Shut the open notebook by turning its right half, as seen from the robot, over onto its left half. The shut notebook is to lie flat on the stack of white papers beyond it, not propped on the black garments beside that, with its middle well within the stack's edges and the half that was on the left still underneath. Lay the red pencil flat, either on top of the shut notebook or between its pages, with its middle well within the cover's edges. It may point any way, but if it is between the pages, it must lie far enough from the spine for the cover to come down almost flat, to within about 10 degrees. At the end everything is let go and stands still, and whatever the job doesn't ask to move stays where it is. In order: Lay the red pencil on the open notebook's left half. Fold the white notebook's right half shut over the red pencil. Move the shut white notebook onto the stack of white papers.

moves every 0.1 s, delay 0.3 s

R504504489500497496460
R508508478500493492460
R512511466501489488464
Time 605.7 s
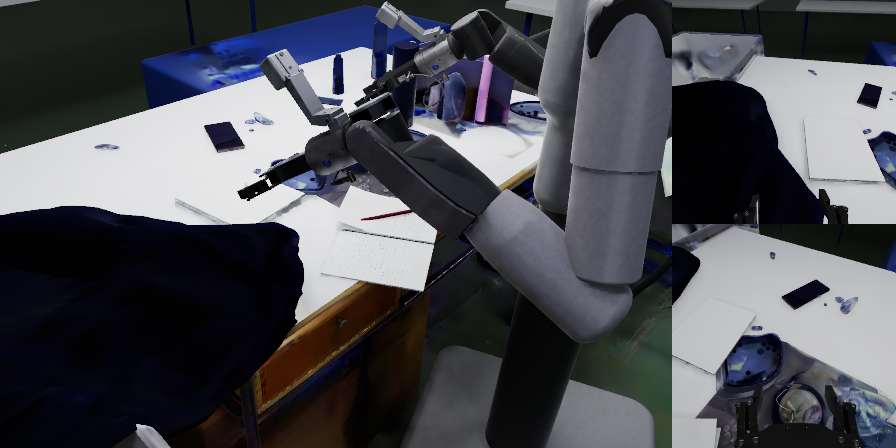C534 R514612544422558522527500596070e636606508 L469611447432557546555499583071e574605374

R514513460501487485483
R518517457502486481494e500456595
R523522451503483477500e484450593
R529530444504480474500e472451582
R534536443505479472500e461455567
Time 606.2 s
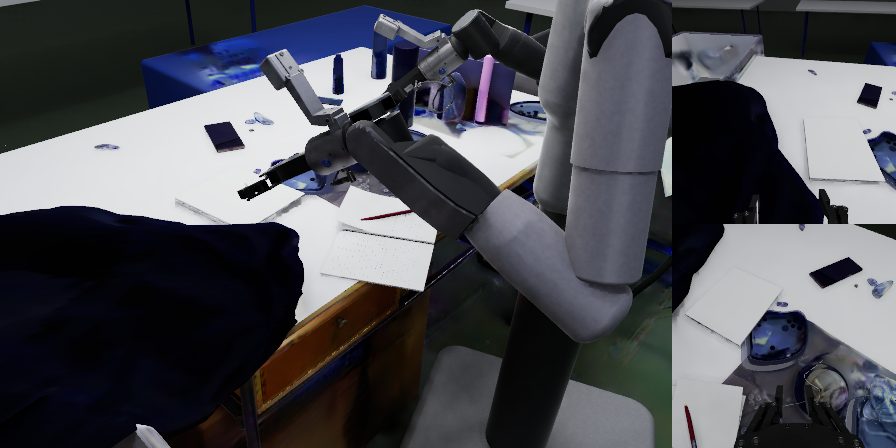C534 R518617528429570510513499599023e636600523 L469611447432557546555499583071e574605374

R535541448505480472500e455464548
R529540455505482476500e453475529
R517531466504486483500
R510524470502489488500
R506518475500492492500e472494502
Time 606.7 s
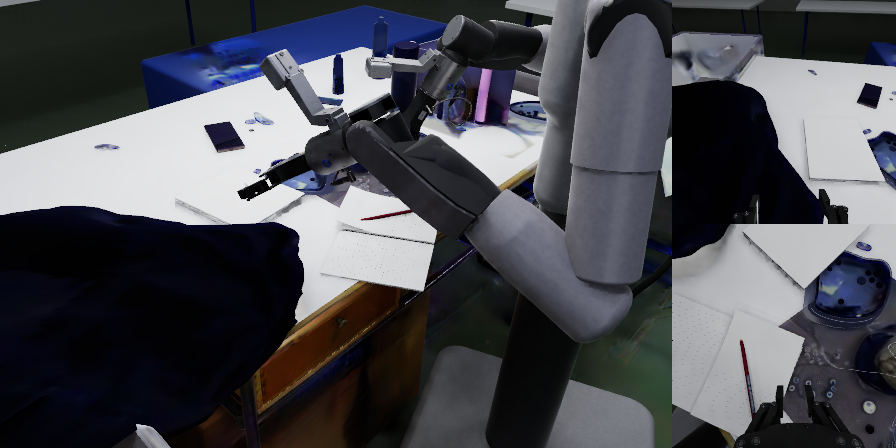C534 R530633502460592494482499598023e624587546 L469611447432557546555499583071e574605374

R504514482500494494500e477492503
R501506493501497497500
R499501497
hold
hold
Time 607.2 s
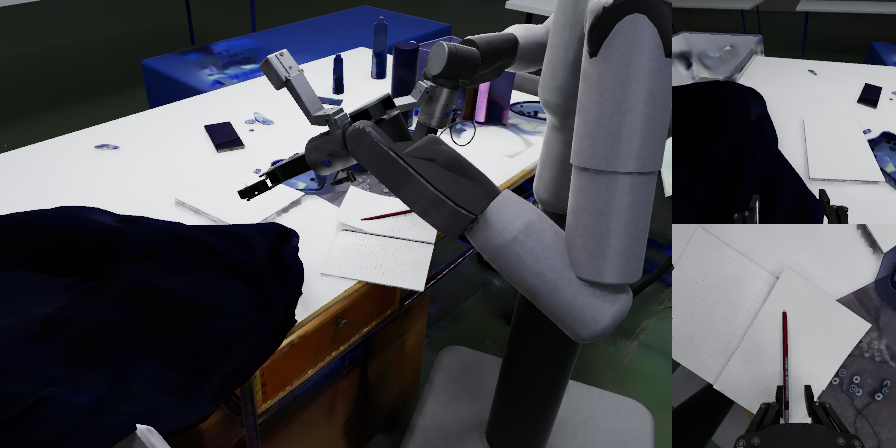C534 R534642491475596491470501595023e612584548 L469611447432557546555499583071e574605374

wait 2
R494509495
R490515492
R492517491e486498498
R494514493500499499500e485492503
R493509498
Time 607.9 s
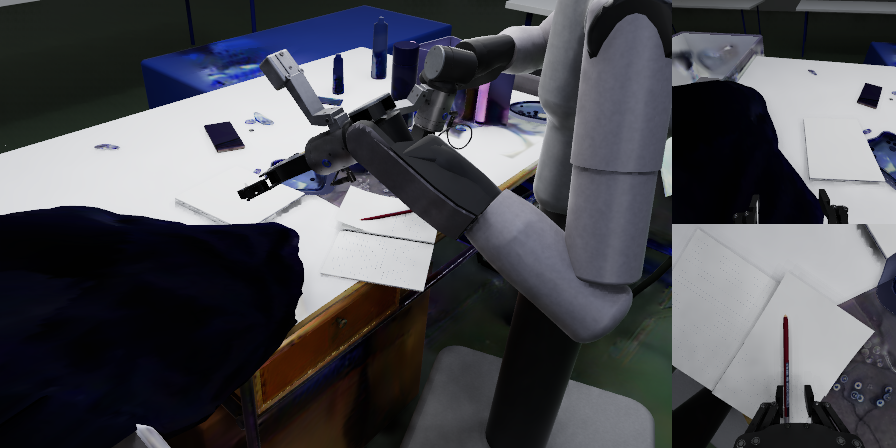C534 R531644490474596492470500595023e609584547 L469611447432557546555499583071e574605374

R495507499
R498508499e493491506
R500508500e492487509
R499507505
R499506504
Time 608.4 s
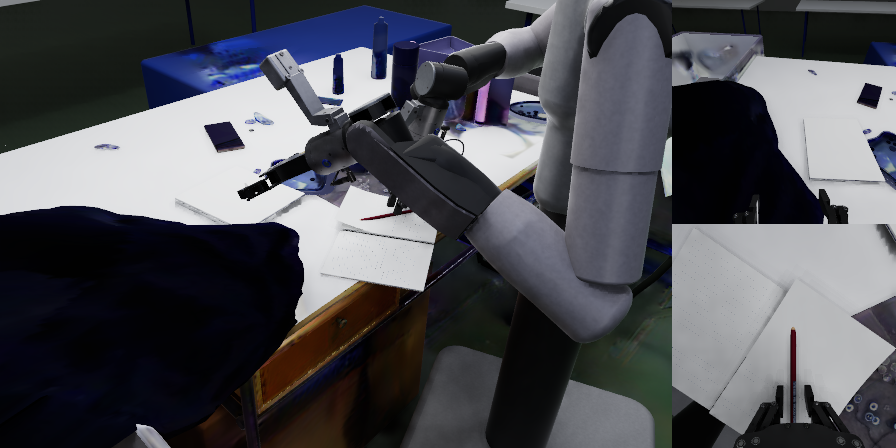C534 R529650486476596490469502595023e604583547 L469611447432557546555499583071e574605374

R501506502e494489506
R501504501e492486508
R500503504
R501503503
R501502503
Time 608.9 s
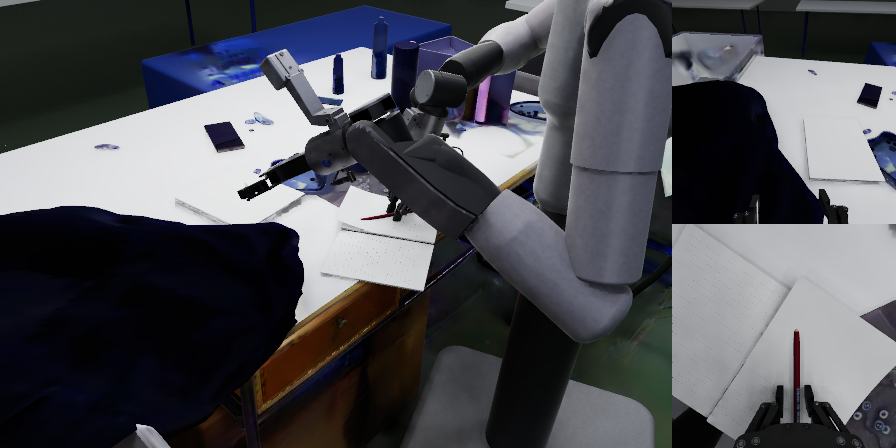C534 R529652487475596491469501595023e601580549 L469611447432557546555499583071e574605374

R501502503
R501502503
R501502503
R501502503
R501502503
R501502503
R501502503
R501502503
R501502503
R501502503
R501502503
R501503503500500500478
R501503503500500500478
R502502500500500499489
R501501499e496495502
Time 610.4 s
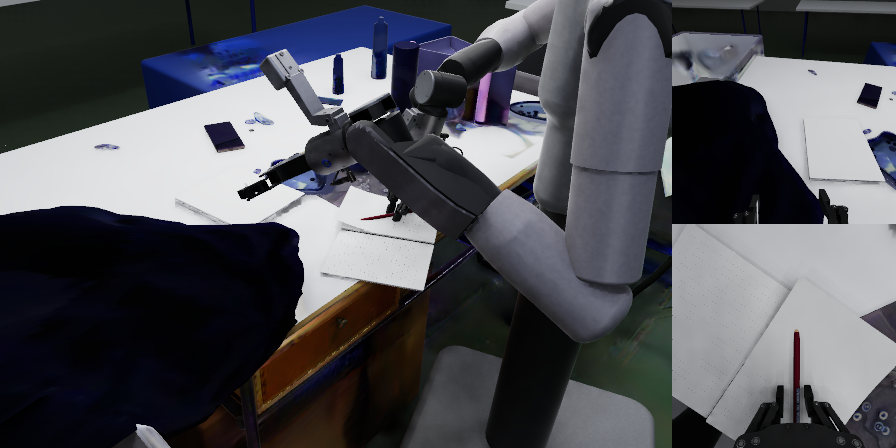C534 R528653488475596491469500595012e600578550 L469611447432557546555499583071e574605374

Re496495503
hold
R501488499
R501474498
R488471477500509502496
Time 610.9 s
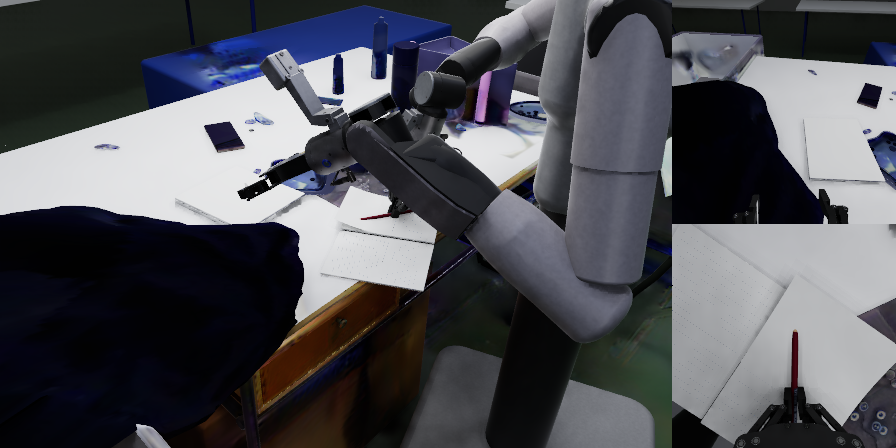C534 R529653488475596492469500595006e598577550 L469611447432557546555499583071e574605374

R477476456500519503496e457505473
R475488435498522502496e440502459
R472496435500524502496
R474503438500522501495
R473505446502519502496
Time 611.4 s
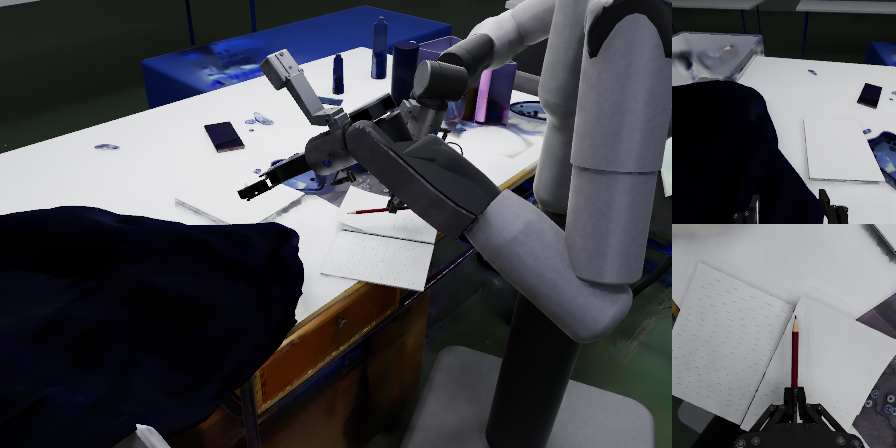C534 R524645474475597498494501600006e586576542 L469611447432557546555499583071e574605374

R481510466501512502496e468488459
R489514481501504502496
R495515495
R498512496
R499507498
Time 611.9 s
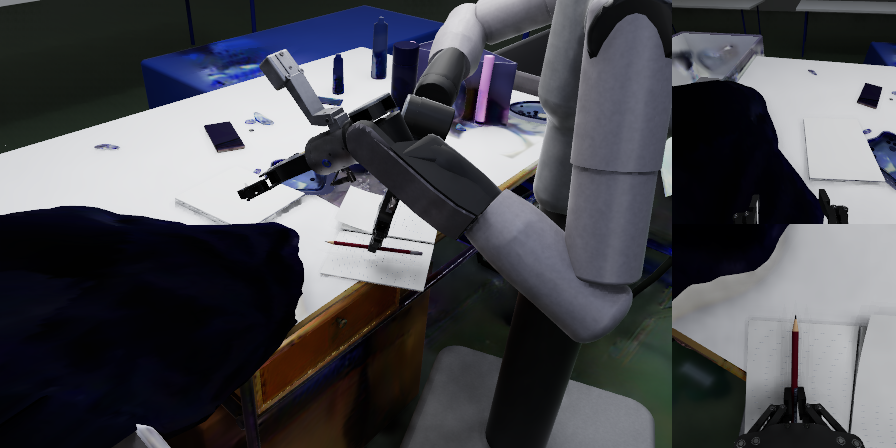C534 R515650453475597506524500597006e564571522 L469611447432557546555499583071e574605374

R499503498
R498500498
R498500498
R498499498
R498499498
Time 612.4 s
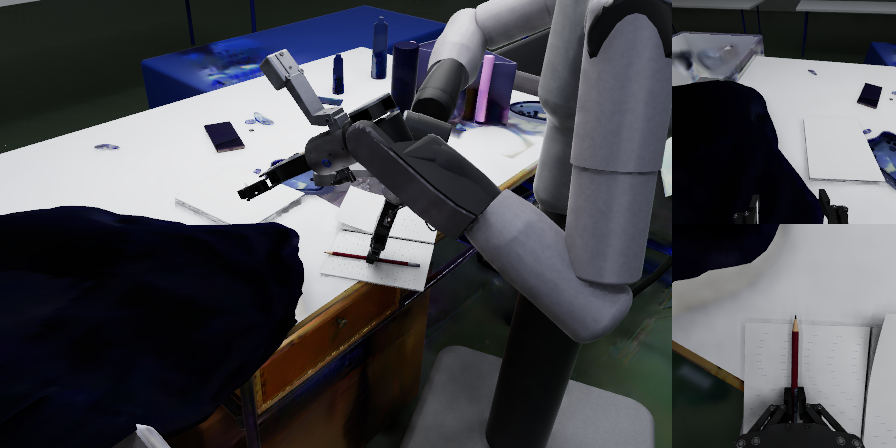C534 R515654452475597506524500597006e564572519 L469611447432557546555499583071e574605374

R498499498
R499499498
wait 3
R499499499500500501536 L500500500500500500467
R499498500500500501536 L500500500500500500467
R501484503500500500527 L500500500500500500478
R503472507500501499509 L500500500500500500495
R513468521493500498500 L512504506499501499500
R525473538488500497500 L524508512498502498500e509498495
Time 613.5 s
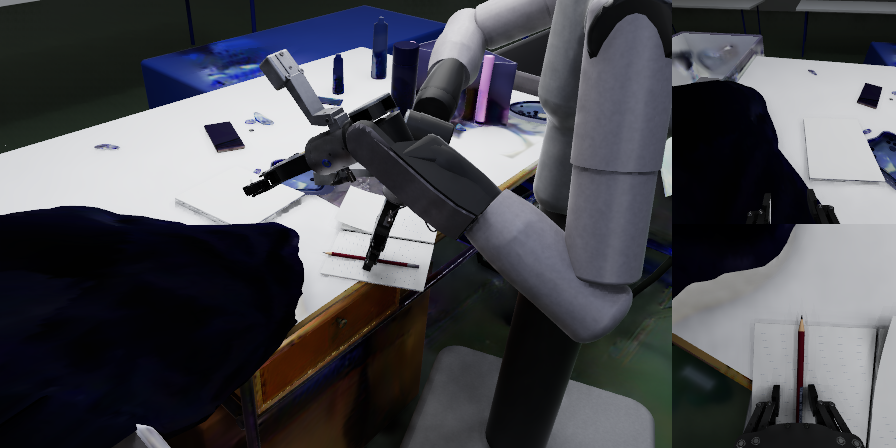C534 R516652452475597506524500597039e566571523 L469611447432557546555499583039e574605374

R533483554486501496500 L539513520498503497500e516498495
R536488555485500496500 L547516523497504496500
R538494559485501496500 L554519526497505495500
R539497558485501495500 L555520526497505495500
R538504555486501495500 L554528522496505494500
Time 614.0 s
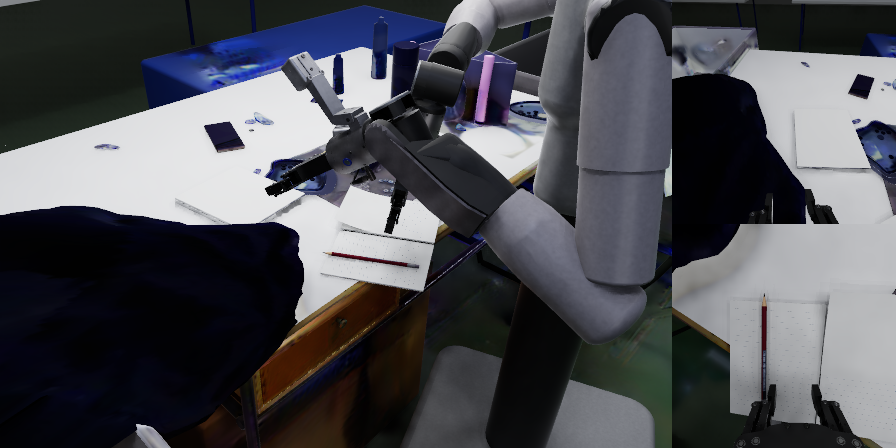C534 R528641468480597484522520596040e581565545 L482616453435561546557500582038e580604373

R534508552487502496500e573489522 L552533519496506493500
R527509542490502496500e555494511 L544538512495506493500e510493487
R521509532493502496500 L536540506495505494500e504493484
R510504517497501498500 L526533502496505496500
R503502509 L521526501497504496500
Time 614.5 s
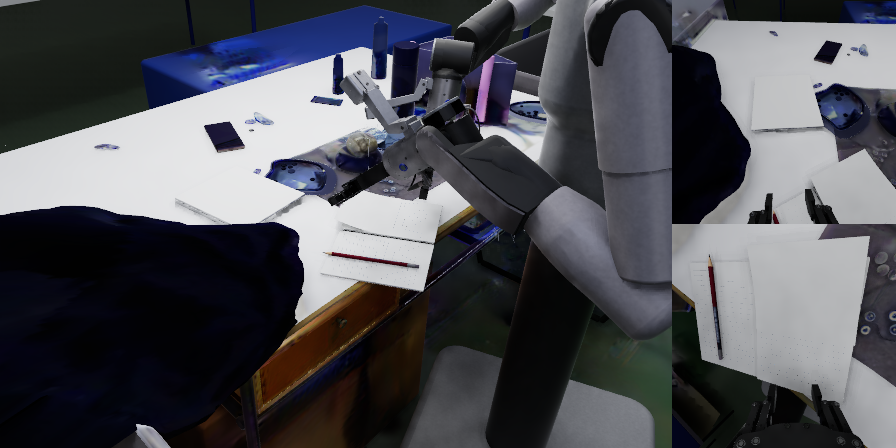C534 R546642491487591460523542588040e613557563 L507630463445570546564500577038e590603372

R500500502 L510514500498502498500
R500500502 L504505500
R499500502
R499500502
hold
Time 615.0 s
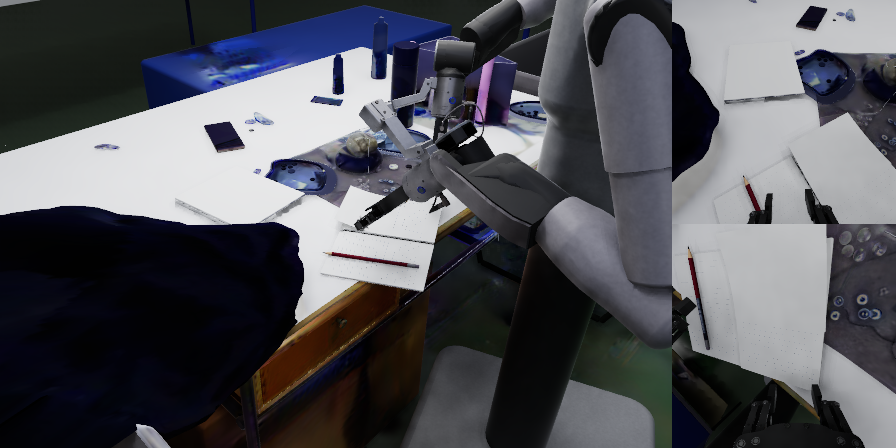C534 R548643495488590457524544586040e620556564 L514640463451574546568500574038e591601368

hold
hold
R500507501506501499511 L500511500
R500513501511501497511 L500520499
R502512493509499497507 L501524498
R500506493504498499500 L500515499
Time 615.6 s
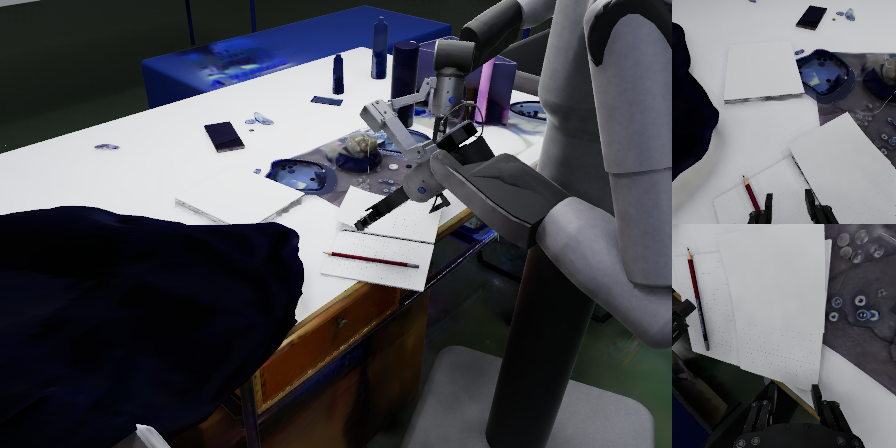C534 R548645498488592462526540588044e619557564 L514641464450574546568500573038e591601368

R500506495505499498500 L500511499
R500509498507500498500 L499510500
R499508495506499499500 L500511499
R500507497505499499500 L500509499
R500505497503500499500e495510495 L500506500
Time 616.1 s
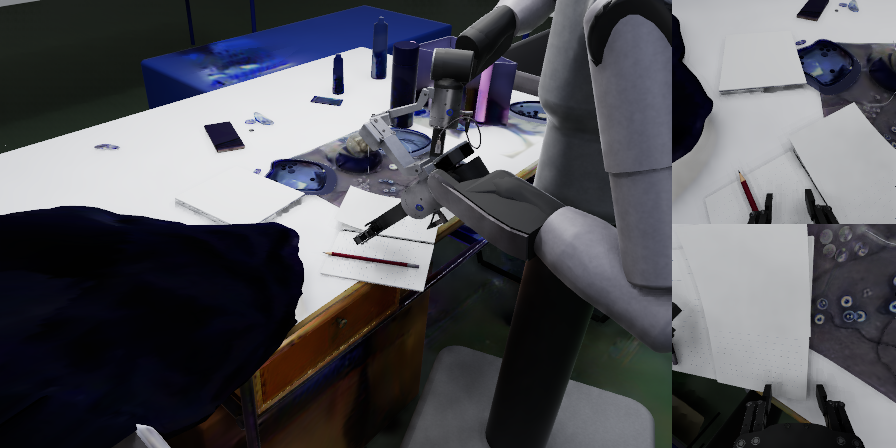C534 R548649496492596475527527592050e613560562 L514649463451574546568500573038e590601366

R500505498e499510496 L500506500
R500507497 L500507500
R500506498 L499506500
R500504498 L500504500
R500504498 L499503500
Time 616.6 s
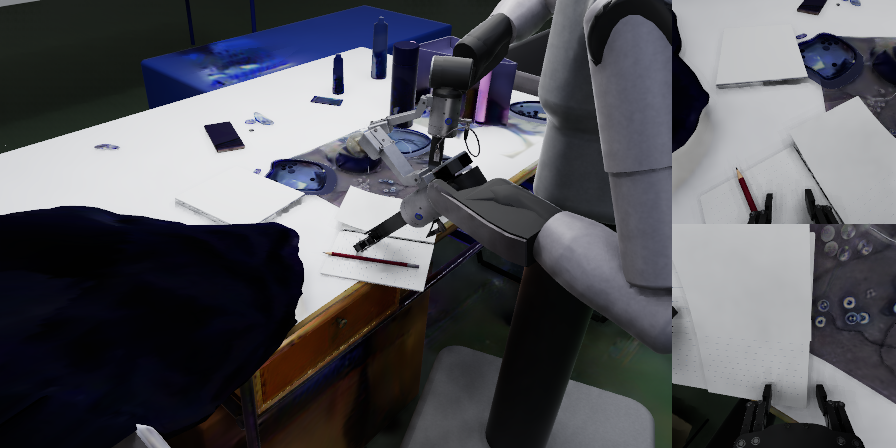C534 R548653496494598480528521594050e610563561 L514653463451574546568500573038e590601366

R501504498 L500503500
R501504498 L500503500
R501504499 L501503499
R501504499 L501503499
R501504499 L501503499
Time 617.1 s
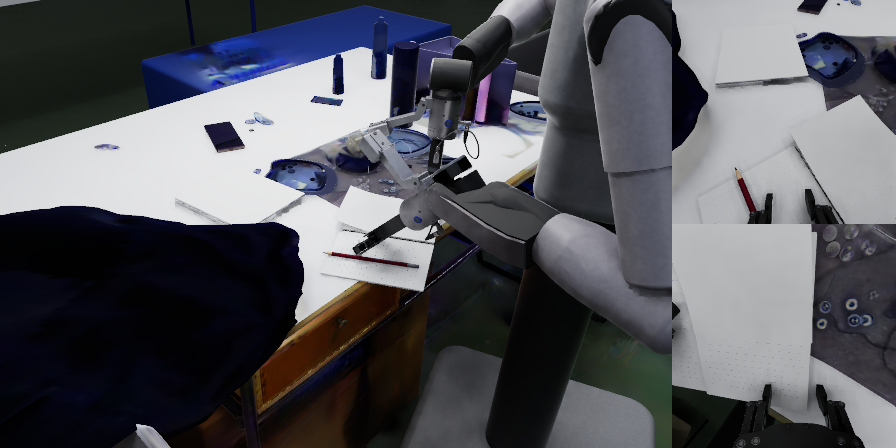C534 R548653496493598480527521594051e609564560 L514653464450574546568500573038e589601366

R501504499 L501503499
R501504499 L501503499
R501504499 L501503499
R501504499 L501503499
R501504499 L501503499
R501504499 L501502499
R501504499 L501502499
R501504499 L501503499
R501501497 L501503499
R500498495 L501503499
R500498493 L501503499
R499499491 L501503499
R498500491 L501503499
R499502492 L501503499
R500497495496499501500 L501503499
R501491496492499502500 L501503499
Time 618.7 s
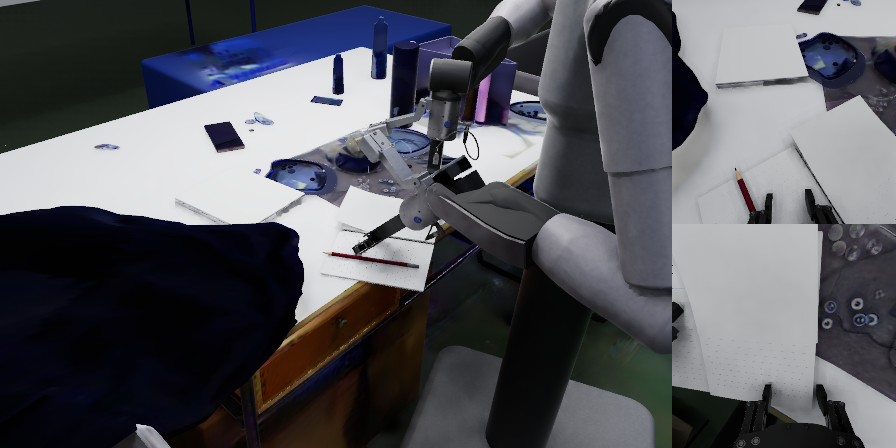C534 R547653494493598480528521594051e609564560 L514653464450574546568500573038e589601366

R500485498486500503500 L502504499
R500483498482500505500 L502503499
R499480499482501506500e532492506 L502503499
R499478499482501505500e529493503 L502503499
R498476494483501504500 L502503499
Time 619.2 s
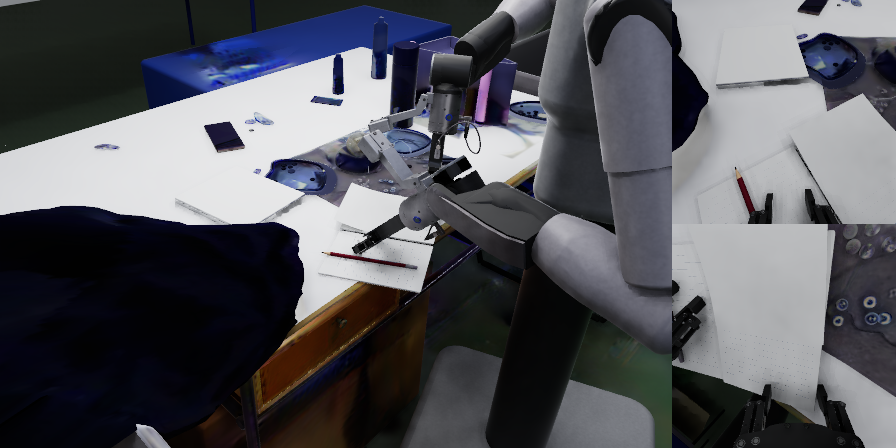C534 R547648493490592462525539589051e615562562 L514653464450573546568500574038e589601366

R498477492485501504500 L502503499
R498482493489500503500 L502503499
R498488494496500501500 L502503499
R497489491 L502503499
R497488488 L502503499
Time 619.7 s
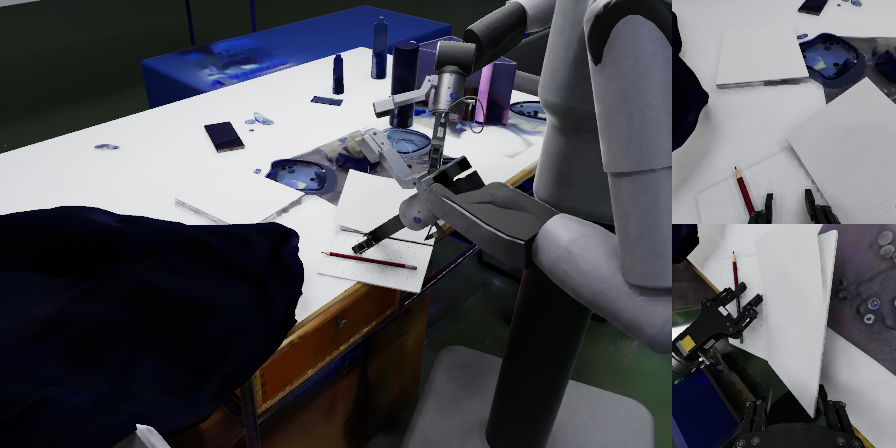C534 R547637490483578439522563574051e625558564 L514653464450573546568500574038e589601366

R497489489 L502503499
R497491491 L502503499
R497492492 L502503499
R497492492 L502503499
R497492492 L502503499
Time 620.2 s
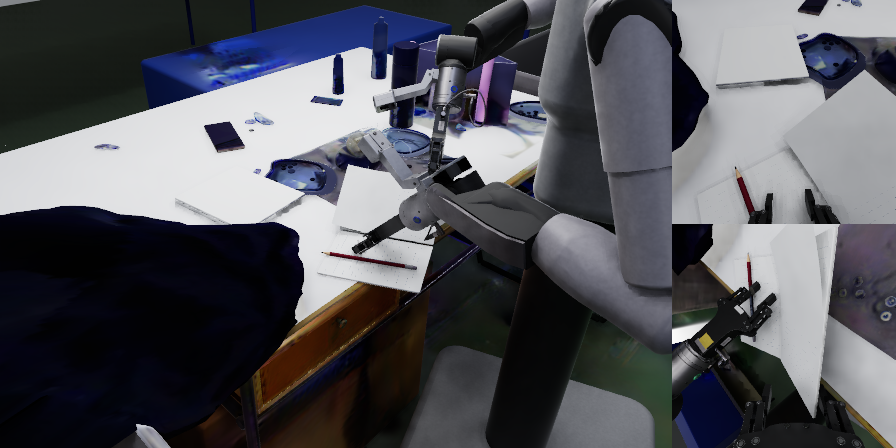C534 R546633486482577438522564573051e625558564 L514653464450573546568500574038e589601366

R497492492 L502503499
R498495494 L502503499
R499497496 L502503499
R499498497 L502503499
R499498497 L502503499
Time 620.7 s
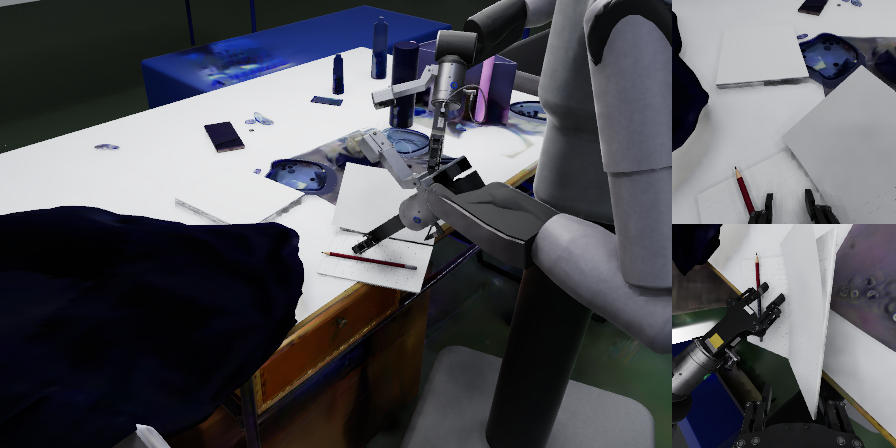C534 R545630484482577438522564573051e624558564 L514653464450573546568500574038e589601366

R499498497 L502503499
R499498497 L502503499
R500499498 L502503499
L502503499
L502503499
L502503499
L502503499
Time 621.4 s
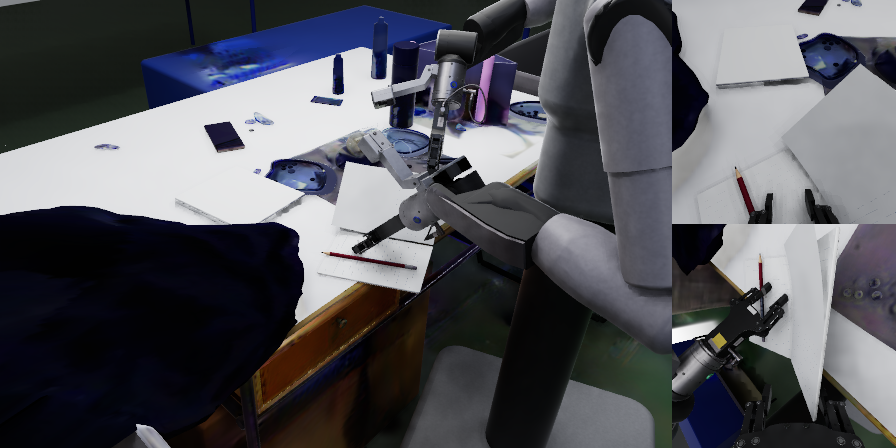C534 R545630483482576438521565573051e623558564 L514653464450573546568500574038e589600365

L502503499
L502503499
R500500499502500499460 L503489495
R499500498503500499460 L504474492499500500500
R499500496503500500462 L503468482495505513500
R500501498504500499481 L504471475491510524500
R501500499502500499495 L511482471488512526500
L511486472488513526500
L511490472488513525500
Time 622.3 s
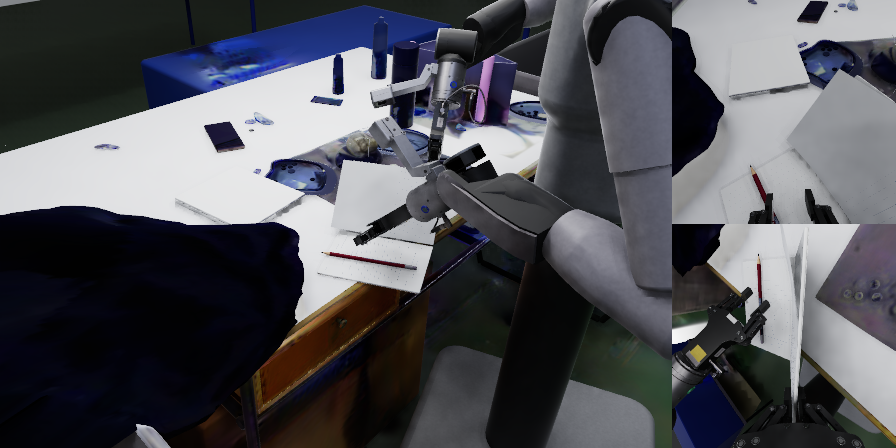C534 R544630483483579441522561576003e622558564 L515644456441568543571518568038e589595357

L511492472488513526500
R501499499501502499498 L511495472488513526500
R501497497502504499498 L511496472488513525500
R500497493503508499498 L510498474487512526500
R500497490503511499498 L511500475487512526500
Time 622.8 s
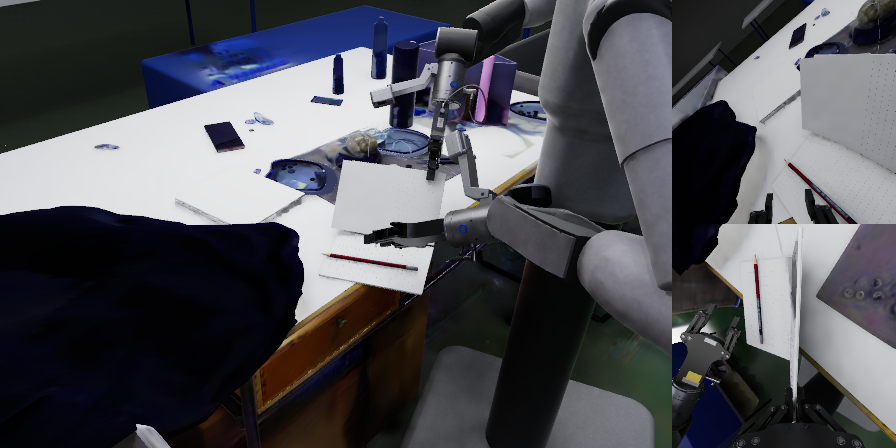C534 R544630482483580442523560576003e621558564 L518637441422542546562566544038e582581339

R501497485503512498498 L512506478488512526500
R499496481504514497498 L511510480488512526500
R497496479503513498498e487524491 L511519486488511524500
R496497479502511498498e486528488 L510524492489510523500
R497499483501508498498 L508522496493507517500
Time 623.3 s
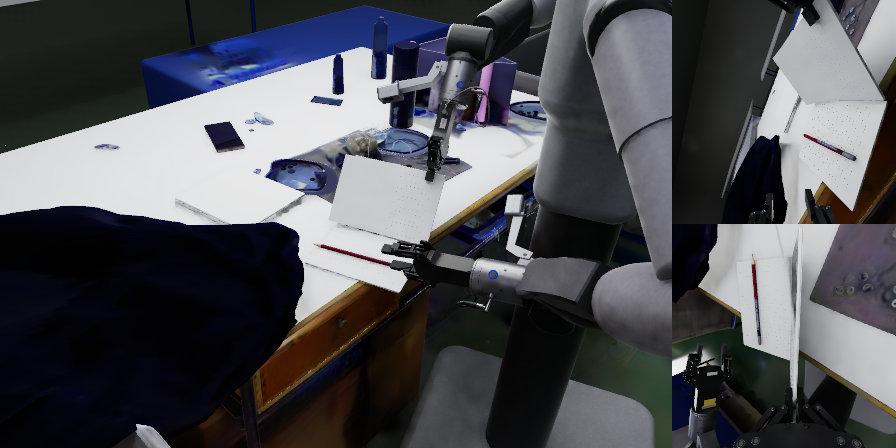C534 R543628478473584453542554573003e620561563 L523637429420514558527595515038e577575335

R498500487501505499498 L505517498495505512500
R499500494 L502507500498503506500
R501500497
L499498502e505501501
L499498502e505501501
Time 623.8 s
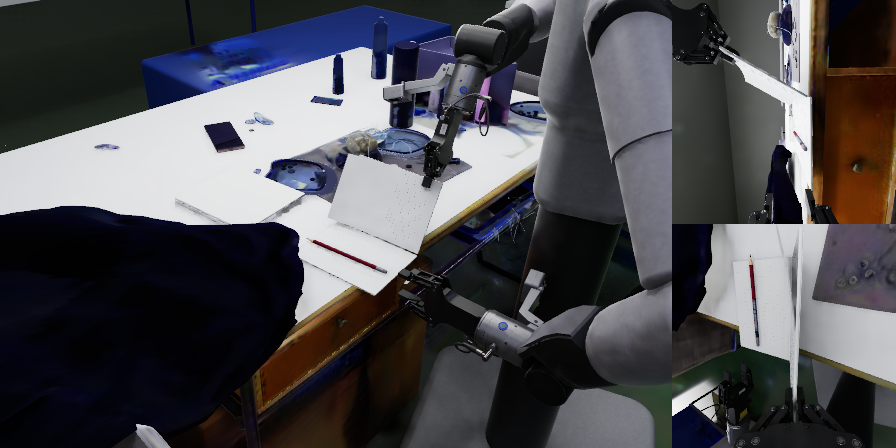C534 R541628472469586460553551568003e614568559 L528647426425501567501600500038e578580338

L499498501
L499498501
L500498501
hold
hold
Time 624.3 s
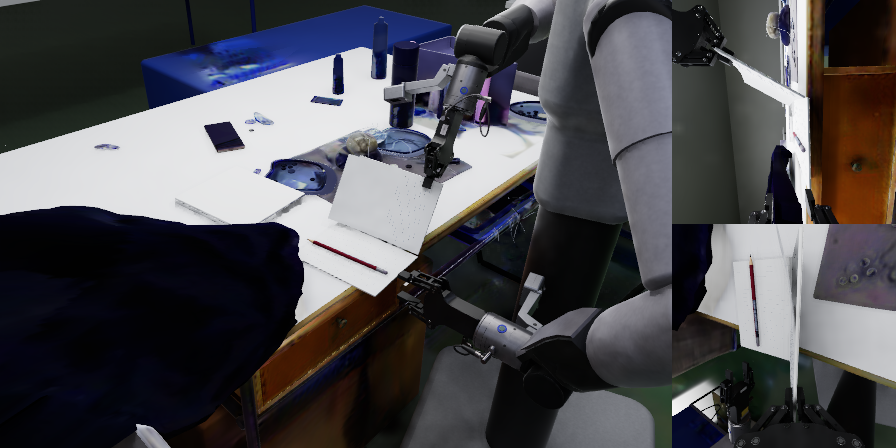C534 R541628472469586460553550568003e614569559 L527646426425500567501600500038e578581339

hold
R495499494501499499540
R491497488501500499540
R483490479501500499538
R480487475502500498519
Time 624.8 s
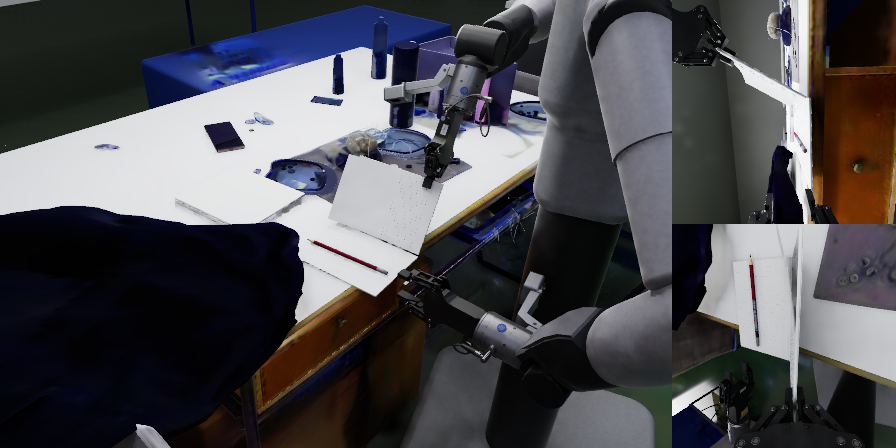C534 R541628471470587461553549569012e611570557 L527646426426500567500600501038e579581339

R477484472502500499507e459517475
R478496474504500498500e462517472
R480509474504500497500
R480514474505499497500
R479514473505499497500
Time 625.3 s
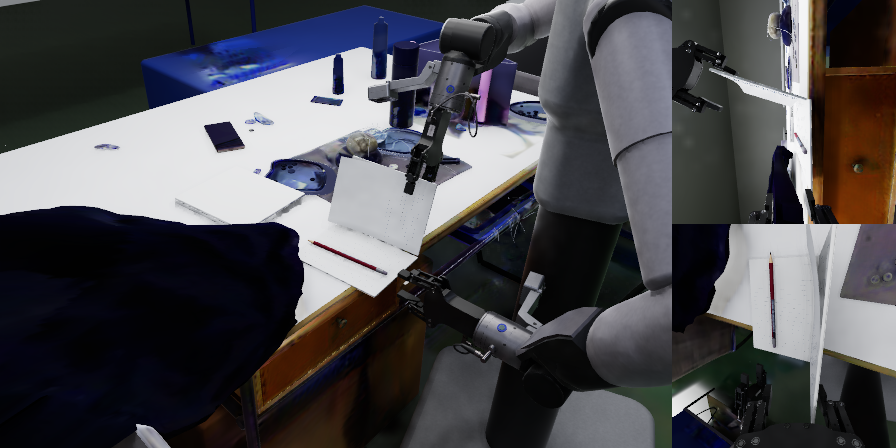C534 R533624460473590465555544571050e595576548 L527646426426500567500600501038e579581339

R478513472505500496500
R480515476506500495500
R482516478507500495500
R484517483508500495500
R487516487508500495500
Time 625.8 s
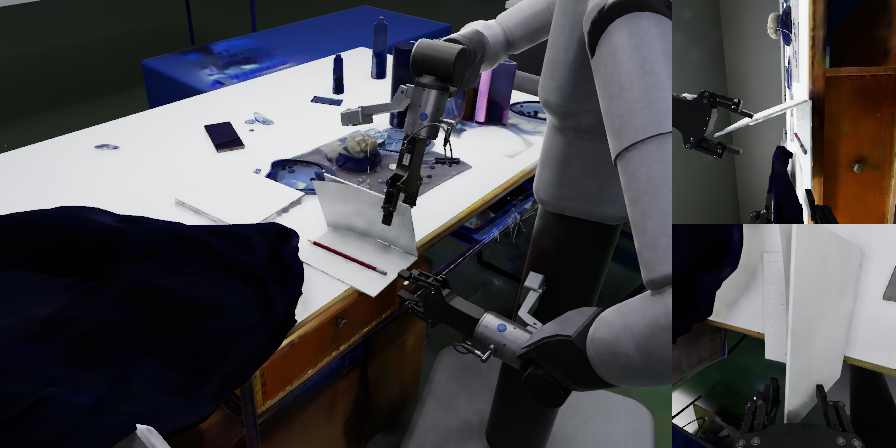C534 R523632447481594473557533575050e577578533 L527646426426500567500600501038e579581339

R491510494506500497500
R492508496504500499500
R494510496503501498500
R495511495502500498500
R497507497
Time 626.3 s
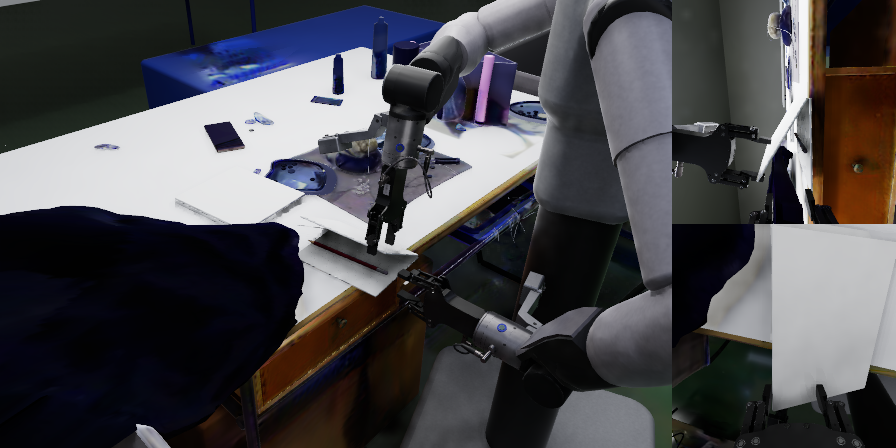C534 R518639441487598484559521578050e565573521 L527646426426500567500600501038e579581339

R498506497
R497506497
R497506496
R496506496
R496506496e503509491
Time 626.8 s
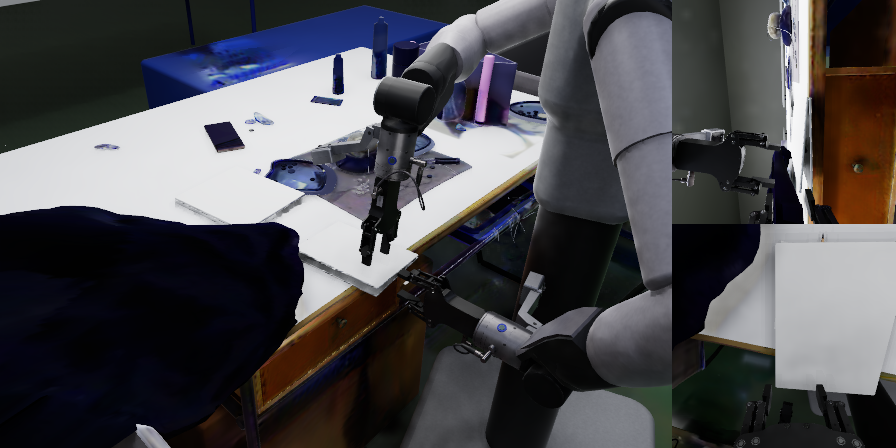C534 R517642439489598485559518578050e564574517 L527646426426500567500600501038e579581339

R497505498e504510492
R499503498
hold
hold
hold
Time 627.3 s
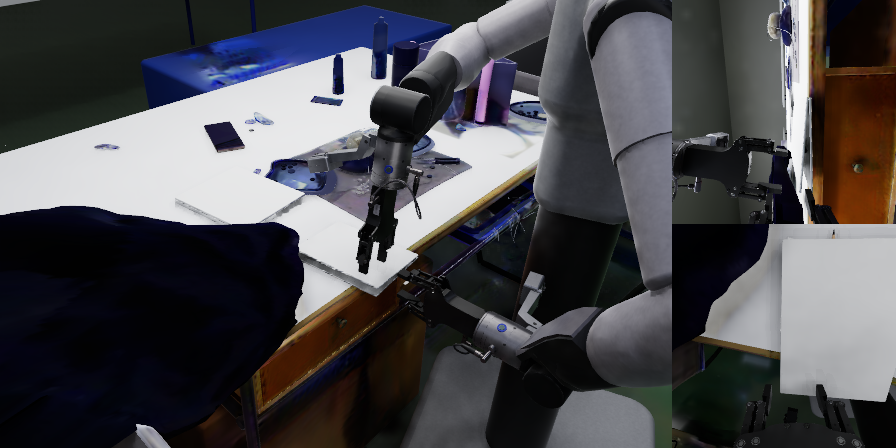C534 R515644437489598485559518579050e565576516 L527646426426500567500600501038e579581339

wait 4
R504487508495501504500
R508475517489501509500
R514474539490499511500 L497506505500499500500
R520477554494498510500e550503563 L494511509
R523483562498497509500e556498560 L491514514500498501500
R526487563500497509500 L489517517e507519519
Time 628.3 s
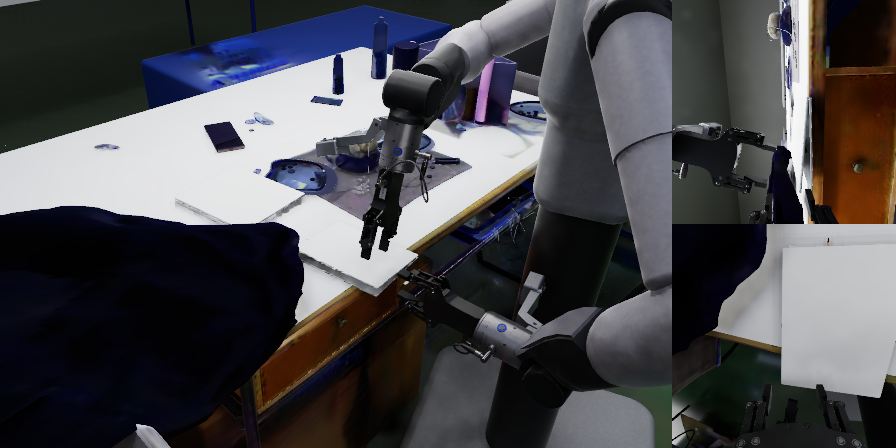C534 R518637443479594474556533576050e574576528 L527647427425500566501600501038e579582340

R525490566502497509500 L485511518500498500500
R525491566503497508500 L479505515
R525492567503497507500 L482500513
R525492567504497507500e575468528 L486500510
R523493565504498507500e574465518 L493500505
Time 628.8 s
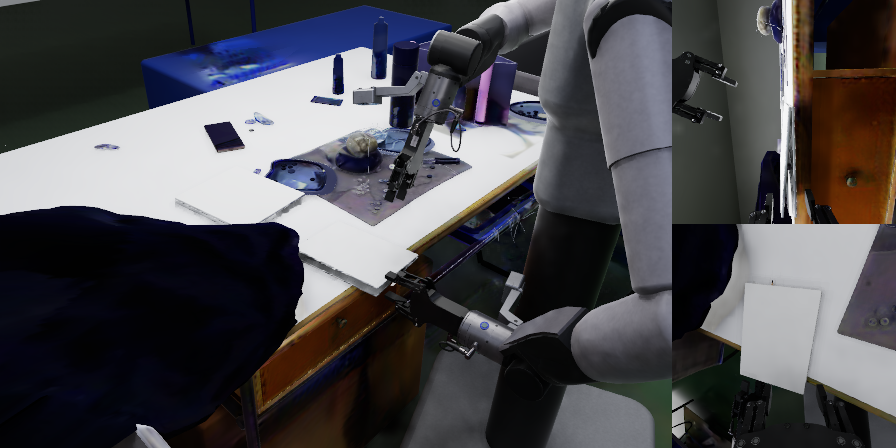C534 R529629474465589472543542579050e602569554 L521653435423500564501600500038e581589346

R524494560503498507500 L497500502
R520496549503498505500
R516498538503499503500
R508498519
R505500507
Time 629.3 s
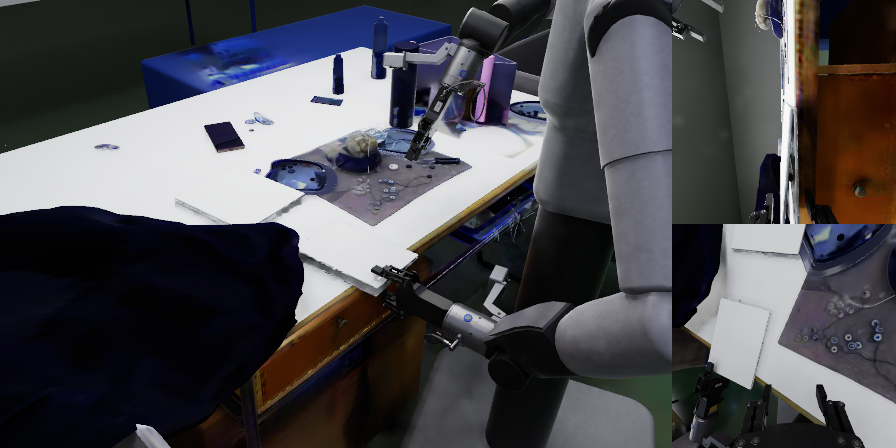C534 R539625503455585473532544584050e632554564 L517653438423500564500600501038e579591348

R502500499
hold
hold
hold
L501500500500500500462
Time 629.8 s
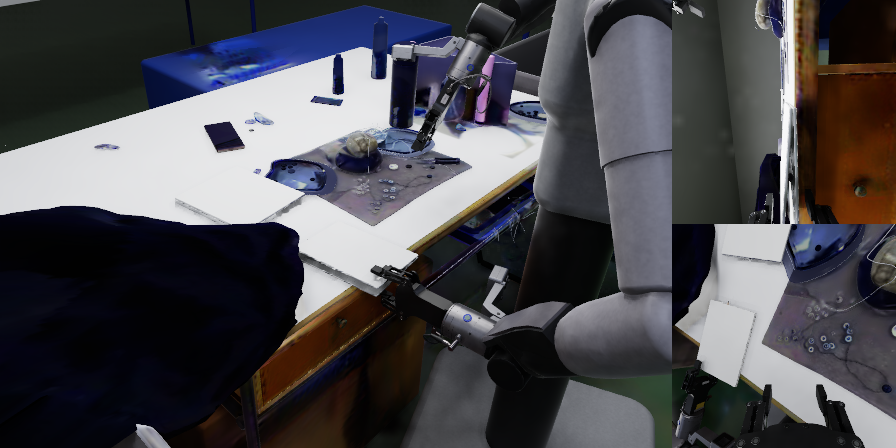C534 R541624507454585474531543585050e639548564 L517653438423500564500600501038e579591348

L501500500500500500462
L500500500500500500475
L500499500500500500483
L500499500500500500483
L500499500500500500483
hold
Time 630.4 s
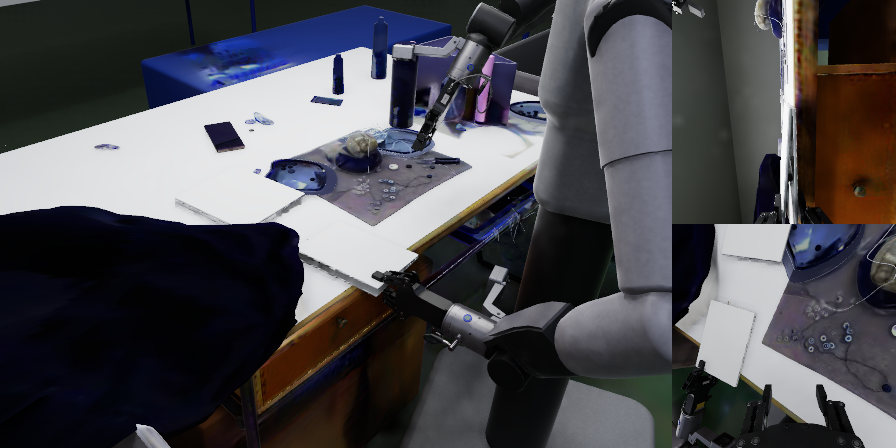C534 R541624507454585474531543585050e639548564 L517653438423500564500600500017e579590348

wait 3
L501487504
L502475509
L488469524500499499490
L474471535499498498490
L462471543500498498490
L458476546499497498490
L454477547499496498490
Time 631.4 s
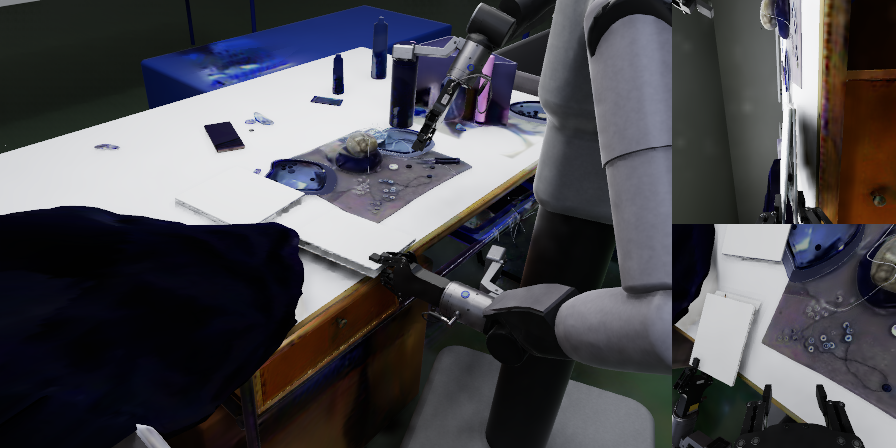C534 R541624507454585474531543585050e639548564 L513643446422504563503600498017e576590348

L453479547499496497490
L451482545499497496490
L450484544499497496490
L447489542497495495490
L446493541497495494490
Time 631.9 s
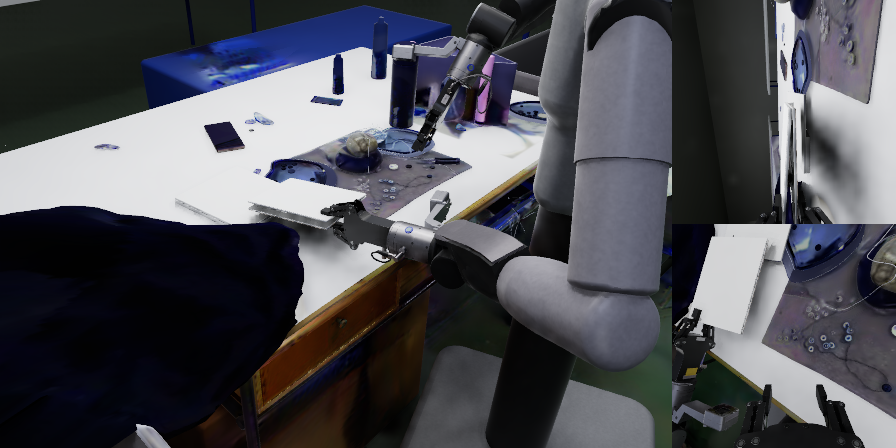C534 R541624507454585474531543585050e639548564 L491636468419513557511599493017e565597360

L450495537497496495490
L453499533497497496490
L465503524499498497490
L475506515
L487505506
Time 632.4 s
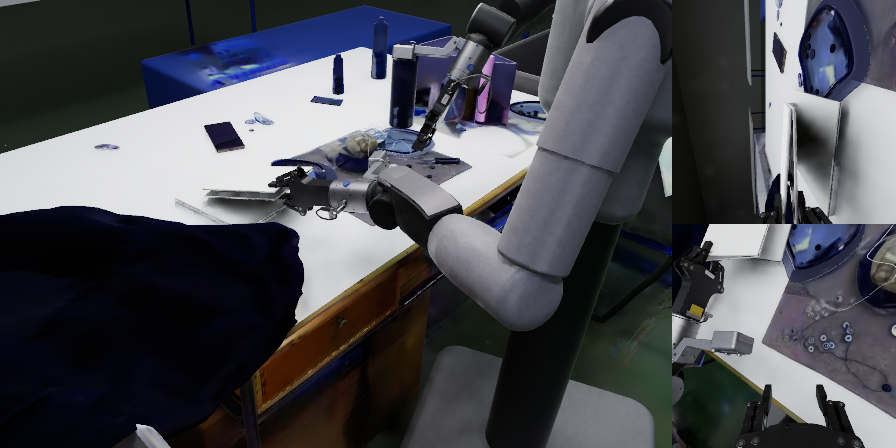C534 R541624507454585474531543585050e639548564 L466636487417526550523597488017e552602379

L494501502
L498498501
L499498501
L499498501
L499498500
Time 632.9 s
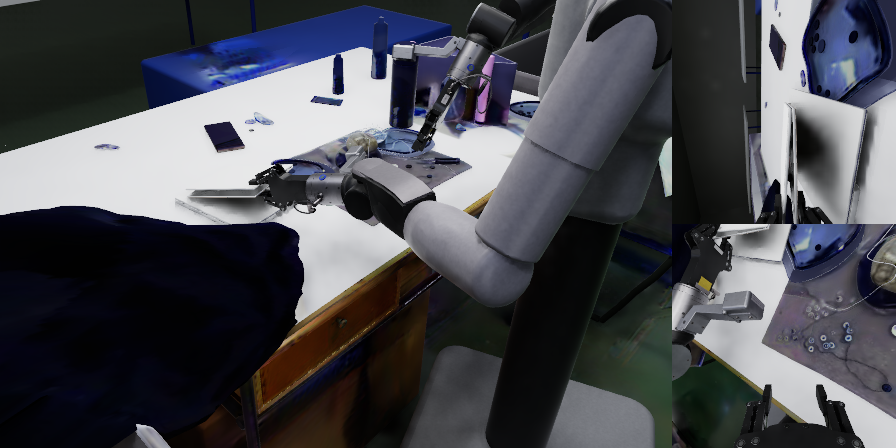C534 R541624507454585474531543585050e639548564 L460638490417527549524596488017e548602387

L499498500
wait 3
L499500501498501498525
L498501501496501497525
L499504501494500493520
L501508500493500489505
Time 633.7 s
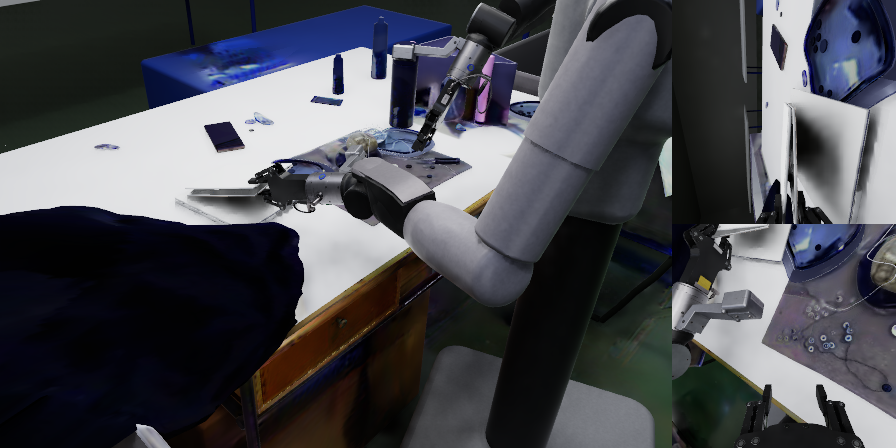C534 R541624507454585474531543585050e639548564 L460637491418528549525596487020e547602387

L501509501493501489500
L500513500492500489500
L501512499493500490500
L500509500495500492500
L509504494497500496500
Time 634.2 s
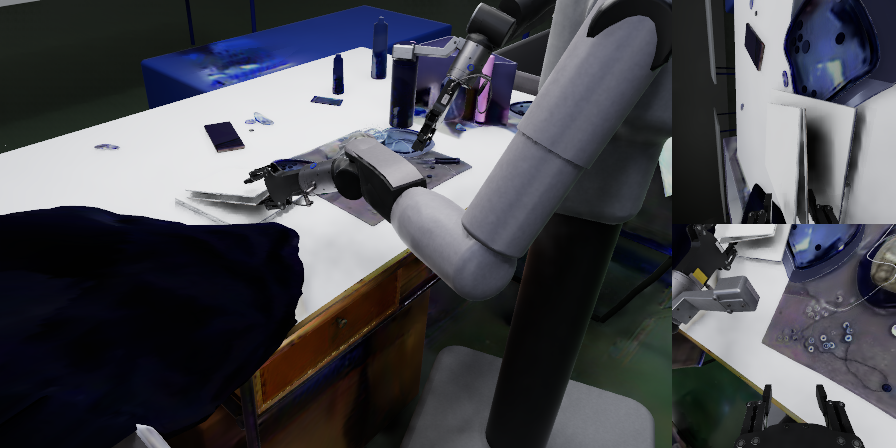C534 R541624507454585474531543585050e639548564 L460642491425549545542587476040e542599387

L519499489
L528487485500501501500
L531475483502501502500
L532463482503501504500
L533459482502500505500
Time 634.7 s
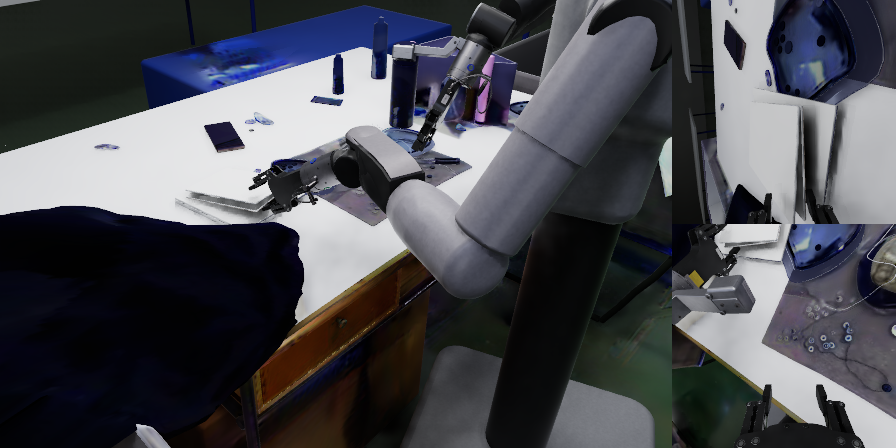C534 R541624507454585474531543585050e639548564 L465641487428554542547584472040e541597382

L530463474503502505500
L528468465503503504500
L520481456502503503500
L515487455502503503500
L511496461500502502500
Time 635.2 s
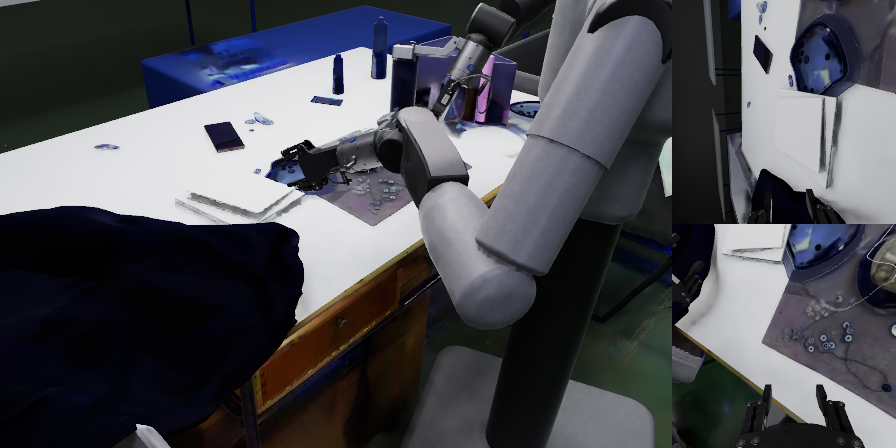C534 R541624507454585474531543585050e639548564 L479620475424545547538589477040e545593365

L509498471500502501500
L505501485
L502502494
L501502499
L501502498
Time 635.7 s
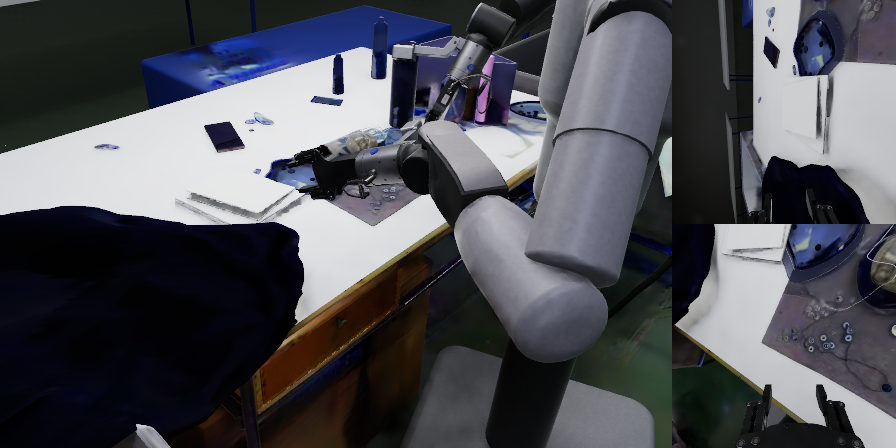C534 R541624507454585474531543585050e639548564 L484615459424540551534592478040e551584348

L501503498
L501503499
hold
hold
hold
hold
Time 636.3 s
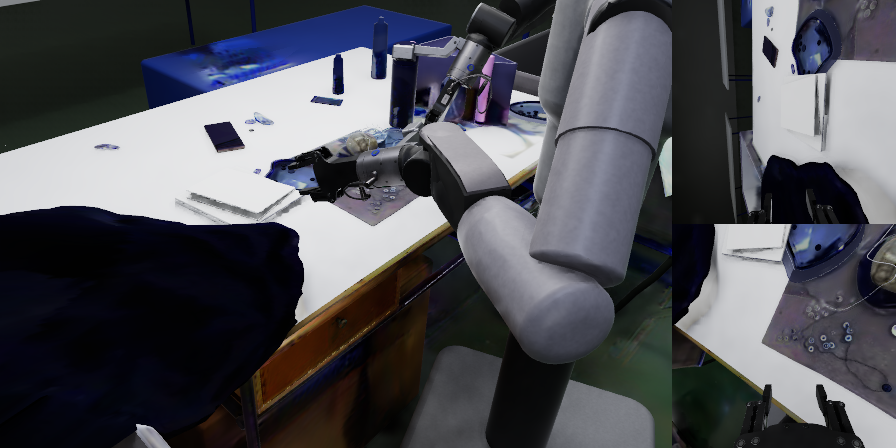C534 R541624507454585474531543585050e639548564 L484616459424540551534592478040e551583346

hold
hold
hold
hold
hold
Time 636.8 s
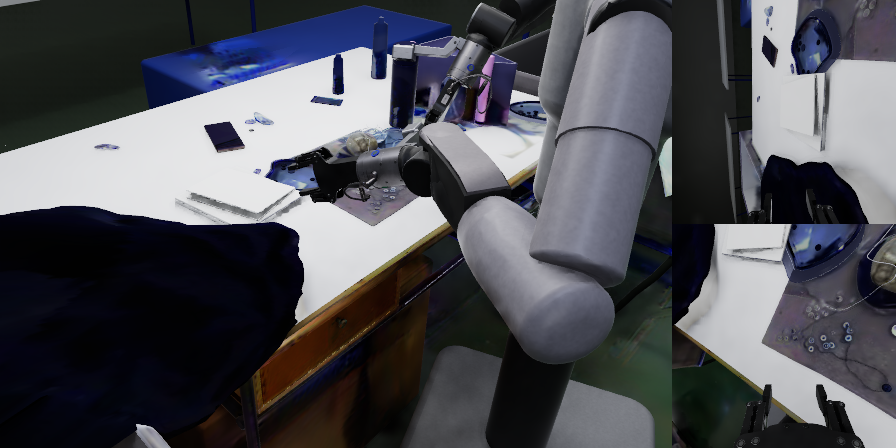C534 R541624507454585474531543585050e639548564 L484616459424541551534591478040e551583346

hold
hold
hold
hold
hold
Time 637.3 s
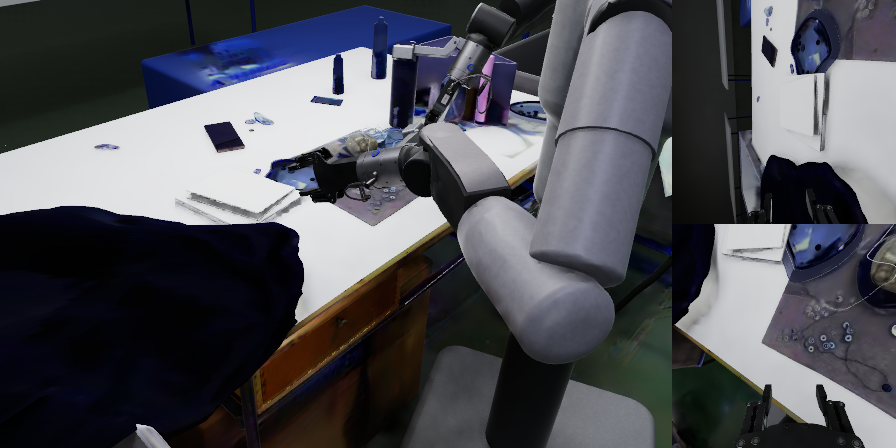C534 R541624507454585474531543585050e639548564 L484616459424541551534591478040e551583346

done
